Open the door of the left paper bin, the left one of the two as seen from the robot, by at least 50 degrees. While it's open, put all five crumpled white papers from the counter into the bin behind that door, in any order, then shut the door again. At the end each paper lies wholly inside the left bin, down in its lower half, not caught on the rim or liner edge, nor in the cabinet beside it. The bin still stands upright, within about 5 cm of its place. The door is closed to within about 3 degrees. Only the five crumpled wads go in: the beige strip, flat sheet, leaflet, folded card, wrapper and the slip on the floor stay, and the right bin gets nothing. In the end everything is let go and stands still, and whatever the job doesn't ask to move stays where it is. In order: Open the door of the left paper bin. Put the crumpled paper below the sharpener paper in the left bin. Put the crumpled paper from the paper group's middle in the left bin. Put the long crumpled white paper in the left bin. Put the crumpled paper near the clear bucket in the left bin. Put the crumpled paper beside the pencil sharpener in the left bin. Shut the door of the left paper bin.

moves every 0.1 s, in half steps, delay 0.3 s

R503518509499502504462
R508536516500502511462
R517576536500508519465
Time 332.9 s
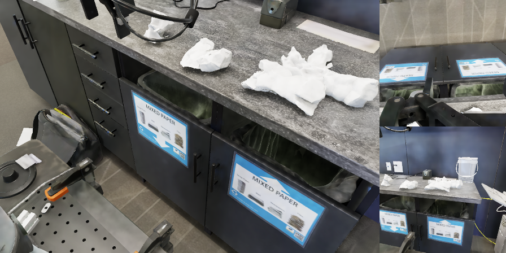C544 R468564372506599508429498571088e414468261

R526612554501512527474
R535646568501516532484
R542668576501518532493
R550680580501518527500
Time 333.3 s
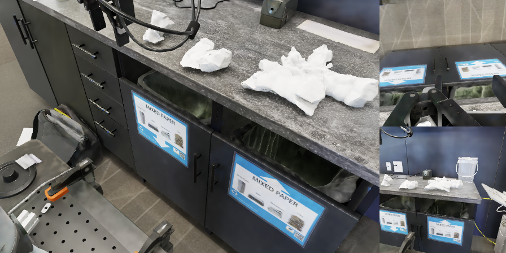C544 R469570373502600509431495572062e418466267

R553682583499518522500
R556684584501518515500
R556684586501518508500
R557686584503518501500
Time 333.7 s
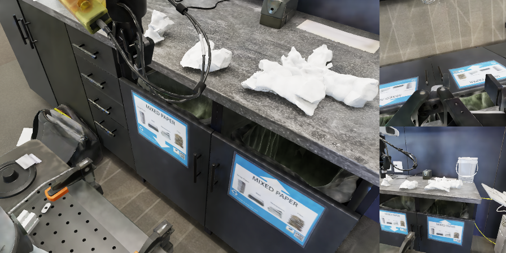C544 R473592382491599511440486578050e434460289

R559688581503516497500
R560690578505516490500
R560692578507516485500
R559694577507512478500
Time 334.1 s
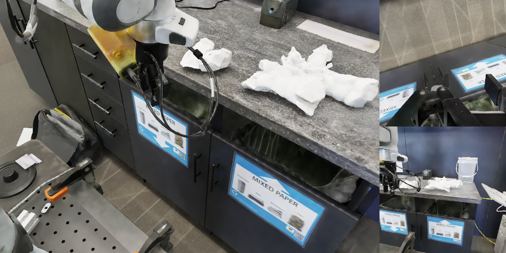C544 R480617391489599512447484583050e453466316

R557694575507510472500
R560694572508504463500
R562694571511498458500
R560686566513492453500
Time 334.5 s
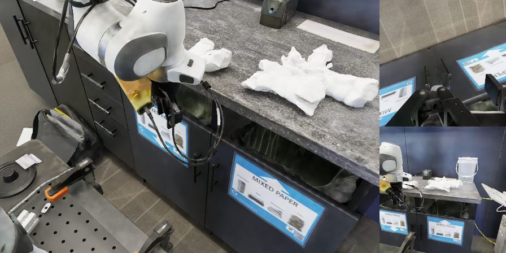C544 R488643400498599516451485586050e466485340

R560676561513486448500
R552646551513486453500
R547620547514484457500
R536580540512488468500
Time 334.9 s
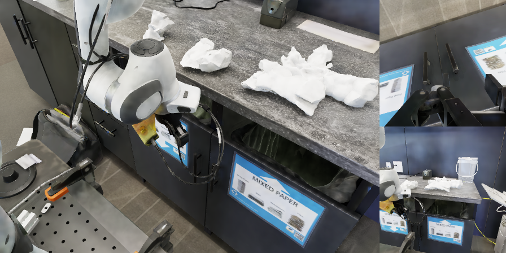C544 R495670407516597520446492584050e464510359

R532550535511492477500
R527524529507498485500
R523506524507500489500
R517498519504502494500
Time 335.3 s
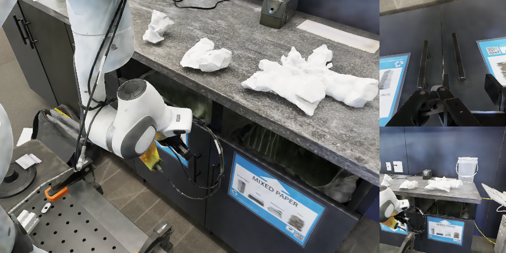C544 R499687410532591526438499579050e456534368

R514496514504502494500
R512496509
R511496507
R506498506
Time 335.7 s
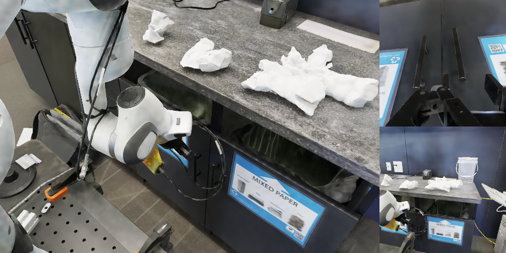C544 R500690412534590528437499578050e454539369

R503500503
hold
hold
hold
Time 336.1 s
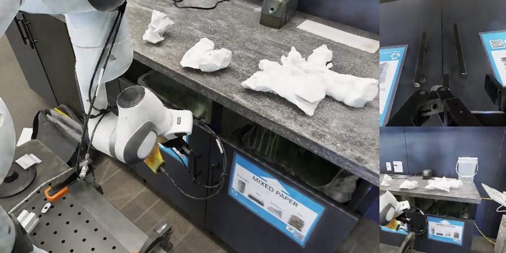C544 R502689413536589529438500578050e453540369

hold
hold
R507514508
R514530514
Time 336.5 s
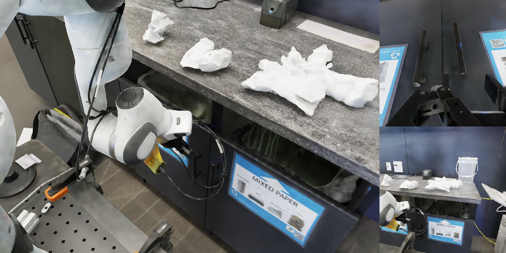C544 R502689413537588529438500578050e453541369

R523550522
R528568524
R528574524
R528574524
R523562522
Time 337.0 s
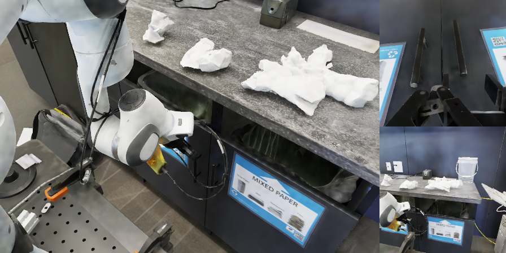C544 R504692415538588530438500578050e453544369

R519552519
R515538514
R512528510
R508520506498502505500
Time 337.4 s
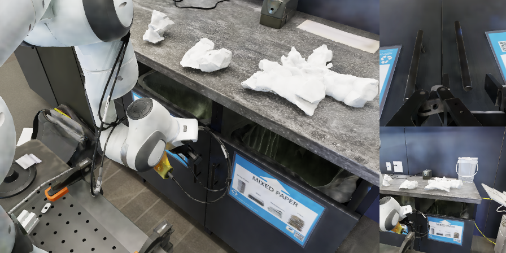C544 R507700418538587530438500578050e453553368

R507514502496502506500
R506512498496502506460
R506510498496502506460
R505508496496502506460
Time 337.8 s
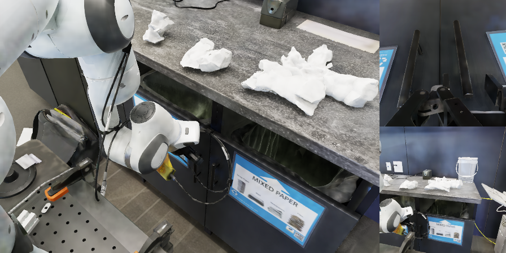C544 R508704420538587531437500578050e453557367

R505508496495502504463
R505506496497500503472
R501504497499500503481
R501502497499500503488
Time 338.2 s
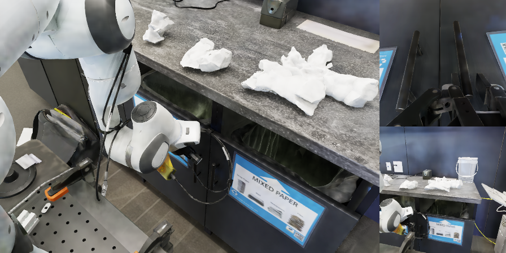C544 R508705420537588530438500578024e453558367

R501502497499500503488
R501502497499500503488
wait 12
R495502491499502503490
R488502485497506503490
R473502471498514505490
R457502456496524506490
R437502442494530508490
R422502430491534510490
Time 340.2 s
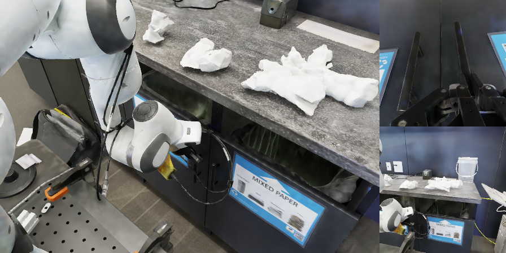C544 R509705420537588529439499579013e453558367

R414502425491536512490
R410502426490536514490
R412502432492534513490
R416502438492532513490
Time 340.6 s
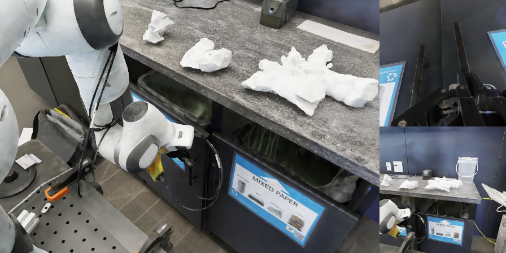C544 R503705415540588525450499586013e447557368

R429502449491526512490
R441502459493520511490
R455502469493514509490
R465502474494512508490
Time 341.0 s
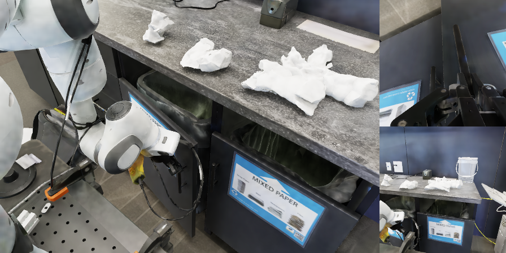C544 R494705408540590517464498593013e438554369

R471502478494508508490
R476502481494506508490
R477502483494506506522
R479502482494506506522
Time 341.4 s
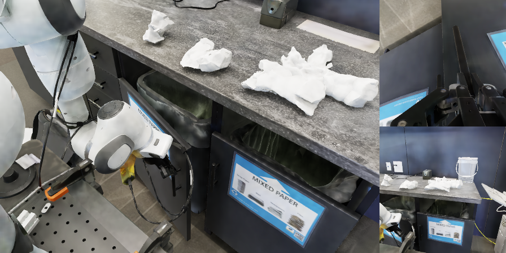C544 R490705405540591514469498595013e433553369

R479502484494504506522
R487494492497502503513
R494490494
R496488495
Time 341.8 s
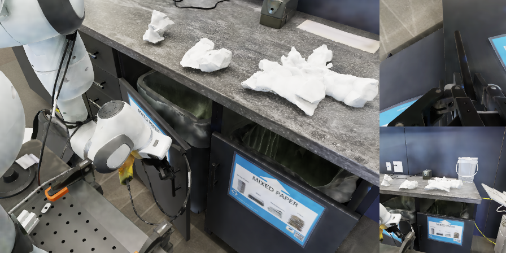C544 R488706404538592512471499596027e433553369

R498488494
R499492496
R499494498
R501498497
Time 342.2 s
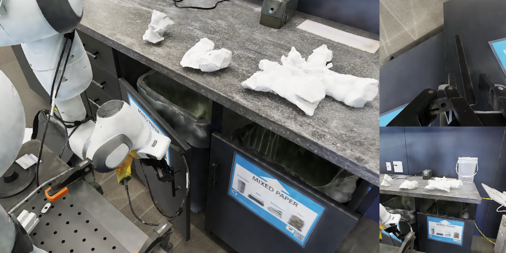C544 R487706403537592511472499596036e432552369

hold
hold
hold
hold
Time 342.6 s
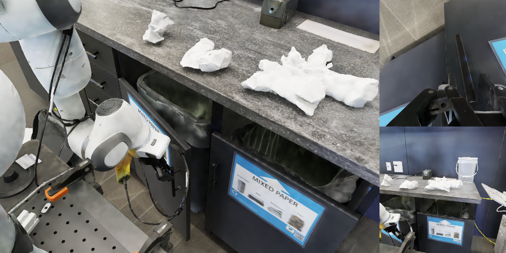C544 R487705403537592511472500596036e432551370

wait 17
R501482502
R498462501
R496422499502502499465
R492384496503506501465
R486352490503510503468
R482334485504512505477
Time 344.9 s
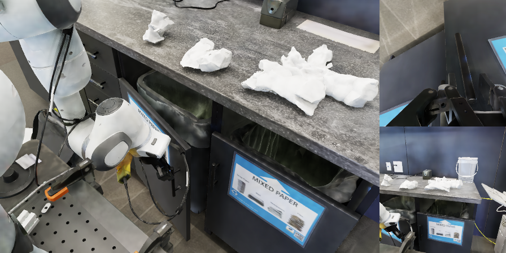C544 R487704403537592511472500596036e432550370

R482332485506514506487
R480336486508514506500
R491362505512512504500
R501388525513508502500
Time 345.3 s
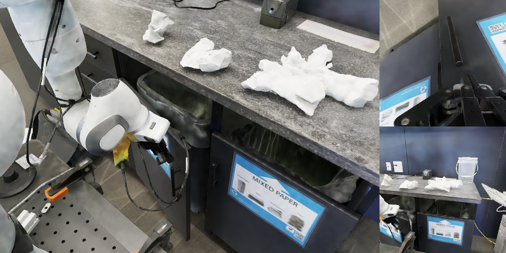C544 R488687406538591514476496597002e432535370

R517426553515506501500
R533454575515504501500
R538486588516502503500
R537508599514498504500
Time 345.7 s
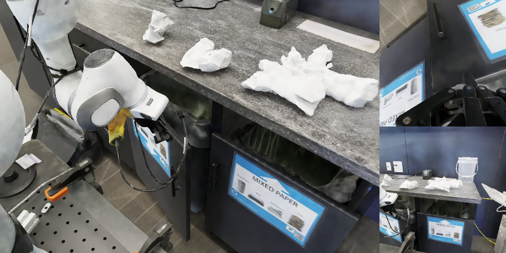C544 R488669411538591518480488597000e433519367

R520540591509494507500
R503568580503492509500
R482584562500490511500
R467590550498490511500
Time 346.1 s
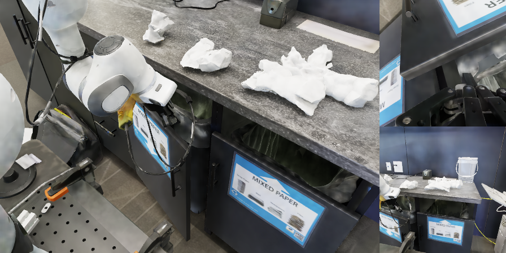C544 R494664424538589526481480596000e437519367

R449576531496490512500
R440560517494490513500
R437536501494492513500
R436520493494494513500
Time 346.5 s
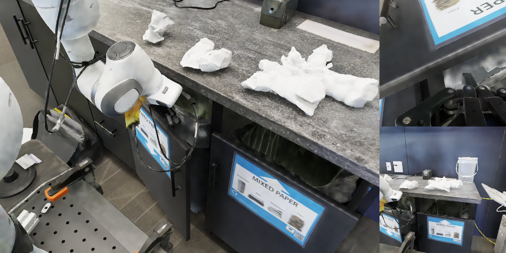C544 R493674432533590527478479595000e439527369

R428512483493494515500
R424506476490492514500
R413502471489490517500
R500500500500500500500
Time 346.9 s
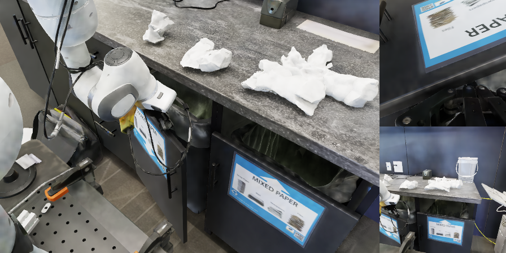C544 R486679433529592527476480595000e439531370

R500500500
R511500500
R504502501
hold
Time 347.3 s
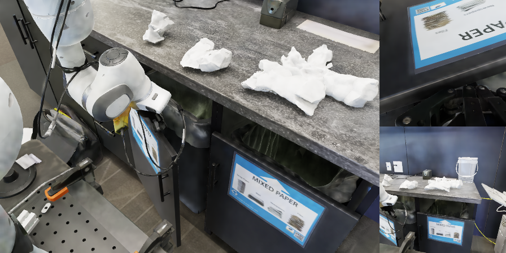C544 R482680433527593527476480595000e438530370

R496504501
R496502501
R491502499499500503500
R486502496
R478502493498498505500
R471502489496498506500
R463502486494496508500
R460500482493496509500
R448500478491494512500
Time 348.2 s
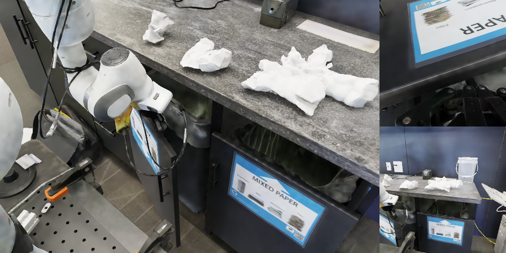C544 R483680433527593527476480595000e438530370

R434500475490492512500
R416500473488490515500
R404500470487490517500
R388498472487486517500
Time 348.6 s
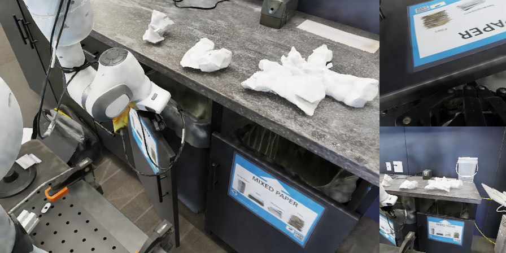C544 R481680432526593526476480595000e438530370

R375498472488484519500
R367496473488482519500
R365496474486482520500
R367496473486480520500
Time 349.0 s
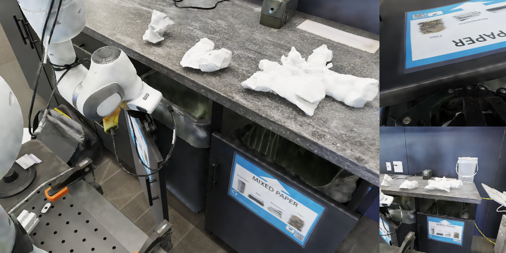C544 R471680431520595525473481594000e436527369

R370494474487480517500
R379492475489480517500
R387490475490482514500
R402488475490482514500
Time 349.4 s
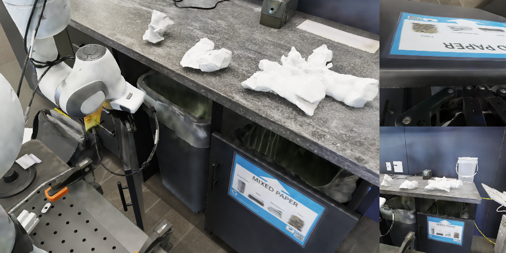C544 R454681430511597523468482593000e433525369

R415486477491484512500
R432486477491486510500
R443484478492488507500
R457484479492488507500
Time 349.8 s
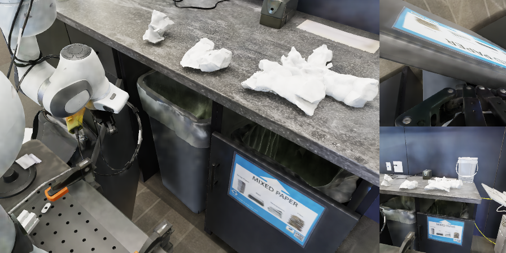C544 R439682429504598521463482591000e429524368

R463484479494490506500
R474484482493492505500
R481484481495492504500
R485482482494494502500
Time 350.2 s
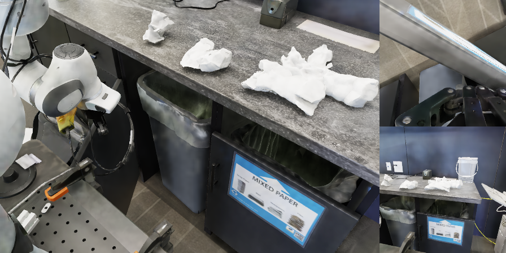C544 R432682428500598520461482590000e427523368

R487482481494494502500
R488482483494494502500
R488482483494494502500
R490484484494494502500
R492488488
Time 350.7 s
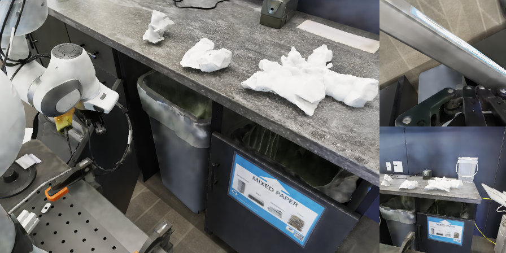C544 R431682428499598519460482590000e427523368

R497492492
hold
R504502501
R505504502
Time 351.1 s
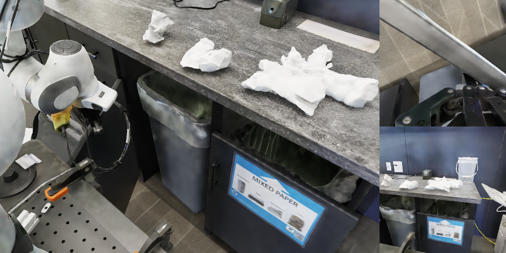C544 R429680426498599517458484589000e427520367

R503506503
R501504504
R499504503
R499504503
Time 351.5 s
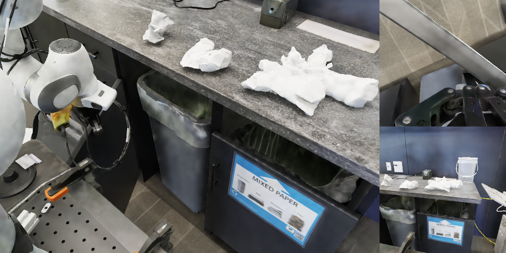C544 R429679426498599516458484589000e426519367

R499504503
R499504503
R499504503
R499504503
R499504503
R499504503
R499504504
R499504504
R499504504
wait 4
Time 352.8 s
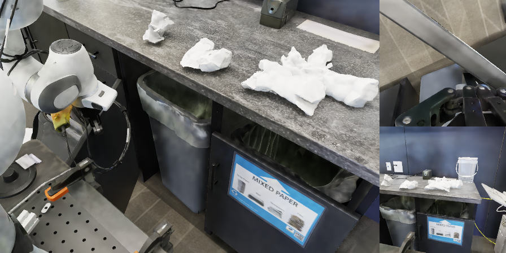C544 R429680426498599516458484589000e426520367

hold
R512476498
R521454494
R540412492502498499500
R552374486
R571338485499480503540
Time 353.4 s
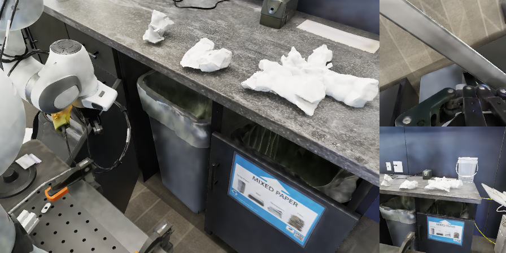C544 R430680426498599517458484589000e427519367

R584316485497464503540
R595308487494442502540
R602310489496426499540
R600324488497416497540
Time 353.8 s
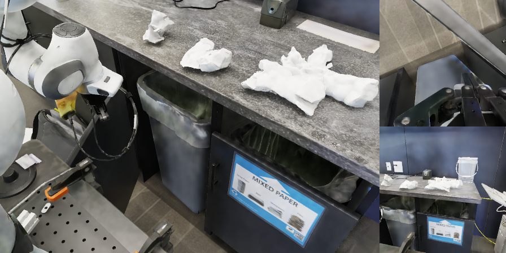C544 R435669429500598519456483588003e428512364

R593338488498412494540
R587356488499408490540
R583368489498408488540
R583382489499408485532
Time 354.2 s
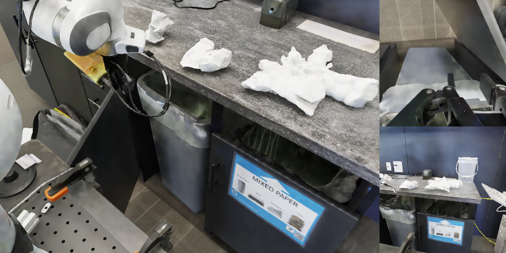C544 R453641434495598518425484564043e440491353

R585390495498408484524
R589404500498410482515
R591414504496410482506
R596432506493410481500
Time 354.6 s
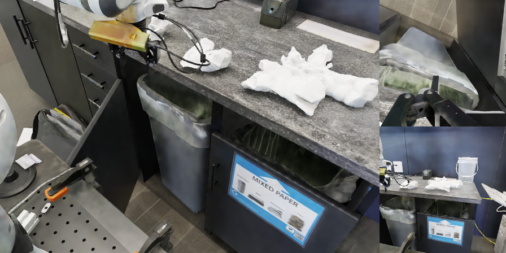C544 R467622435494599515403491524078e448481343

R601444509491410482500
R606460507490408483500
R611472507486408486500
R613486508485408486500
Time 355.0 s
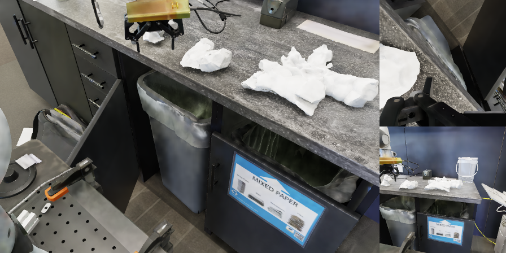C544 R482611436499599511402502478089e452478338

R615498512483408487500
R608510512484412491500
R600514513483418493500
R581516513486432496500
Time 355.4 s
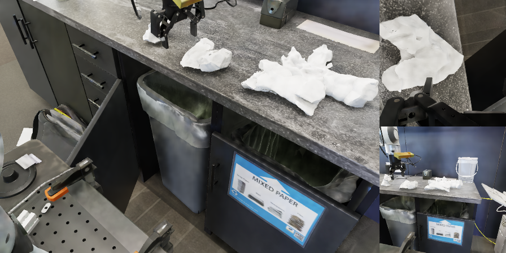C544 R499606436505600506423507436089e458479338

R566514513489446498500
R543508512491462499500
R527504511494474500500
R514500510496484501500
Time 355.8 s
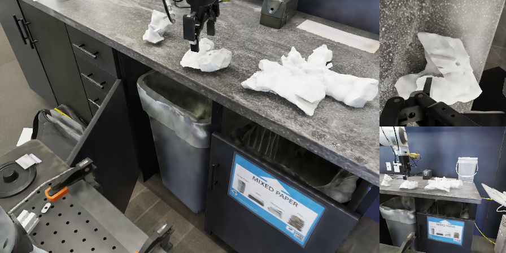C544 R514607436509600500454504411089e465484341

R507496508499490503500
R504496505499494503500
R503494503
R503496501
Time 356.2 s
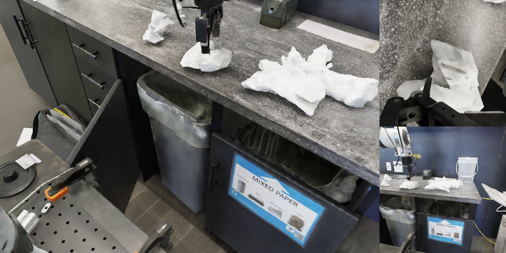C544 R518609437510599498465502406089e467487343

R501496502
R503496501
hold
hold
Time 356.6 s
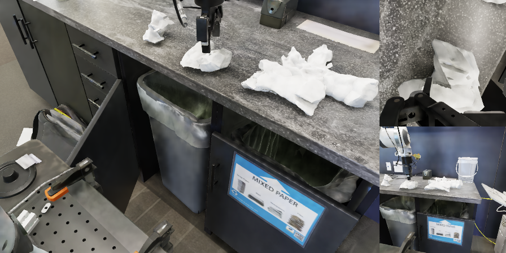C544 R518609437510600498466502406089e467488343

hold
hold
hold
hold
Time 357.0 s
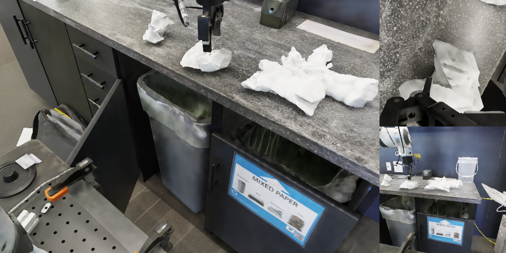C544 R519608438509600498467501406089e468488343

hold
R503516503
R505530507
R507554508
R510574511
R513576512
R515572512
R515556512506502498500
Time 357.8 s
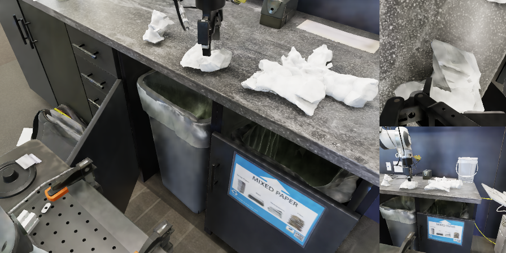C544 R519612437508600496468499405089e469490344

R513540512506502498500
R511524513505502496500
R508514512505502496500
R507508513507502495500
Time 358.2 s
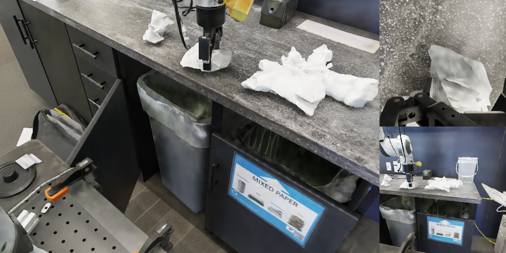C544 R519623437507600496468498405089e471495348

R506504511507502495500
R505504509505502496460
R505502507505502496460
R505502507506502498460
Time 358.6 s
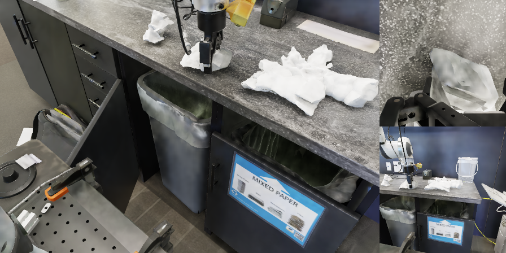C544 R520625438508600496468499405089e472497349

R505502507506504498460
R504502505504504499460
R503504501504504499460
R503504501504504499460
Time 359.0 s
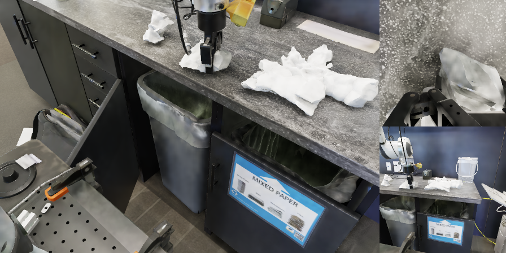C544 R520625438508600497468500405063e472497349

R501504502502504499460
R499504498502504499460
R499504498
R499504498
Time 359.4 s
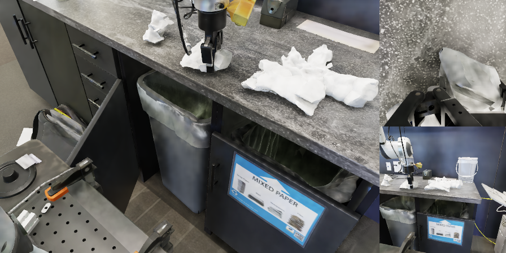C544 R521625439508600498468501405058e472497349

hold
R499502498
R497502499
R497502499
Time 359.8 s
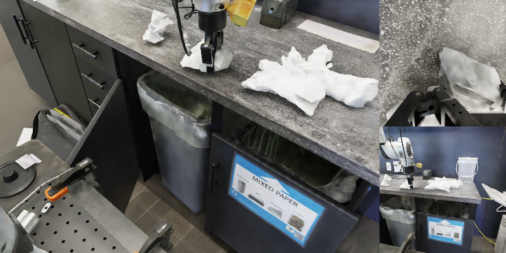C544 R521625439509600498467501406058e472497349

R497502499
R497502497
R497502497
R497502497
R497502497
R497502497
R497478497
R495454498
R489414498
R481378494
R448368487503508503490
R415374477504516505490
R364416464510528509490
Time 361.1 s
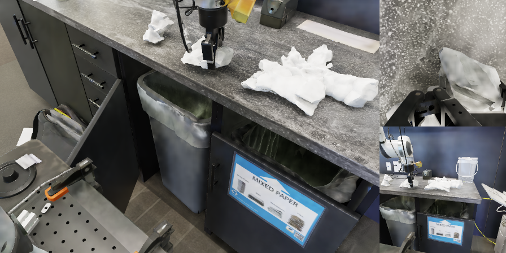C544 R522623440509600500467503406058e472496348

R326456454515536514490
R303500447521544516490
R298530438523548517490
R308550433521552518490
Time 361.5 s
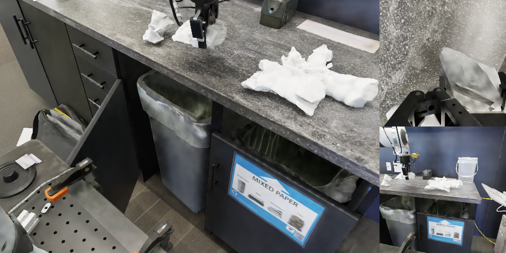C544 R512607442509599505458509410058e466486342

R322560430521552518490
R347564435517550517490
R368566441515548518490
R395568450512548517490
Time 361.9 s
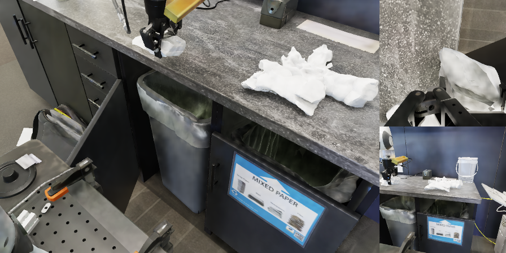C544 R483614437503599517437515424058e458479338

R414576461510546516490
R433596473510550516490
R445612483509554514490
R471630502512562510490
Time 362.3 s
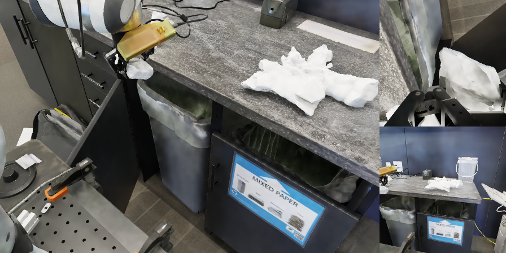C544 R463625430500597525419514444058e453480340

R491644516518568508490
R522642545527570503490
R546640571533570499490
R578622600544570493490
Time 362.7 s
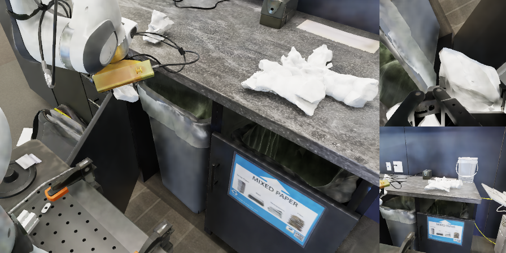C544 R456638426500595530406511466058e451487348

R598604620554568489490
R613576634564564488490
R620556640570560488490
R618532634572554493490
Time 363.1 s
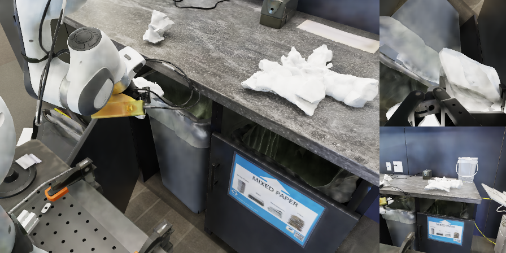C544 R463658433516588546401513510058e448511364

R613516627571550498490
R604506614570546507490e500674489
R601500604571546515490e503666478
R587502588567546527490
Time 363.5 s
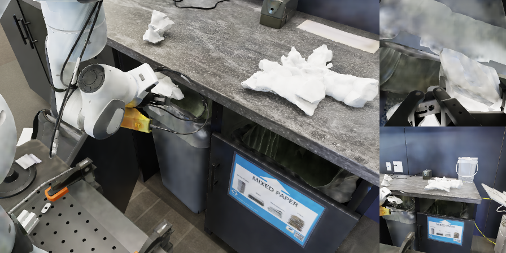C544 R480664450536568564410508543058e448537369

R572508576563544535490
R556510561551538537490
R547508549544534535490
R536504536531524527490e492566477
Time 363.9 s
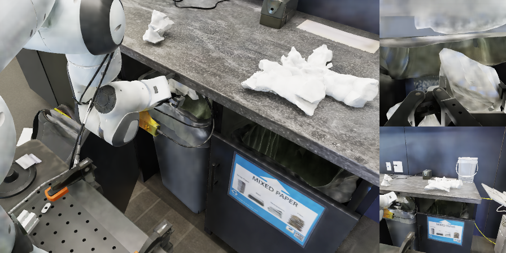C544 R493665462547549573423483561058e449557368

R526504527522518520490e484548485
R514504522513510512490
R502506523505504509490
R495508523501502508531
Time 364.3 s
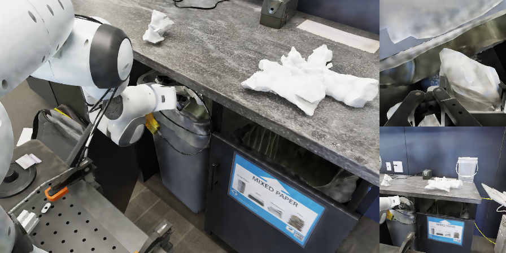C544 R500665467552541575437458566058e451569364

R497508520498500507531
R498506518498500505531
R498504513499500503523
R498504507498500501514
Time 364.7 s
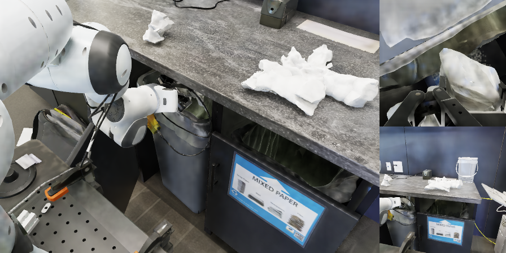C544 R501665467553539575441453566062e450572363

R499506503498500501505
R500504500
hold
hold
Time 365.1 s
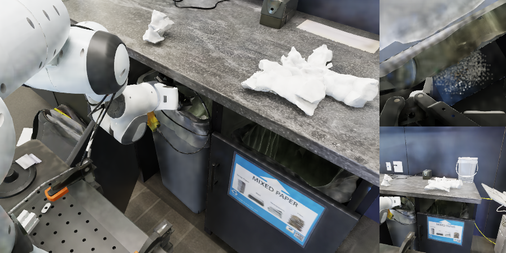C544 R501666470552540575442452566089e449572363

hold
hold
hold
hold
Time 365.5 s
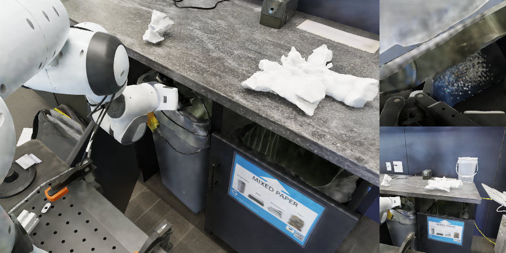C544 R501666470552540575442452566089e449573363

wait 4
R494500496495496498500
R485500495490492495500
R465504485478482491500
R443506478466474489500
R421506462452466492500e471370542
R405504447440460494500e464340542
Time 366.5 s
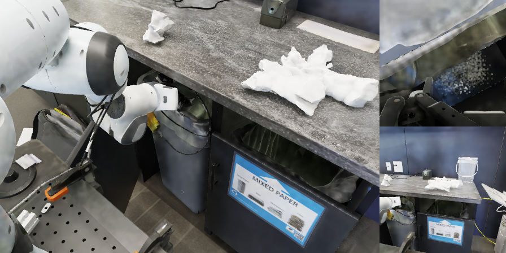C544 R500667469552541575440455566089e449572364

R396492422429460502500
R393480398419462510500
R399454379416468519500
R405430364416474528500
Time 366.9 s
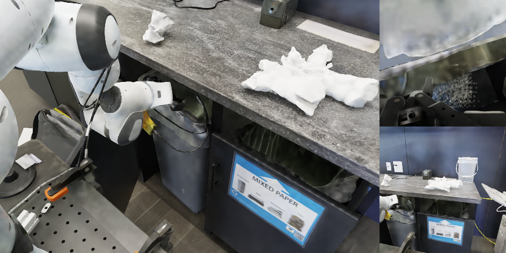C544 R490670467543554573428471563089e446560367

R418400359424484531500
R432380357431492533500
R454358364442506533500
R469344371450516533500
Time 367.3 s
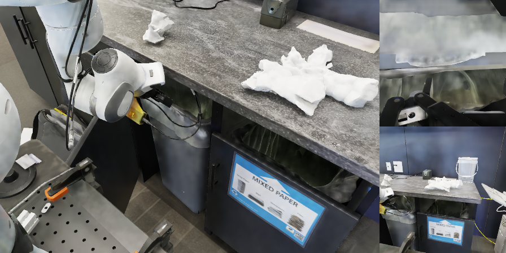C544 R477668457527581553421487560089e441533369

R489336387459530529500
R505336401467542527500
R522356420476550521500
R535376432480552516500
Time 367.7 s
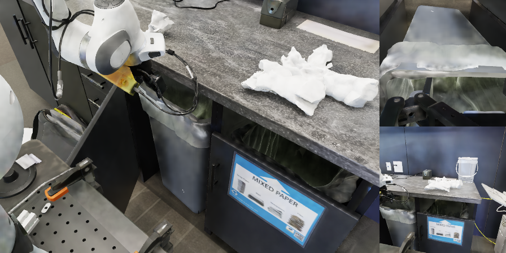C544 R472652446515594529423492564089e438507363

R555402446483558506500
R574420452483560500500
R600436460481568488500
R621444470477576478500
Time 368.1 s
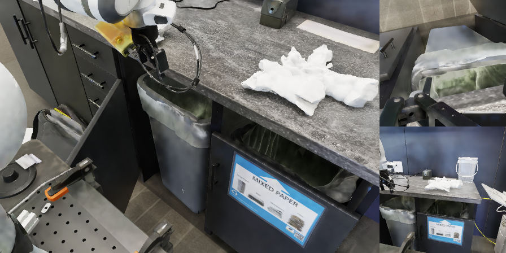C544 R478627437507599513442493581089e433488350

R638456476477578466500
R648466481478578455500e471564551
R651478484479574442500e461586565
R651484484478572433500
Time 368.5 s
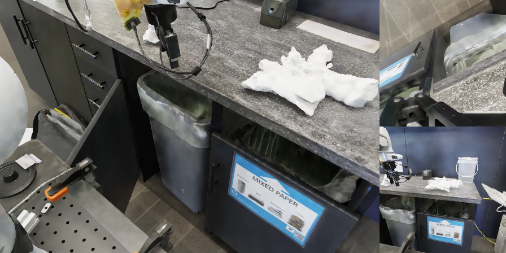C544 R492615431512599501473502596089e432485348

R647486484480566426500
R643482483483560421500
R627482487486550424500
R614480487487542428500
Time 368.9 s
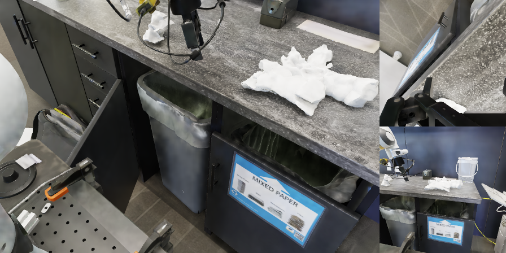C544 R513610428531594484512513598089e428493354

R590482489489530440500
R571484490491522452500
R552486490494514464500
R539486490494512472500
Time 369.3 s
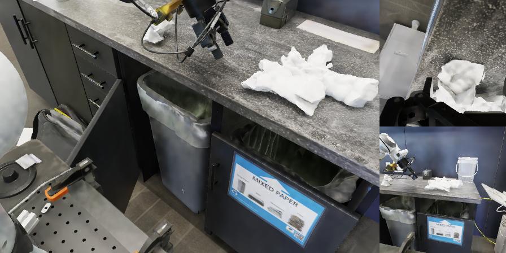C544 R529607426552579469540510591089e423508362

R526486491495508480500
R520488491495506487500
R516490490496504489500
R513492489495504491500
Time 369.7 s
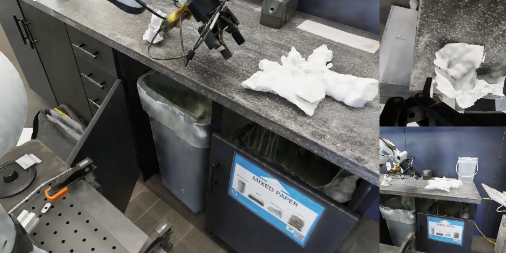C544 R535606426561571464547505588089e421517365

R512494487495504491500
R512494487495504491500
R511498490497504492500
R508500493
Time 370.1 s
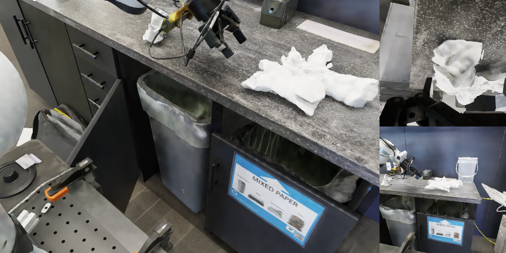C544 R536606426562569463548504588089e421518365

R506500498
hold
hold
hold
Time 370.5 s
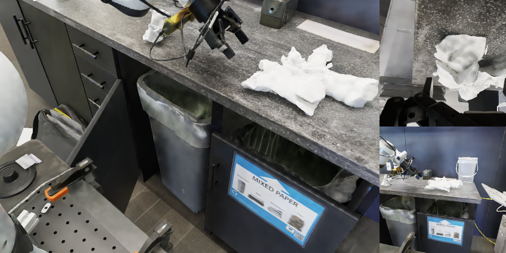C544 R537605424564566461549504587089e421519366

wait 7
R512514492
R526526484
R548544474
R565560468
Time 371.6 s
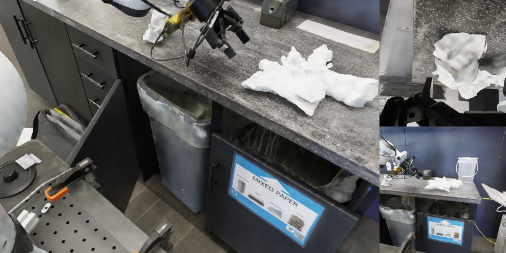C544 R538605424564566461550503587089e422520366

R573570466
R575576465
R563570469503494501500
R554562474503494501500
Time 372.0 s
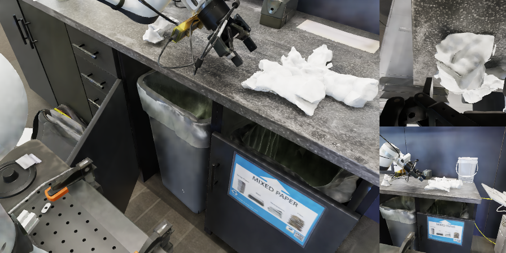C544 R543609421563566459551504586089e424521367

R539548484503494503500
R531538491503494503500
R519526500503494503500
R512520504505494502500
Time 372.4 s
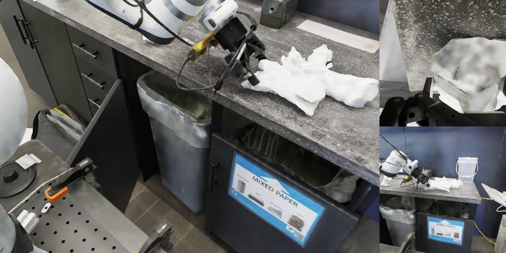C544 R553619414563565458552505586089e431526369

R507514508505494502500
R505512509503494503500
R503510508503494503460
R503510508503494503460
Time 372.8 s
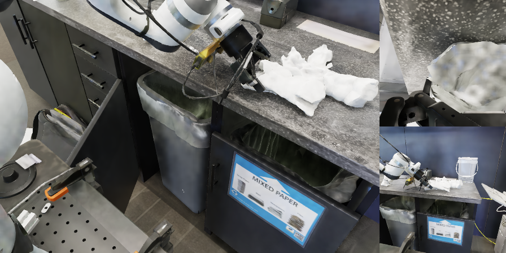C544 R557623412564565458551505586089e433528369

R503510508503494503460
R503510508503494503460
R503510508503494503460
R503510508503494503460
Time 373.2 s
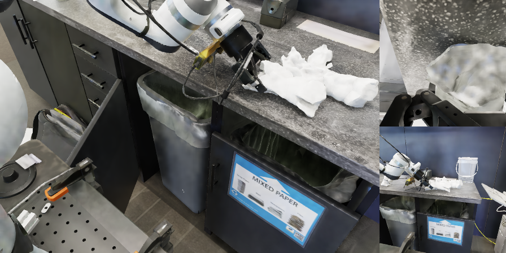C544 R557623412564565458551505586078e433529369

R503510508503496503460
R503510508503496503490
R503508508
R502508506
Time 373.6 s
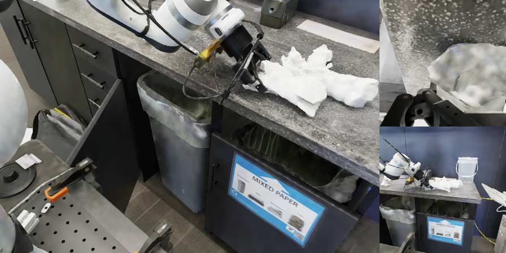C544 R557623412564565459551505586077e433529369

R502508506
R502508506
R502508506
R502508506
R502508506
R502508506
R502508506
R502508506
R502508506
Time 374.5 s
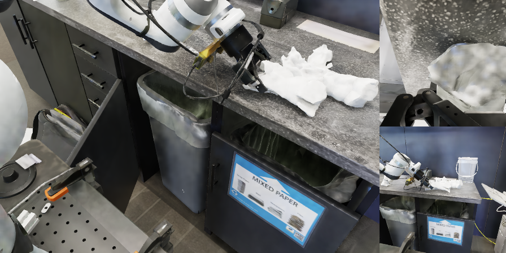C544 R557623412563566459551505586077e433529369

R497488510
R490466512
R478436516
R463406515
R435394496500504511490
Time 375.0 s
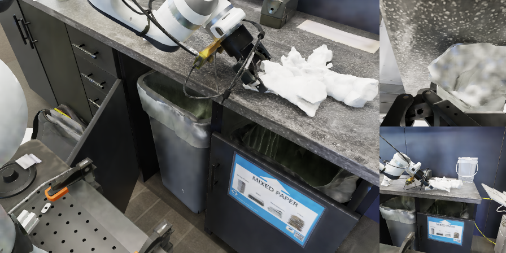C544 R557623413563566459550505586076e433528369

R408394469496510518490
R371422431493514534490
R347448404493514547490
R334484391492512554490
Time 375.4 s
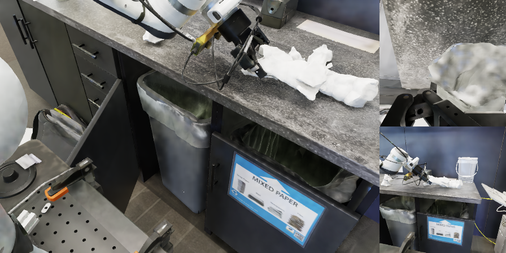C544 R556614417565566462548503588076e431525368

R332510386491508558490
R344530396492502556490e495376432
R355542409495498553490e507392436
R362552424497490550490
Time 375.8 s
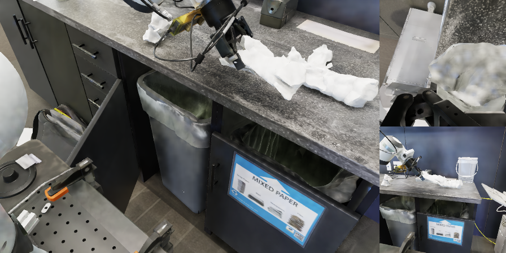C544 R537605409550575456552515584076e424509362

R365556436498482549490
R364576457504468547490
R362592475509456543490
R370604500515440535490
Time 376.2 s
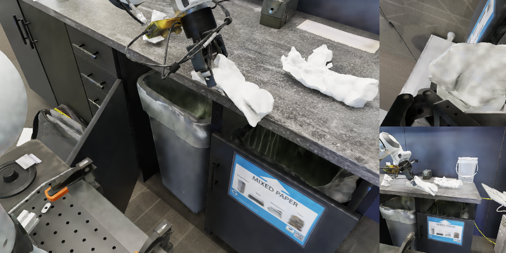C544 R519613398533583454544529585076e423498356

R379610518521432529490
R398604536524426519490
R414596550527424511490
R437582563530426502490
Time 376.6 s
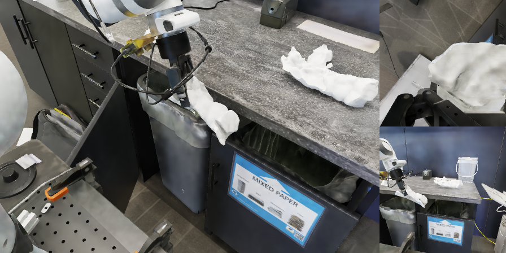C544 R501628399526590466517531594076e423493353

R453574570532428495490
R472568576534434488490
R483564578534438483490
R496560584538442480490
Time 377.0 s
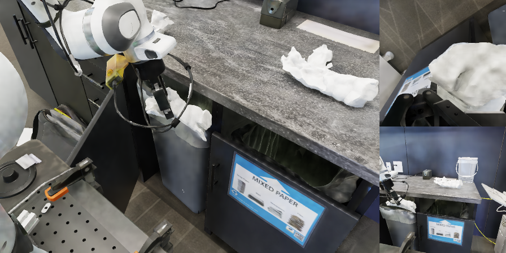C544 R488643410531595493477515596076e422495355

R504558590541446477490
R517560600547452477490
R524564608551456476490
R533568611554466479490
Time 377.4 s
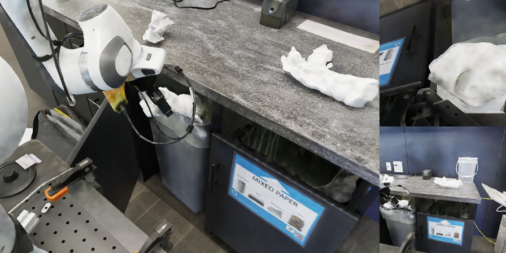C544 R485650422536591520452500588076e424503360

R540570613559474481490
R547564613562486489490
R554556610567496497490
R557544605568506506490
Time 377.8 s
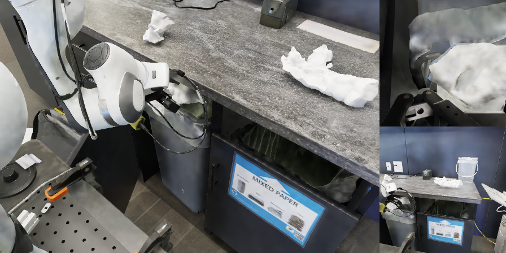C544 R489656439539575554432483572076e429525368

R559534600565514511490
R551524588556514514490
R538514578548514515490
R521508560536508513490
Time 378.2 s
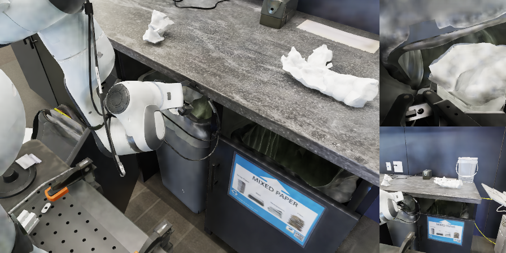C544 R500662452541553574431465564076e436551370

R510504545527506511490e534566475
R498504530518502508490e526542482
R495504521513500506490
R492502513508498504514
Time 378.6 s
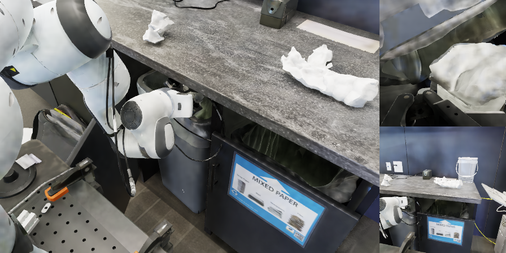C544 R508663461546540580439449560076e443567366

R491502510504498501514
R488504508502498499514
R487504507502498499507
R489504504
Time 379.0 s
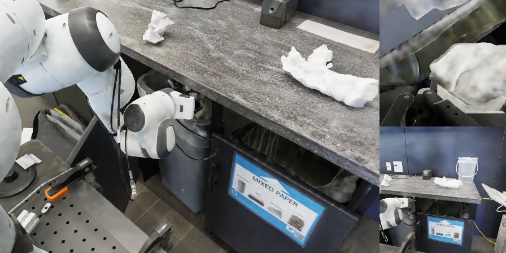C544 R509663463546536581442444558079e446571364

R492504503
R498502501
hold
hold
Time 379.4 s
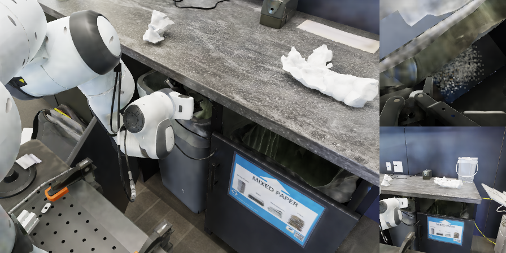C544 R508664464545536582441442557089e446572364

hold
hold
hold
hold
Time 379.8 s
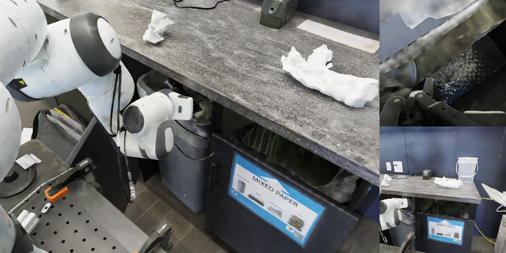C544 R507664464545535582441443557089e446572364

hold
hold
hold
hold
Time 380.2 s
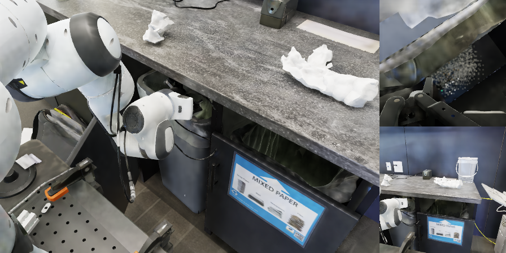C544 R507664464545535582441443557089e446572364

hold
hold
hold
R490500495493496498500
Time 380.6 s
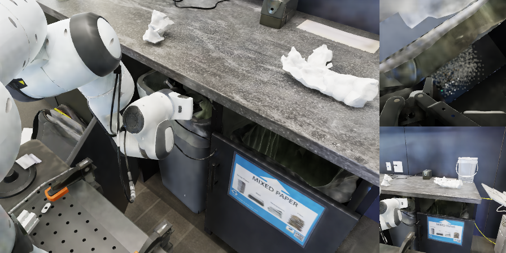C544 R507664464545535582441443557089e446572364

R480502490488492496500
R454506478474486492500
R430508465460478489500
R409504447444474492500
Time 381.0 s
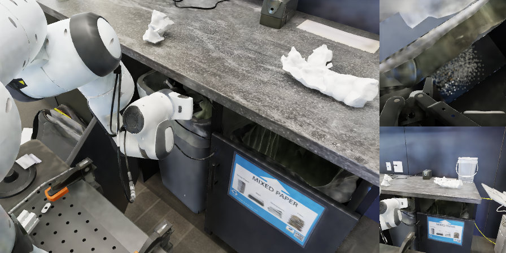C544 R507664464545535582440444557089e446572364

R397500431434474494500
R394484412424480502500
R391468397419484505500
R395440385417490512500
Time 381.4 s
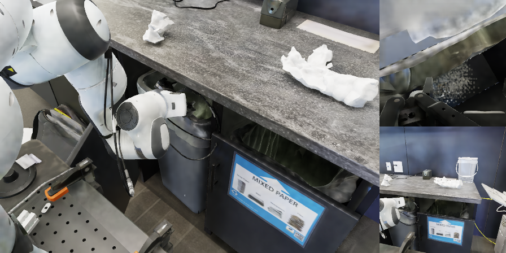C544 R498667462538545581431456557089e441564367

R397414373417496517500e472220470
R414386371423504521500
R418368372428508526500
R437352382439516530500
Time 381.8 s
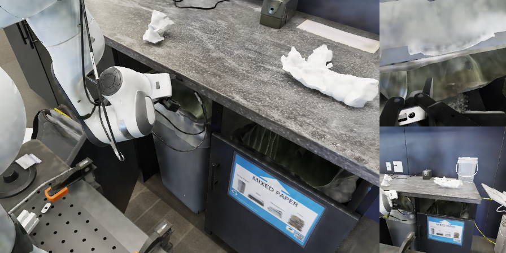C544 R483664454531570564425476562089e433539369

R455344391447522530500
R484348408457532528500
R507356423464538525500
R537378444473546520500
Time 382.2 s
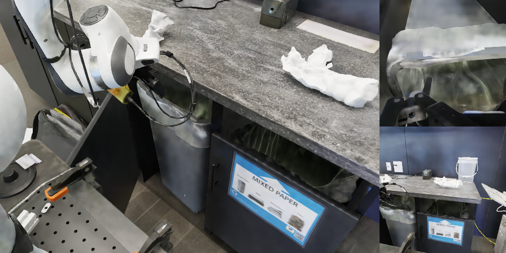C544 R475650445527588540430489571089e431509363

R557400458480554516500
R586424478483564510500
R606438494484572503500
R634450507483580493500
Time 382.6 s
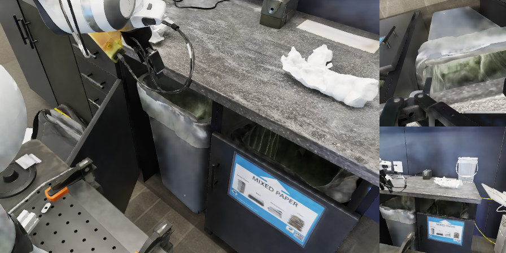C544 R478626437520596518446495584089e435486349

R655460517483586483500
R672472524483588470500
R682482528483588459500e507616591
R687488529484584448500e511636596
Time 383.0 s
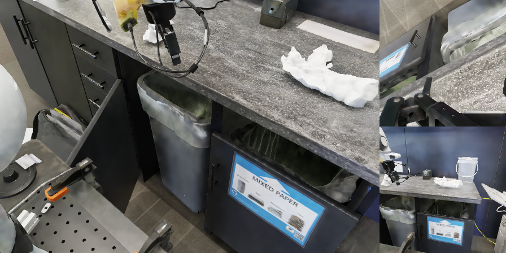C544 R495614435521598505477500597089e438484347

R690490528485580440500
R690488521488574432500
R689484518491568427500
R667484515494556430500
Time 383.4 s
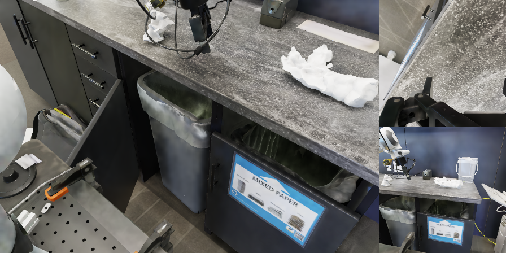C544 R517609438531595490515506599089e439493355

R645482514497548433500
R610484510497536444500
R583484506497526455500
R557484505497518467500
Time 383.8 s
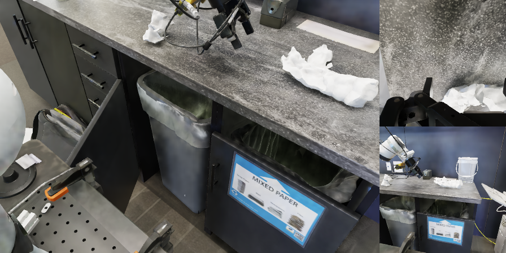C544 R545607440552580471550498586089e443515366

R541482502499514475500
R531480497500512481500
R523480494499510485500
R520482491498510488500
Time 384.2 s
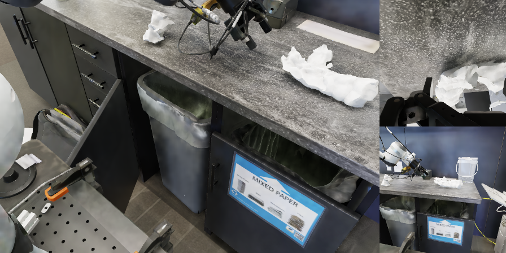C544 R555607441562570465558489581089e448528369

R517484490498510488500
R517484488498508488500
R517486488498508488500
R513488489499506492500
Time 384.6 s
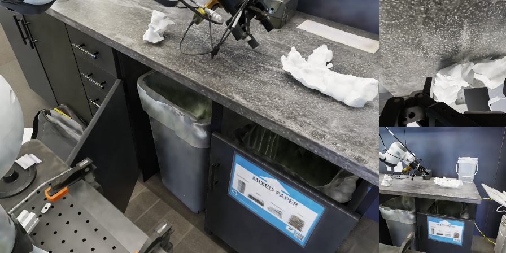C544 R557607442564569465558487580089e449530369

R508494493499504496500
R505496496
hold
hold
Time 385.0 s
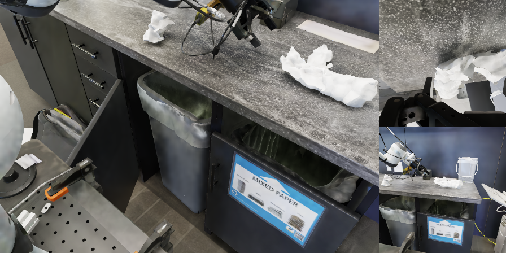C544 R558605441565566462560485579089e450531369

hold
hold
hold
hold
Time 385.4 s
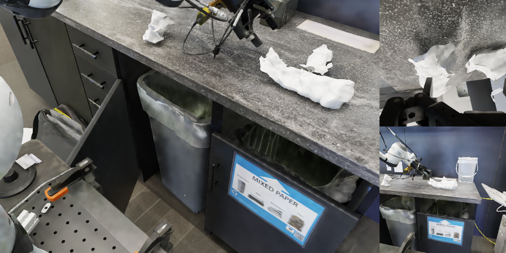C544 R559605441566565462561485578089e451532369

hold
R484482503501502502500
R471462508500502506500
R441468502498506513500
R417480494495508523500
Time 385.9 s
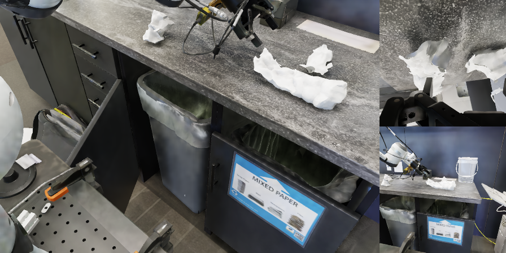C544 R559605441566565462561485578089e451532369

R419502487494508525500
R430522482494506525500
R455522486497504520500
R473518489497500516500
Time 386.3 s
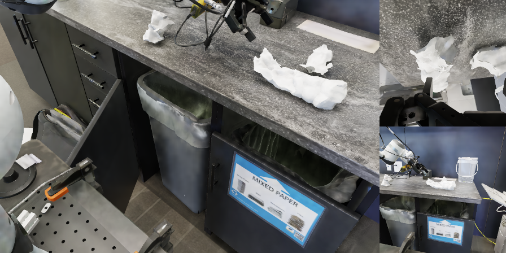C544 R553601441562566458564488576089e450530369

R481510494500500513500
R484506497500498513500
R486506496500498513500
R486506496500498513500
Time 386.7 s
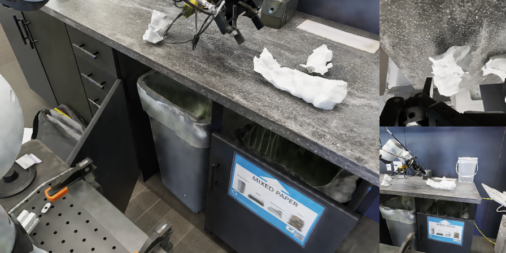C544 R547603439558568455566493575089e449529369

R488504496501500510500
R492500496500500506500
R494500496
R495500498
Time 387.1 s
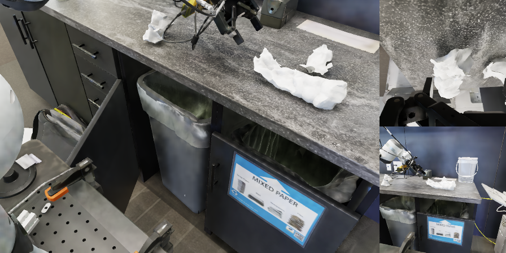C544 R546604439556569455566495575089e449529369

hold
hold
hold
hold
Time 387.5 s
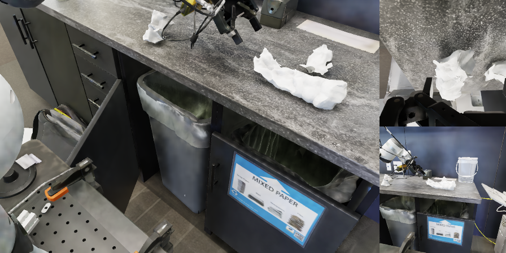C544 R546604439555571455566496575089e449528369

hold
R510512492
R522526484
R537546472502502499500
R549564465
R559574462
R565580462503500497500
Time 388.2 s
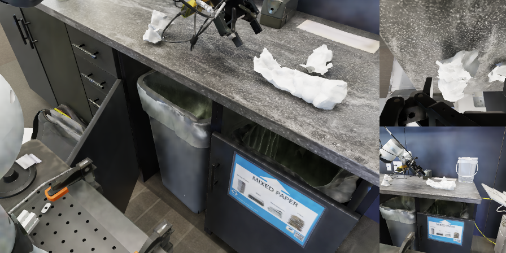C544 R546605437554571454567498574089e449528369

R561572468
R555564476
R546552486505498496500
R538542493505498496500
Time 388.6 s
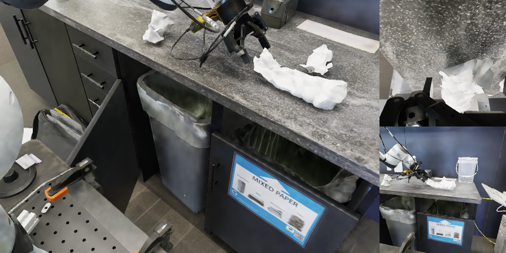C544 R551613430552571453568498573089e450529369

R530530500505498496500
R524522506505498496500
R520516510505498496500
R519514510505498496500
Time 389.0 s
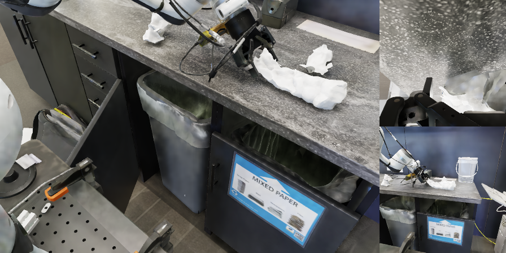C544 R557621425552571452568499573089e452531369

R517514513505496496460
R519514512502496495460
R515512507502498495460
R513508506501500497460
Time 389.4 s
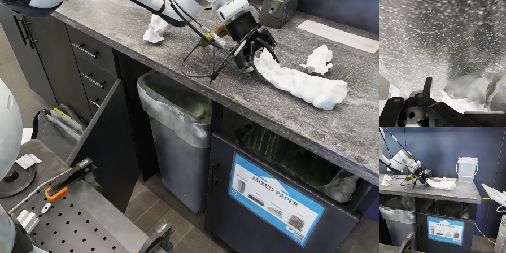C544 R558622425552571453568498573087e452532369

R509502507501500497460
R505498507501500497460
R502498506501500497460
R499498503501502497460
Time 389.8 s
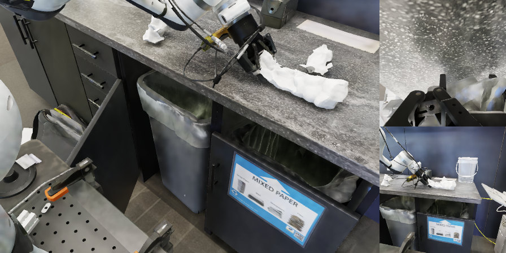C544 R559624425553571454567498574057e453533369

R500498500499502498460
hold
hold
R499498496
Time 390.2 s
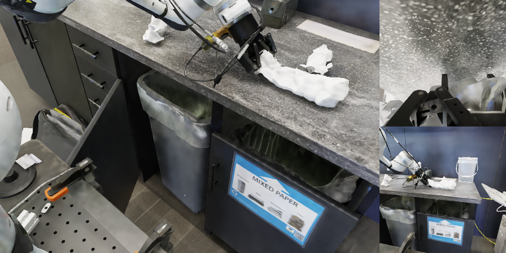C544 R560624426554571455567496574053e454534369

R499498496
R499498496
R499498496
R499498496
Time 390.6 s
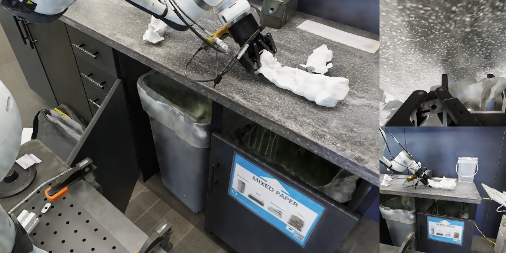C544 R560624426554571455567496574053e454534369

hold
hold
hold
hold
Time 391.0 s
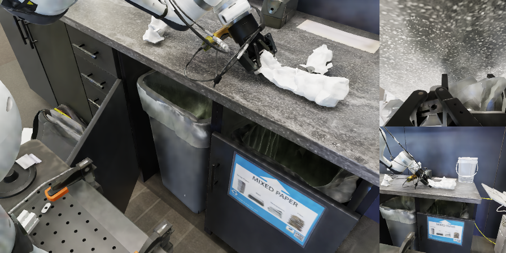C544 R560624426554570454568496574053e454534369

hold
hold
R489478500
R480458499
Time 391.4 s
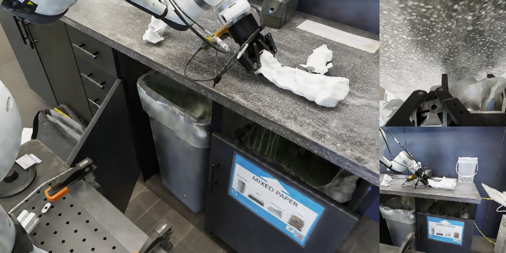C544 R560624426554570454568496573053e454534369

R458424496
R437396491501500504490
R396382469503506514490
R364380447504510522490
R329410421505514537490
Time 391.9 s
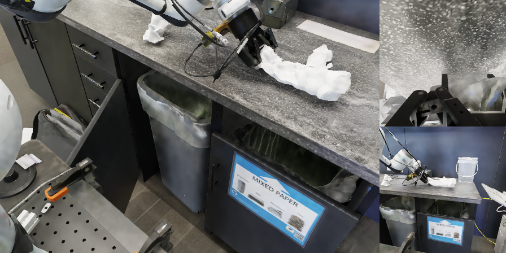C544 R560618427555570454568495573053e452531368

R306440403506516547490
R302482397506514553490
R307510399507510555490
R324532410507504555490e477372423
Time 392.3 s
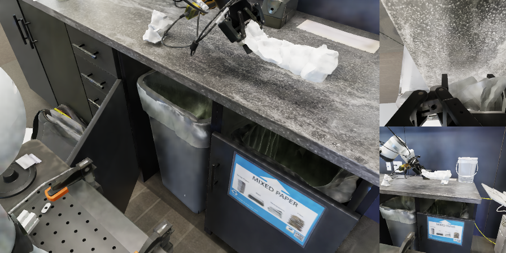C544 R544601424548574453573497569053e441516366

R336544422508498552490e491390427
R337560441512488551490
R332570458516478550490
R324590482523460547490
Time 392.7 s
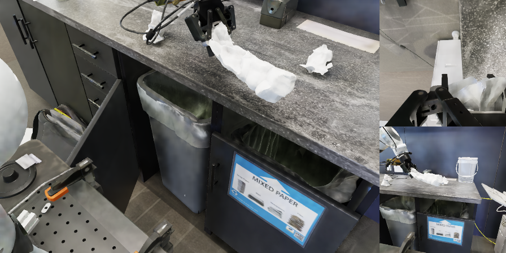C544 R520601414527583452577511563053e434499359

R320604496528446543490
R329614514532432531490
R341614525536422523490
R364606536538414510490
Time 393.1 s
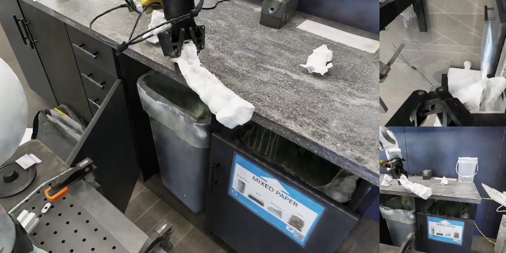C544 R499612411512591459567523571053e432491353

R386596543537410502490
R418584549537408491490
R445578554536408483490e479528518
R477578555536408475490e480552535
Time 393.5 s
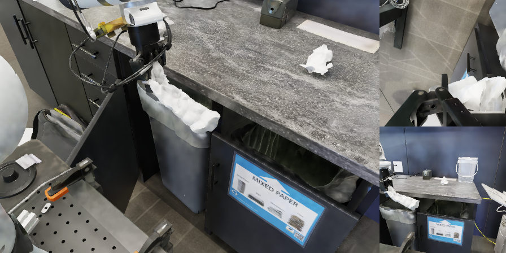C544 R480628418513597477540516590053e428489351

R497580558534410469490
R517584560532414465490
R529590564531416463490
R540592564529424462490
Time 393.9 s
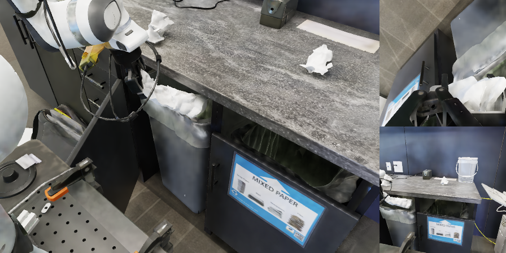C544 R471641430526596509494492600053e424495355

R546590569526432461490
R554584574526442461490
R556578580526446461490
R558568579525454463490
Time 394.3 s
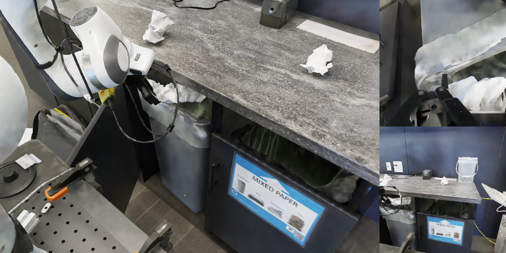C544 R477653439534587535458481589053e422512363

R557562577527460467490
R542546564523468475490
R526534550519474481490
R506520534512480487490
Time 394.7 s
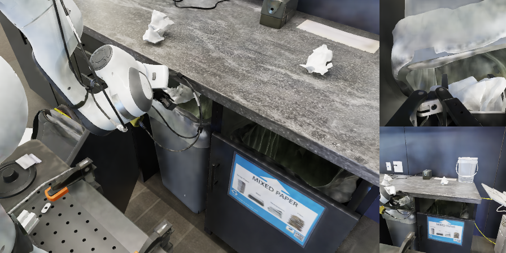C544 R488662447540577550439481577053e421534368

R494506525507484491490e519530500
R487496517504486494536e515508501
R485492512503488497536
R485490505504490499536
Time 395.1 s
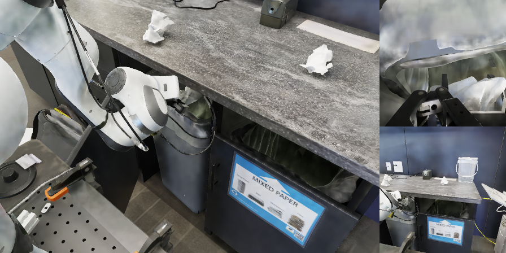C544 R496670454542568560431481569053e424552368

R483492500504492499528
R484496497502494499519
R490496495500496500510
R494496496
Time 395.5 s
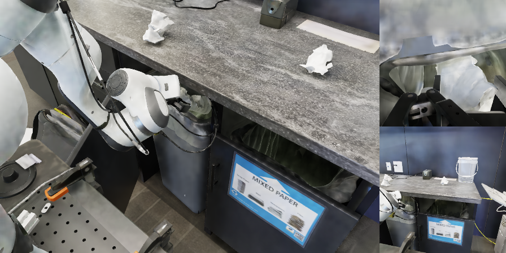C544 R496669456541566563428481567074e425554368

R501496496
R501494496
R501496496
R499496496
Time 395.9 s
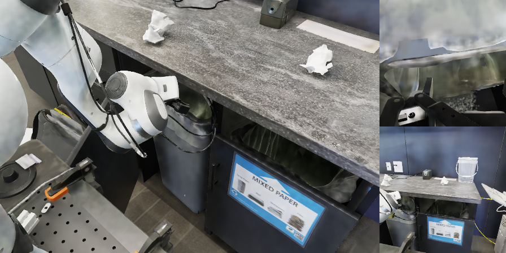C544 R494669457540565564426481565089e426554368

R499498496
hold
hold
hold
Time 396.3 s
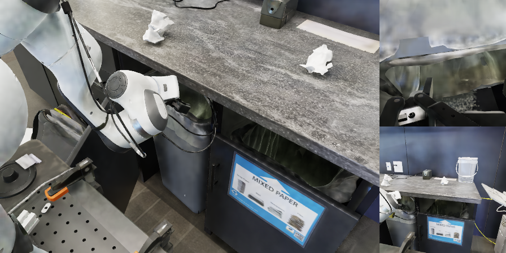C544 R494669456540565564427481565089e426553369

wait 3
R494500483492500501500
R492498465486502503500
R485486429473504508500
R481476399462506512500
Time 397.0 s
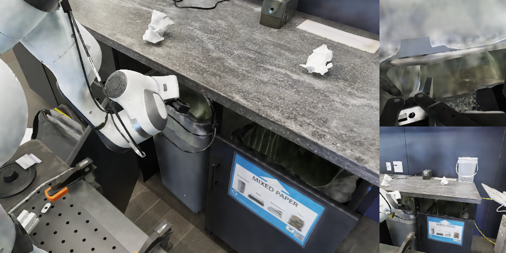C544 R494669456540566564427481565089e426553369

R480452373455508518500
R483430357454508521500
R493402354458508526500
R501384353463508526500
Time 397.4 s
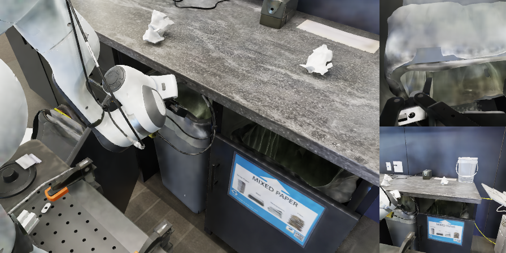C544 R492669447537574556426487566089e426543369

R517364364471506525500
R530354375478506523500
R546352397487506517500
R558354413492506513500
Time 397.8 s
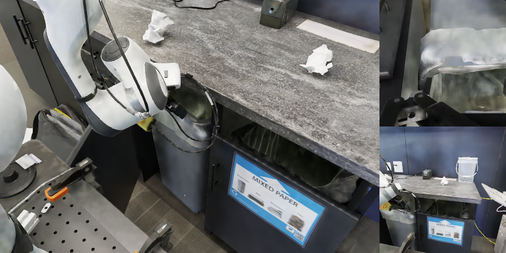C544 R491660432531585542428492569089e433520367

R566372436498506507500
R574386452501504502500
R582406469501504497500
R588424479501504496500
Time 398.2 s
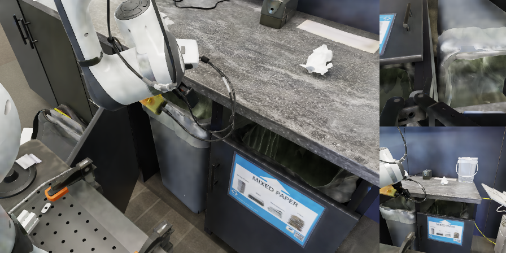C544 R497639418522590536429489570089e450493353

R605436492501502491500
R623444501502502487500
R653454513500500483500
R676462522501498480500
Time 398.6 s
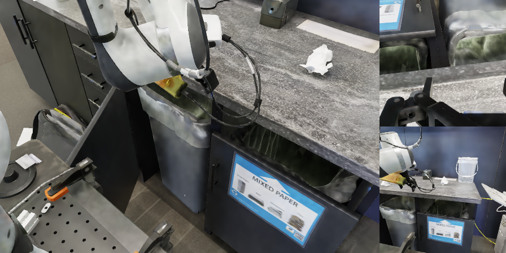C544 R509620414522589540428487568089e461480338

R695470528503498478500
R707480532503498478500
R708494536505498479500
R708504542508496480500
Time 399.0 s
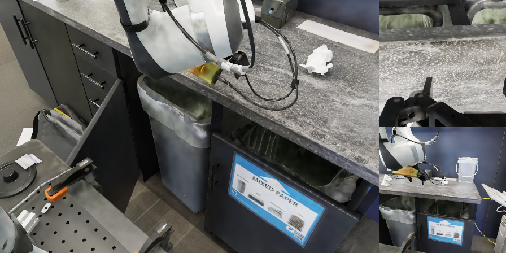C544 R526612415527586543425490566089e467478331

R697512540508496482500
R686516540509498484500
R656520533510500488500
R630522530510502492500
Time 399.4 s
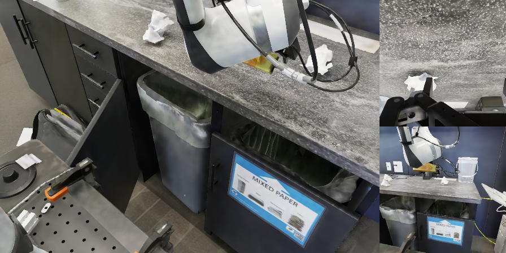C544 R557603418537579548422498562089e482483326

R592526525507502495500
R567528521
R545532514
R531532510501506502500
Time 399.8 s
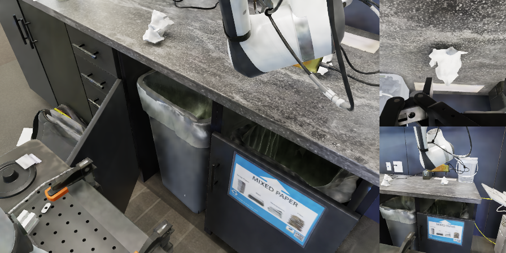C544 R578600421541574554420501560089e494492322

R523532505499506503500
R518534502499506503500
R518534502499506503500
R518534502499506503500
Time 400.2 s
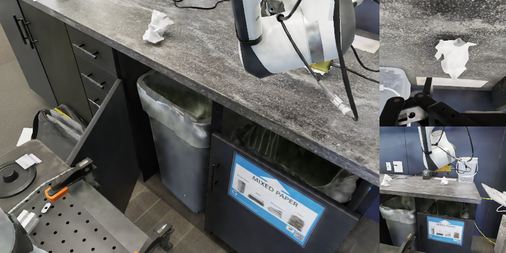C544 R582600423542572555419501559089e498496321

R515530501499506503500
R511522502499506503500
R508510504
R503500503
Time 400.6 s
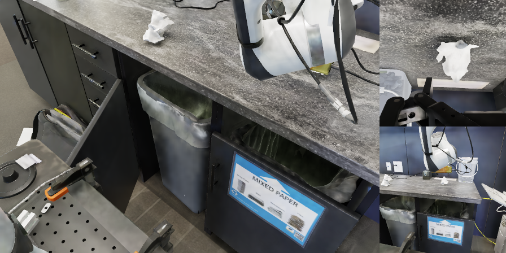C544 R583602423542572555420501559089e499497322

R500494500
R499494496
R498496494
R498498494
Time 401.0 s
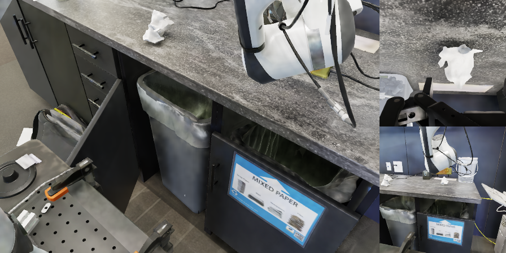C544 R585604424542573554421501561089e499500323

R496498495
R496496495
R496496495
R496496495
R496498495
R496498495
R494500496
R497500497
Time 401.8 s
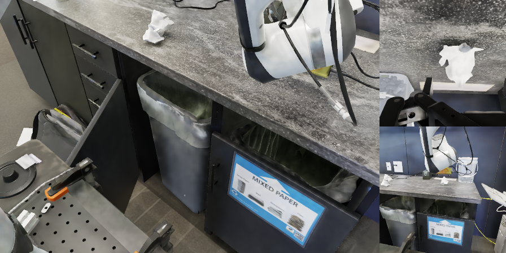C544 R585604424543573554421501561089e499500323

hold
hold
hold
hold
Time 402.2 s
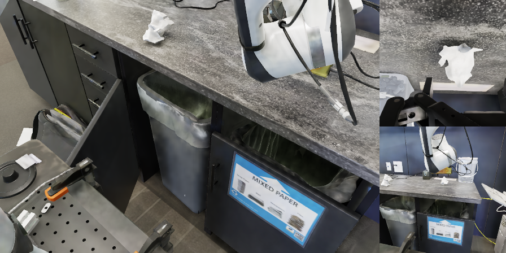C544 R585604424543573554421501561089e499499323

R512514509501498502500
R522526520
R537548538502494499500
R552566556503490497500
R561582570503490497500
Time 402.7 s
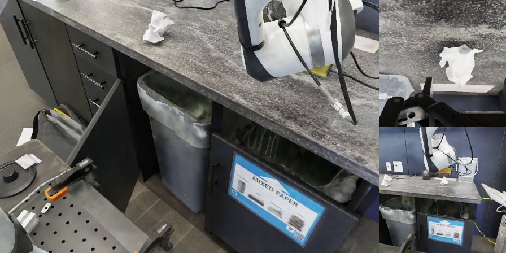C544 R585604423542574553422501562089e500500323

R566590578505492496500
R567582574507496495500
R565574568507498495500
R556560556507498495500
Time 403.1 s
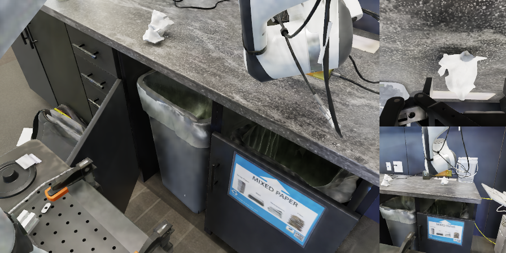C544 R588611428540575552420501561089e504508322

R549548548504498494500
R541534536504498494500
R535524528504498494500
R529516522502498495500
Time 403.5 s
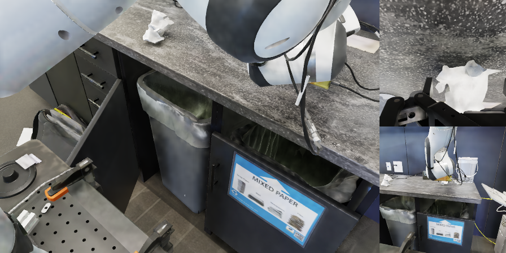C544 R593621435539575553420500560089e509522324

R523512517
R518510515503498497460
R517510511503498497460
R514512510503498497460
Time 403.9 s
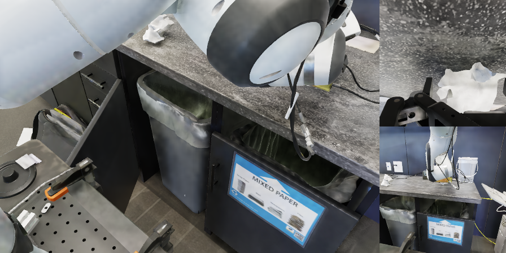C544 R596624438540574554420500560089e510528325

R513510508503498497460
R511506507501498497460
R508508504501498497460
R503508501500500500460
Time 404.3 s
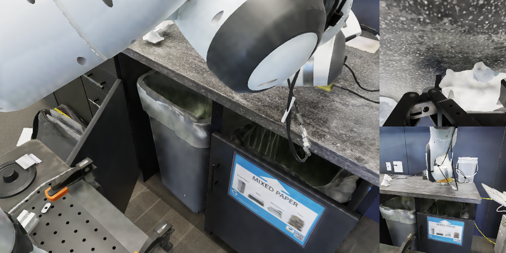C544 R596624438540574554420500560067e510529326

R499506498500500500460
R497506497500500500460
R497506497
R497506497
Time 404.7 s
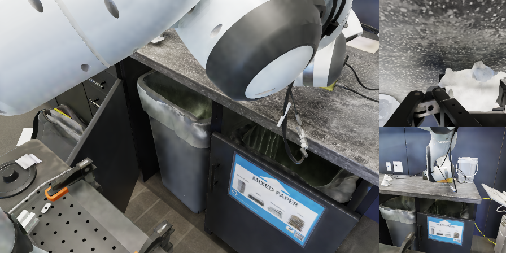C544 R598624440541573555419500559059e510532326

R497506497
R497506497
R497506497
R497506497
R497506497
R497506497
R497506497
R497506497
R497506497
R497506497
R492484490
R488462485
R476424475
R464388464
R427366450497498503490
R392360435494498506490
R342384425491498512490
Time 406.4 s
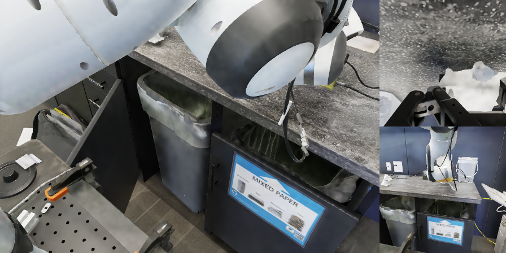C544 R598621440541572556419501559059e510529326

R307408416488496515490
R283440410487496517490
R273462407488496519490
R273478405490498519490
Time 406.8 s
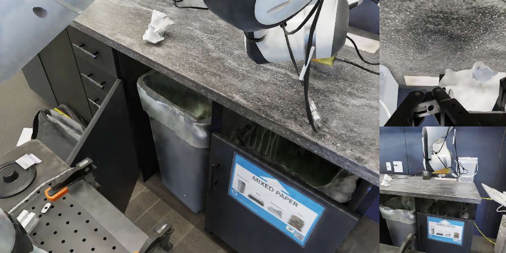C544 R587604439538573557417500555059e505510322

R274486409492498518490
R279492409492498520490
R283492414495498521490
R287498415495500521490
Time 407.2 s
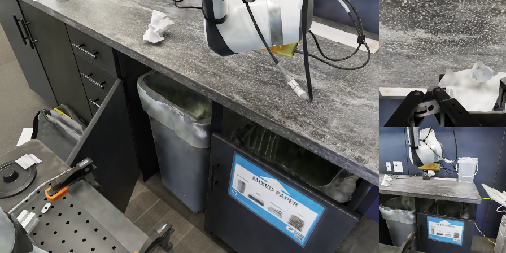C544 R557601433529578556414496550059e494491320

R291504415497500522490
R293512419498502524490
R296516422499504526490
R314526426497508529490
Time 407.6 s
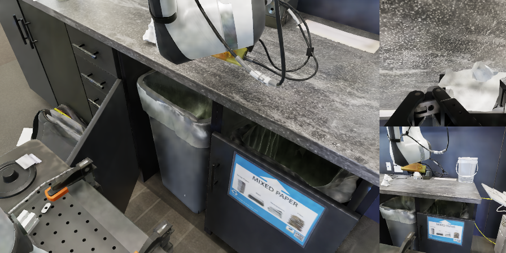C544 R526604427518582555412489546059e482481321

R332532433497510529490
R363542443499514526490
R385550452499516526490
R406572468499520526490e493530551
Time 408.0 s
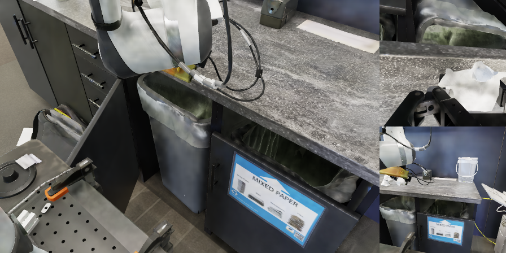C544 R497611420506585553413479544059e473476324

R419594482499524526490
R444616503499528522490
R461632520502528516490
R492638548508530506490
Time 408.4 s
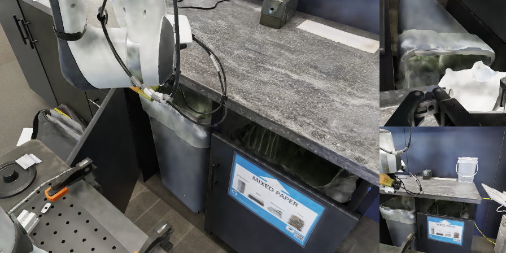C544 R480621416499586551419470550059e469479331

R516642569514532497490
R543634591521532486490
R559626606529532479490
R575604615534530471490
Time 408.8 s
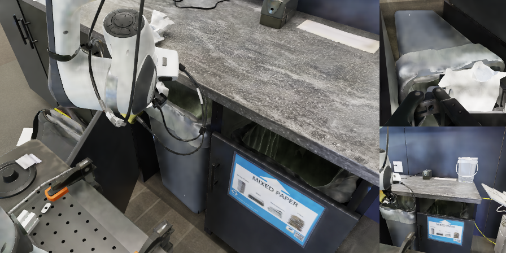C544 R475639419500586550430464561058e469494346

R585588618537530468490
R590562615539528467490e450676550
R591542612542524468490e454668531
R596522608544524469490
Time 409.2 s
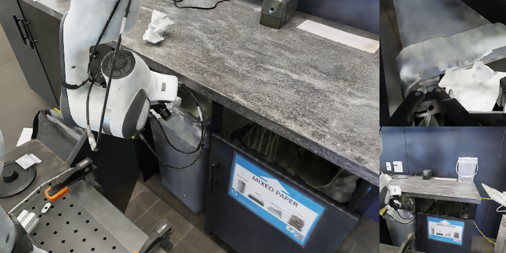C544 R481657430514581556436464568058e464515362

R603510605547524471490
R598500597546524473490
R592492590544522476490
R575486573539518480490
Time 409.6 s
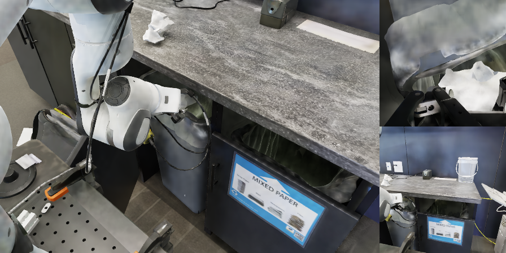C544 R493667445535568565440463571058e456539368

R562480561536512483490
R544476546529508487490
R533472533524506489490e481562483
R521472524519504493490e480538490
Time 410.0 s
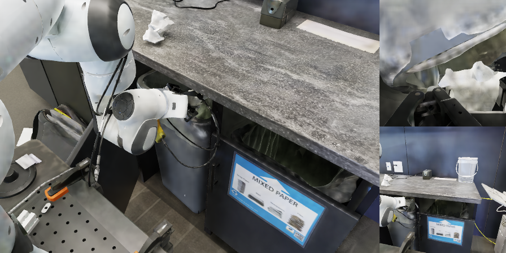C544 R507670456550551570445457571058e453560367

R512470521515502495490
R504474518513500500530
R505476515511502502530
R510476511510502503530
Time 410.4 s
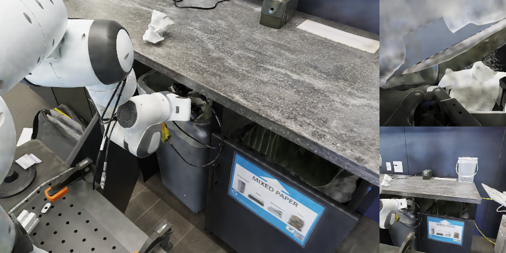C544 R512670459555543572445455570058e451570364

R510476509510502503522
R508480506507502502514
R503486503504502501505
R498492501
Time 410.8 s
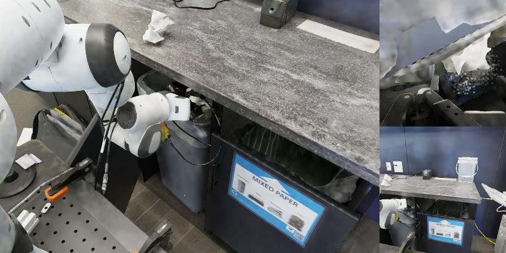C544 R511669460555541573444454568075e450572363

R497494499
hold
hold
hold
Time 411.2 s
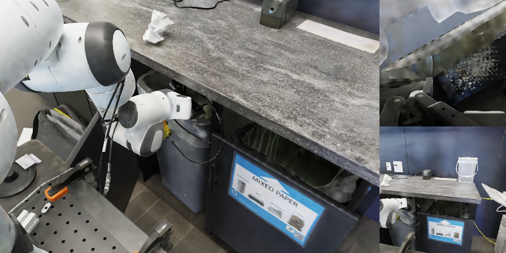C544 R512667461555539574444451567089e450572363

hold
hold
hold
hold
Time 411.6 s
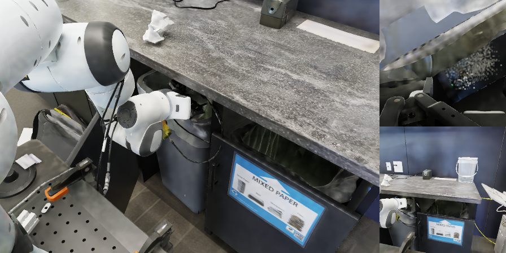C544 R512667461555539574445451567089e450572364

hold
hold
hold
hold
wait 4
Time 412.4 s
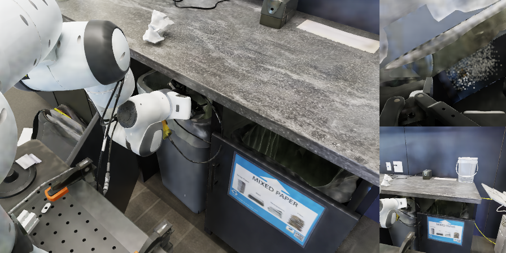C544 R512666461555539574445451567089e450571364

hold
R483502500493494498500
R467500497487490494500
R437500489475482490500
R411498483466476487500
R388496472456472490500
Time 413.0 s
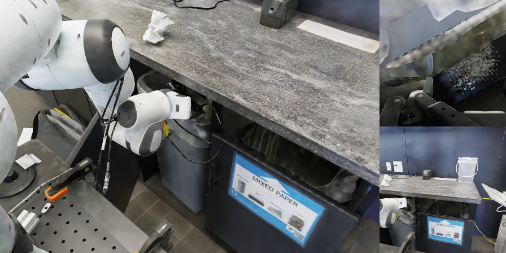C544 R512667461555540573444452568089e449570364

R376494461449470495500e422368532
R364484451440470504500e420332526
R360474442434472511500
R362444435433474520500
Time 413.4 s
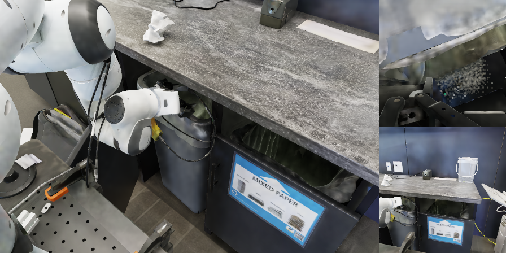C544 R499667459550546573435465567089e443561367

R363418432433476526500
R377384435439476530500
R386360441443476535500
R412344455452476532500
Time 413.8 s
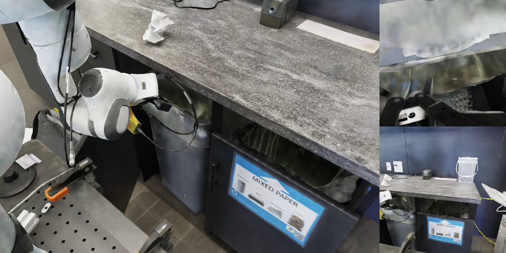C544 R478664455538567564427480565089e432539369

R436336470461476529500
R466344489472478523500
R488358502479478518500
R511374519485476512500
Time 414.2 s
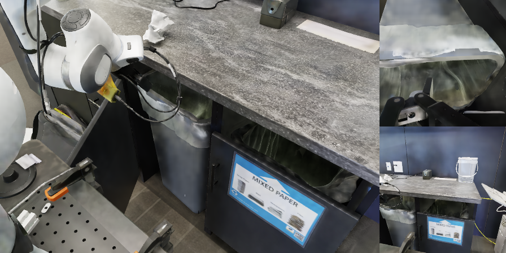C544 R463648451523584549424484563089e430510364

R527386535487476507500
R551390558489472500500
R566388583492468494500
R574402599494468489500
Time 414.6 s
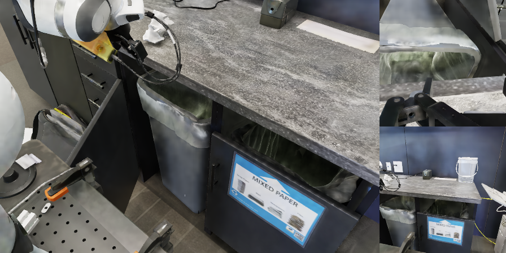C544 R459623452509591541420482557089e437488351

R574418607495468485500
R567442604495470485500
R560462602496472482500
R550484586497478486500
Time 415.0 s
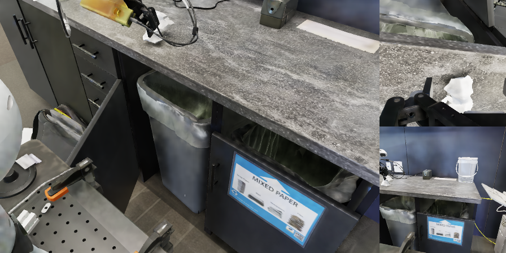C544 R467606461506592539412486546089e442482345

R542500570496482489500
R533508552497488491500
R526510537497492492500
R523508528496494495500
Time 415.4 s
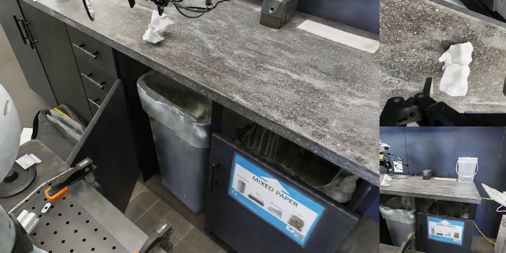C544 R473598472506592539407491536089e444484347

R521506524497496497500
R521504522497496497500
R520502520497496497500
R518502521
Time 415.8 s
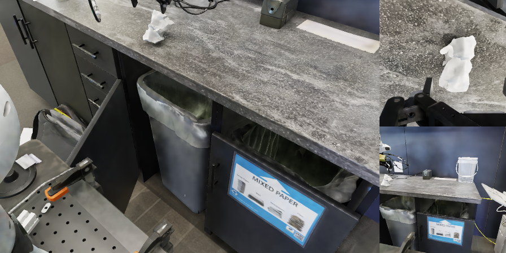C544 R474599474507592539406493533089e445487349

R513498519
R505498513
R500496506
R496496501
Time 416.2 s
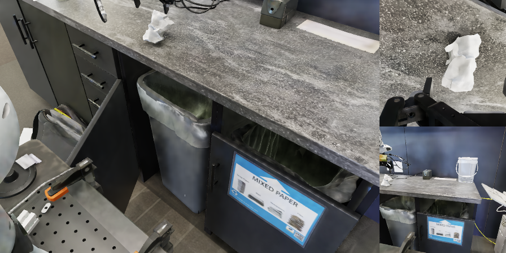C544 R476600476508592538405495532089e446488350

R497498499
R499498496
R499498496
R501498496
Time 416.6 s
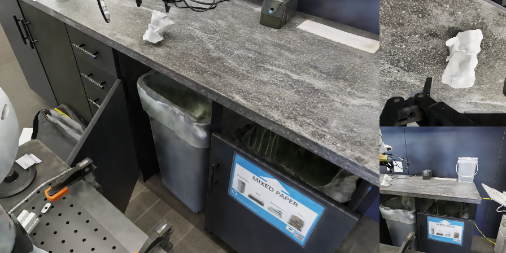C544 R477599478508592538405495532089e446489351

R501498496
R501498496
R501498496
R499498496
R499498496
R501498496
R501498496
R499498496
R499498496
R499498496
R499512503
R498528507
R499552520
R501574532502498499500
R503586544
R508588557
R509578561508500499500
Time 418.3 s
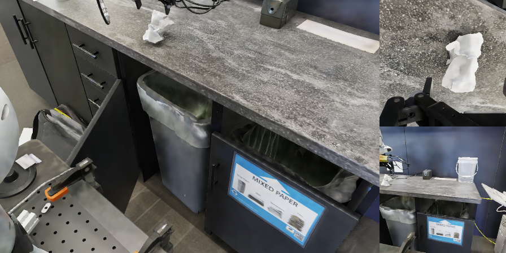C544 R476602477507593537405495532089e446491352

R511568560508500499500
R509552554508500499500
R507540550508500499500
R505528545509500501500
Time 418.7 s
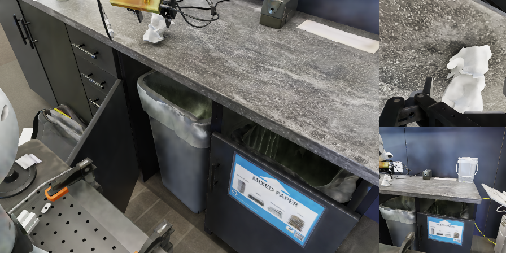C544 R476613479508593535405496531089e447498357

R503520539509500501500
R503516533509500501500
R502512529509500501500
R501512527509500501460
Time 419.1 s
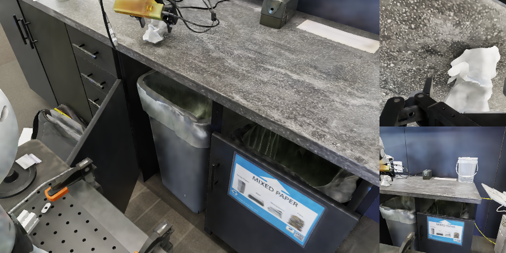C544 R477618482508593535405496531089e448503360

R501510527507500502460
R501510527506500500460
R502510523506500500460
R502510516504500501460
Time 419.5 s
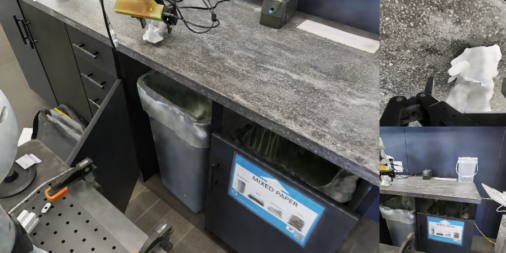C544 R477619483508593536405496531081e448504361

R499506509503500501460
R499502504501500502460
R500500500500500500460
R499500498500500500460
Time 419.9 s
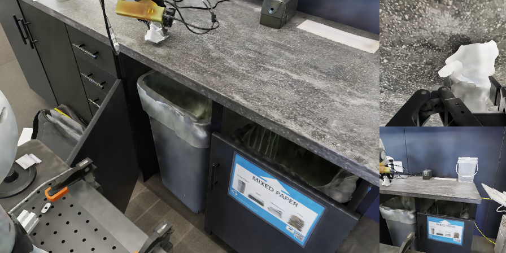C544 R478620486508592538405495531046e448506362

R499500496500500500460
R501500496500500500460
R501500496
R501500496
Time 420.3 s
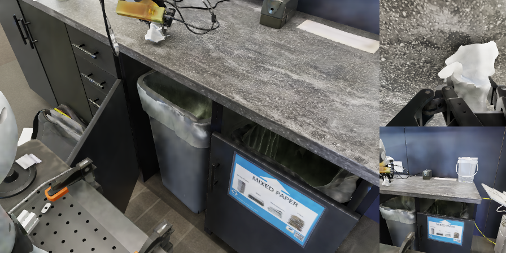C544 R478620487507592539405495531041e449507362

R501500496
R501500496
R499500496
R499500496
R499500496
R499500496
R499500496
R499498496
R499498496
R499498496
R499498496
R499498496
R499498496
R499500496
R499500496
R499500496
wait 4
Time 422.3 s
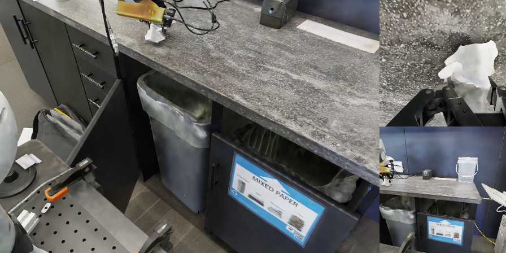C544 R478620486507592539405495531040e449506362

hold
R499476496
R497454492
R492414484
R487382475
R462378458499500504490
R441386441498502507490
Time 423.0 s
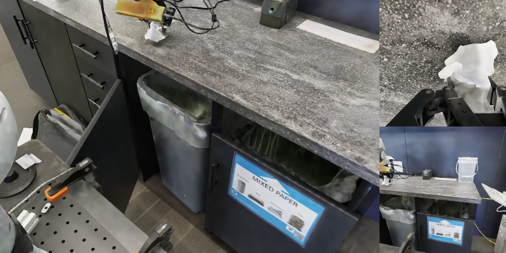C544 R478619486507592539405494531040e448505361

R403430420498504511490
R373466405499506515490
R351512398502510518490
R345542398504512518490
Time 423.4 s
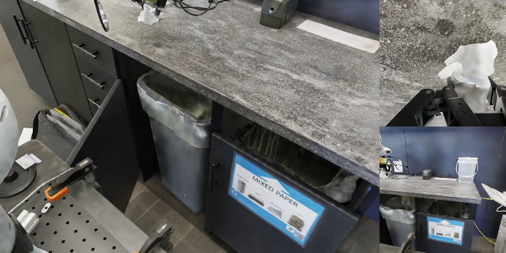C544 R472602482505591541405492530040e446493354

R362566405505514515490
R382576413505516513490
R414582431504518511490
R436584446506520511490
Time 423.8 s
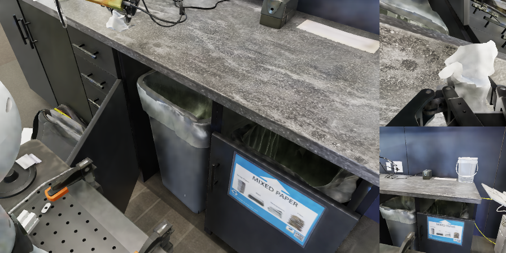C544 R450604468498591541406484531040e440484347

R464602466509526507490
R483624481511532507490
R513644502518540504490
R536656519523544500490
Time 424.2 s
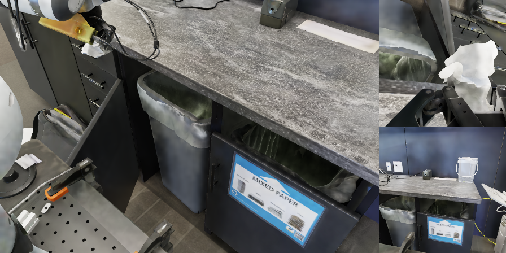C544 R435617455496591542409479536040e436485348

R574654541535548496490
R601650562542550493490
R631632581554552489490
R652618588559552485490e498740566
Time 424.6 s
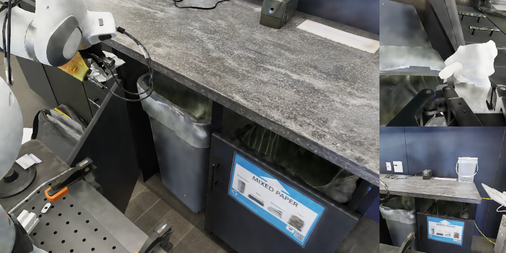C544 R436634449501588547415476547040e435494355

R659592588560548485490e502730546
R653570583560542485490
R636544577557534488490
R623528571552528492490
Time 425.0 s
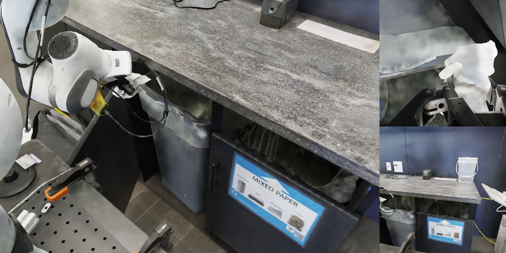C544 R457654454523574563428470562040e436522368

R618518562547524496490
R619512553544522497490e519636483
R620510544540520499490e522628477
R613512536538516499490
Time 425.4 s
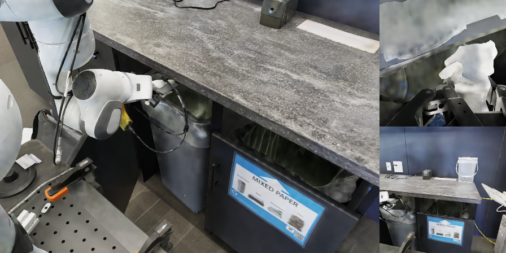C544 R478661459540557572436461567040e439545370

R602514530533512499490
R597516523529510498490
R575512520525506499490
R552506522522502501490
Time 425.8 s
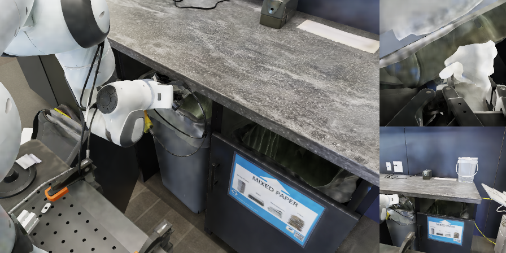C544 R496662462549547573442455568040e443557369

R521502524518500502490
R502500525516498503490e494546483
R490500525514496504540e489538487
R487500524511496502540
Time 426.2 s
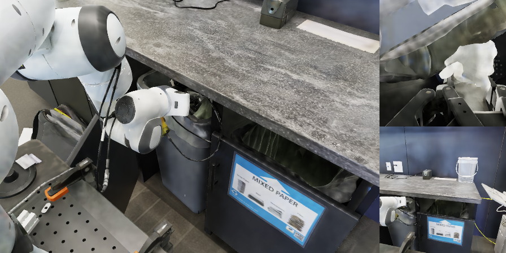C544 R511664461555540573445451568040e448567366

R484502521510496503540
R482504521510496503540
R485502518508496504532
R491500516507498502523
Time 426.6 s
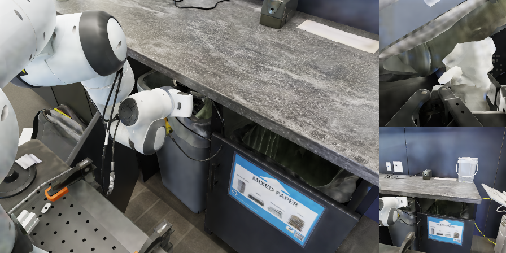C544 R513664462555538575445449566052e449569365

R498498511504498501514
R502498506502500499506
R503498503
hold
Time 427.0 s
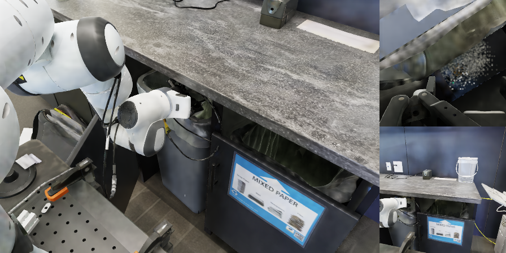C544 R510664464553536577445446564086e448572364

hold
hold
R501502497
hold
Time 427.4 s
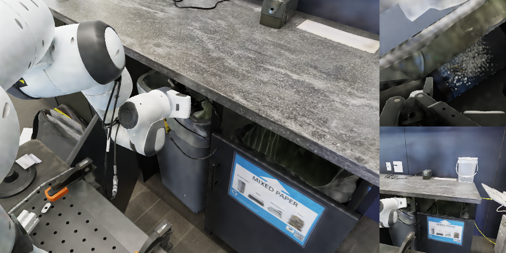C544 R511664464553535577445445563089e448573363

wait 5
R480502497496500501460
R460506495495498504460
R420508495491496510460
R386506496488496513460
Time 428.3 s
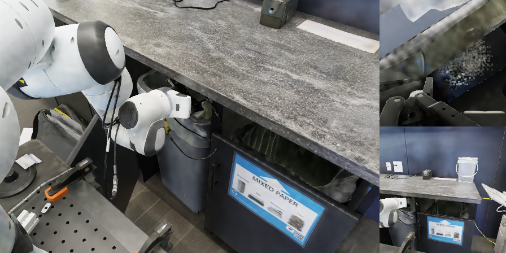C544 R511664464553535577445445563089e448573363

R361500497485494518460
R350496496482494521460
R351492492477496525460e428386530
R353490487474496528462e430378525
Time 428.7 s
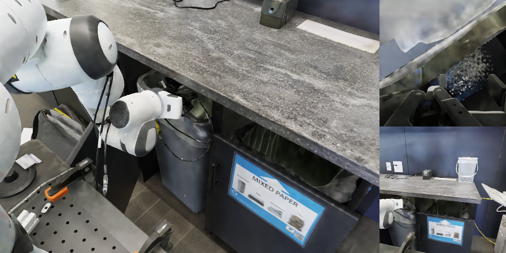C544 R500667464550540577445445563052e443570365

R345484483470498536472
R337482477469498543481
R329476472464498547490
R323470468461496550500
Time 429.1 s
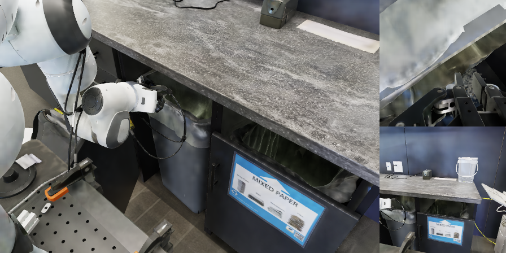C544 R477668466541552575449445566015e433559368

R324470459461494550500
R329470450460494548500
R348482442462492541500
R363494436462492537500
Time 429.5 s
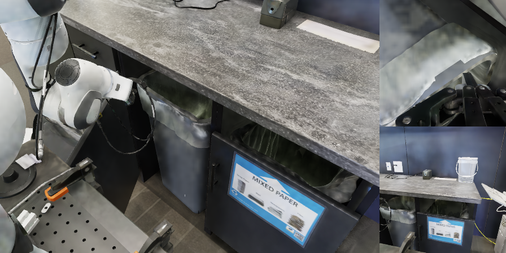C544 R451667465525571565458447574000e427542369

R384510431465492532500
R398520428466492529500
R410536422464494525500
R419548416462494524500
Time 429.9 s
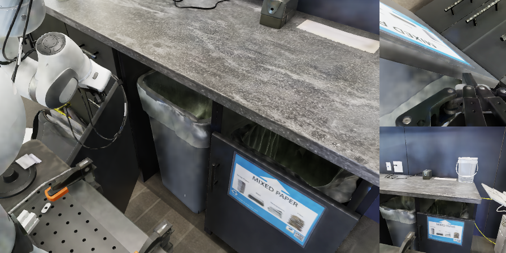C544 R426667459505586551464455581000e425528368

R438548420465496521500
R451546428468496518500
R469532449477498513500
R482524466484500510500
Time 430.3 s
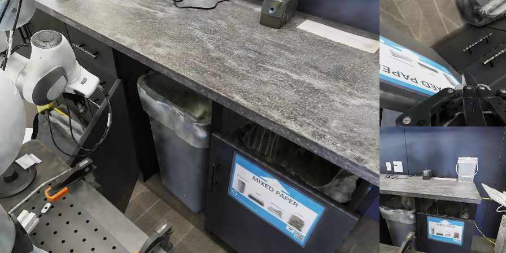C544 R411674447492594533464467587000e424525368

R492512484491502505500
R496506495495504504500
hold
R501500504
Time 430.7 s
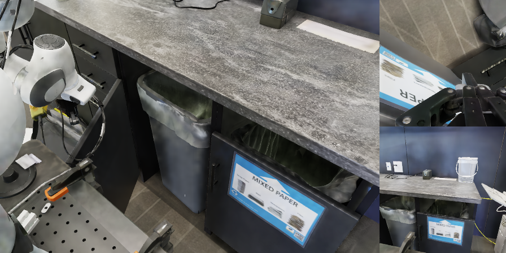C544 R406680438486597520463476590000e424525368

R502500506
R502500506
R502500506
R500500506
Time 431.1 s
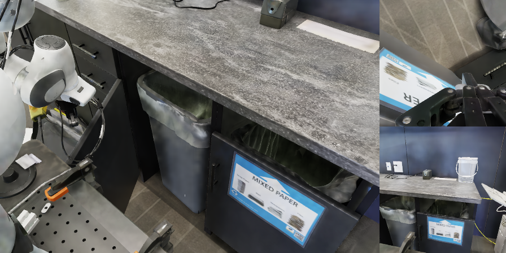C544 R406680437485597519463477590000e424525368

R499500504
R497500503
R497500503
R497500503
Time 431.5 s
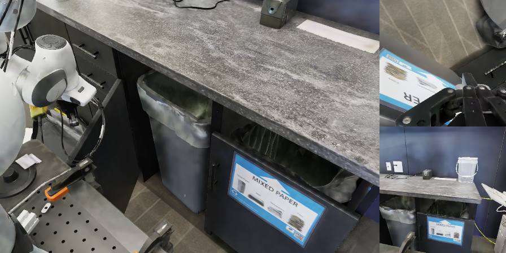C544 R406680437485597519465477591000e425525368

hold
hold
hold
hold
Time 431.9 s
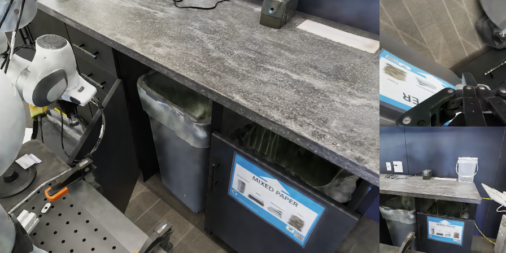C544 R406680437485597519465477591000e425525368

R515502495
R528502490499502498500
R539502484499502496500
R544500480498502494500
R543498478498502494500
R541496479500502494500
R539492480500500494500
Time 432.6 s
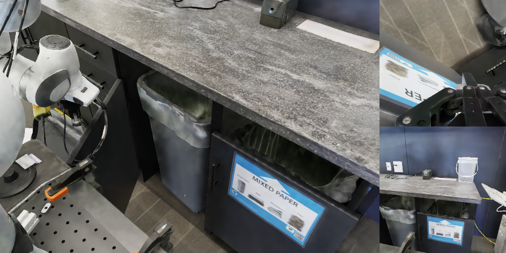C544 R409681437485597519467477591000e427525368

R540490481500500494500
R541488483501500491500
R543486483501500491500
R548486481501502491500
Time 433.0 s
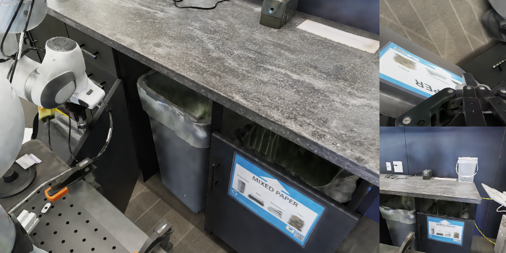C544 R413682435486598518468479592000e429525368

R550484480501502491500
R561484480502504489500
R569482480502504489500
R584482481504506486500
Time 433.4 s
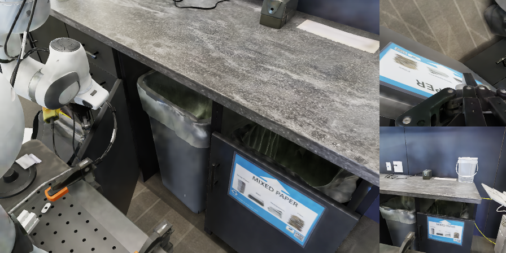C544 R417682435488598517469480593000e429525368

R598482482504508486500
R612482486505510483500
R622482491507510483500
R625482498510510480500
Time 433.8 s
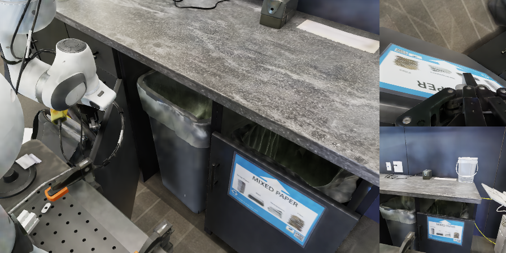C544 R424683434491598517471481594000e431525368

R625482504510510481500
R622484514512508481500
R616488522514508480500
R618490534516506479500
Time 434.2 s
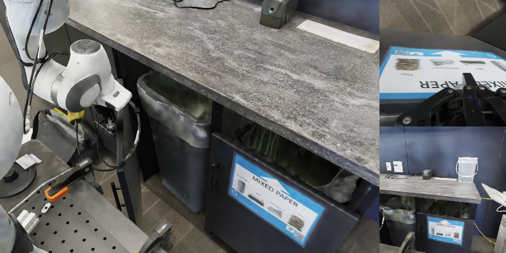C544 R442682434499598520475481595000e435525369

R616494546517504477500
R608496553520502478500
R601498557520500478500
R586500556519498481500
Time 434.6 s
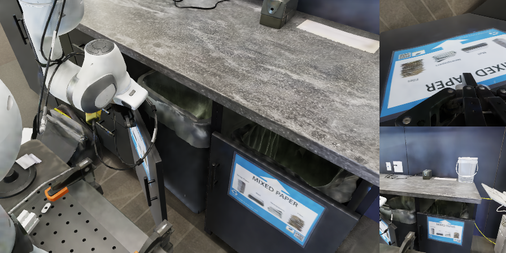C544 R455681436506597524479478595000e438525369

R576500553517496481500
R561498546515496484500
R551498541514496485500
R537498531510494488500
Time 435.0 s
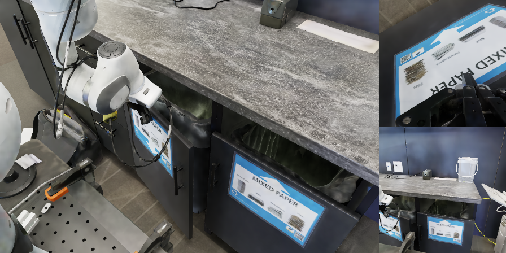C544 R469681443514594530481473594000e441530370

R528496526509494488500
R521494518507494491500
R517494513506494492500
R516494509506494492500
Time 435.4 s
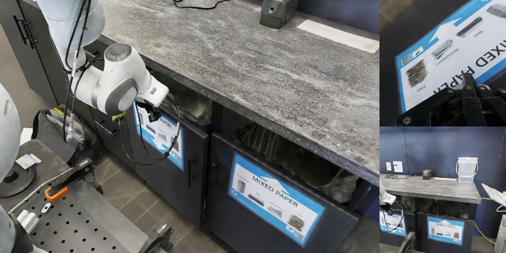C544 R476681448518592535480469593000e443534370

R513492508504494492500
R511492507504494492500
R511492507504494492500
R510494505504496492500
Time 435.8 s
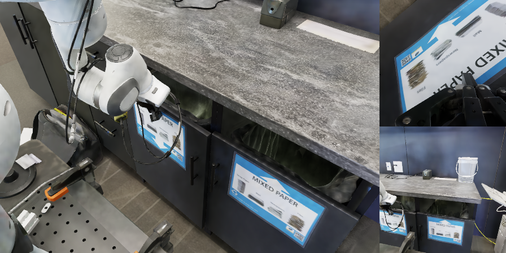C544 R477681450519591536480468592000e443536370

R508496504502498495500
R505498502
hold
hold
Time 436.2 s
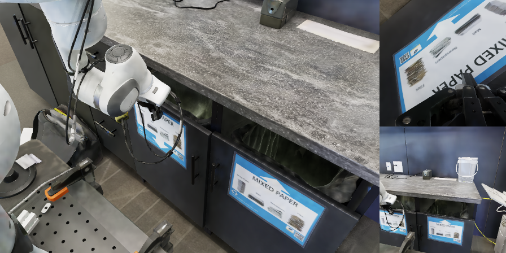C544 R477681450520591537477467592000e443536370

hold
hold
hold
R483494483
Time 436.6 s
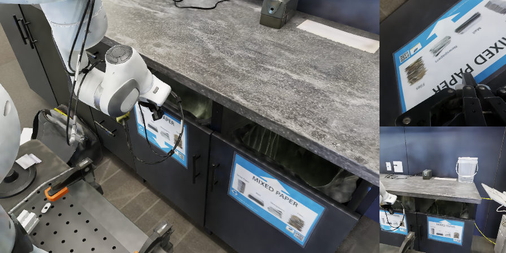C544 R478680451521590538476467591000e443536370

R471490468
R452468443
R435444424
R425404414497500503540
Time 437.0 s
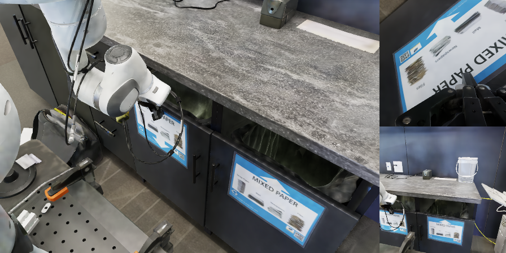C544 R478680451521590538476467591000e443536370

R423370410495500504540
R430362417495500504540
R438366420494500506540
R452396430494498506540
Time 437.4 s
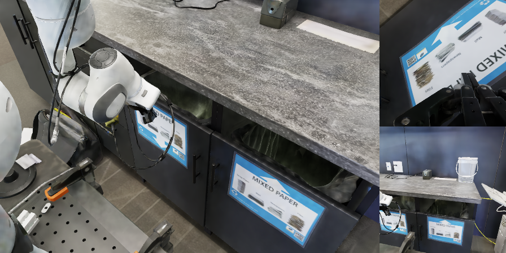C544 R471676444523589540476465591008e440530369

R465424438493498505540
R480452450495498504540
R484472461495500504540
R487482471497500503532
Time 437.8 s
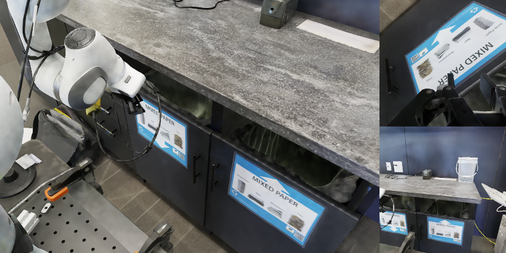C544 R464660437523589540476466591043e435514366

R488486479497500503524
R488486483497498503515
R486484486499498503506
R487486488
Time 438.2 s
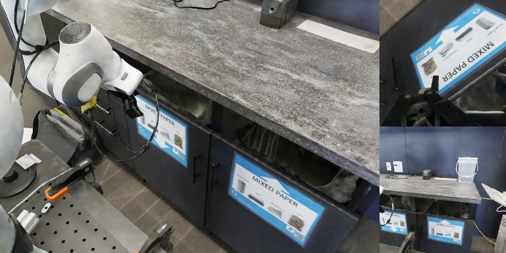C544 R463657434522590539476467591078e435509364

R490488491
R496492495
hold
hold
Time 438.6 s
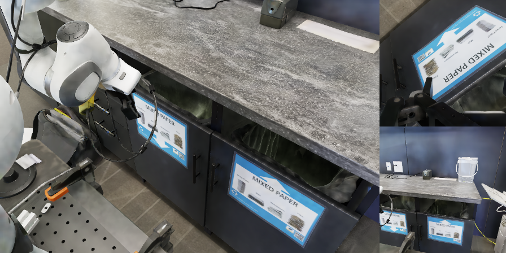C544 R462656432522590538476467591089e435508363

R503504501
R503506501
R503504503
R501504504
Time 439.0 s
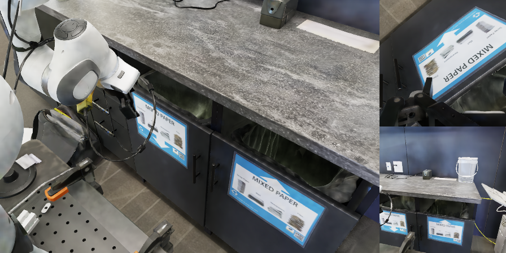C544 R461655432521590538476467591089e435506363

R501504504
R499504504
R499504504
R499504504
R501504504
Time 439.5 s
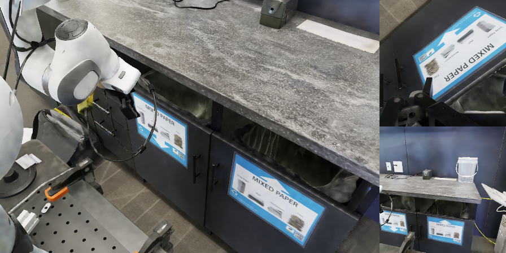C544 R461655431521590538476467591089e436506363

R501504504
R501504502
R501504502
R499504503
R499502503
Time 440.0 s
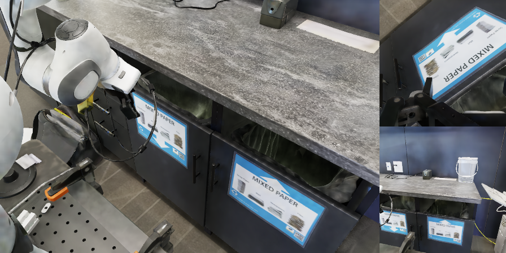C544 R461655432521590538476467591089e436506363

R501502502
hold
hold
hold
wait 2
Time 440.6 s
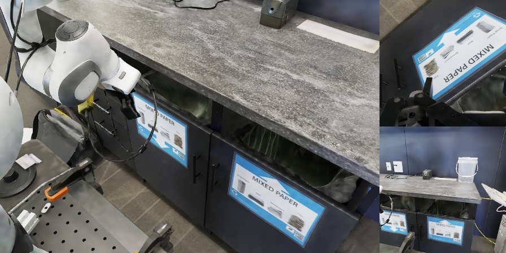C544 R461655432521590538476467591089e436507363

hold
hold
hold
hold
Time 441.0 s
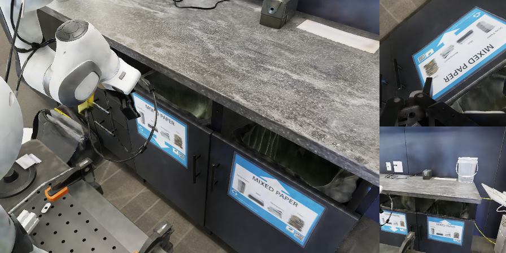C544 R462655432521590538476467591089e436507363

hold
hold
hold
hold
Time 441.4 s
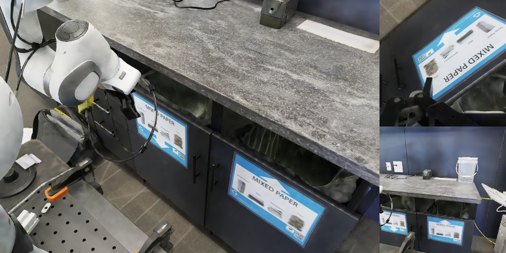C544 R462655432521590538476467591089e436507363

hold
hold
hold
hold
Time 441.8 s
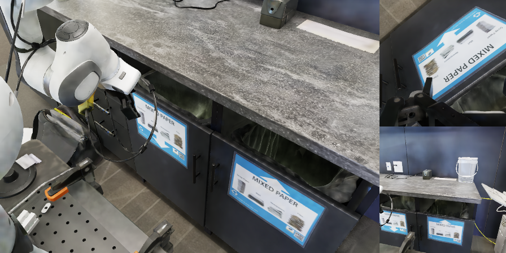C544 R462655432521590538476467591089e436507363

done
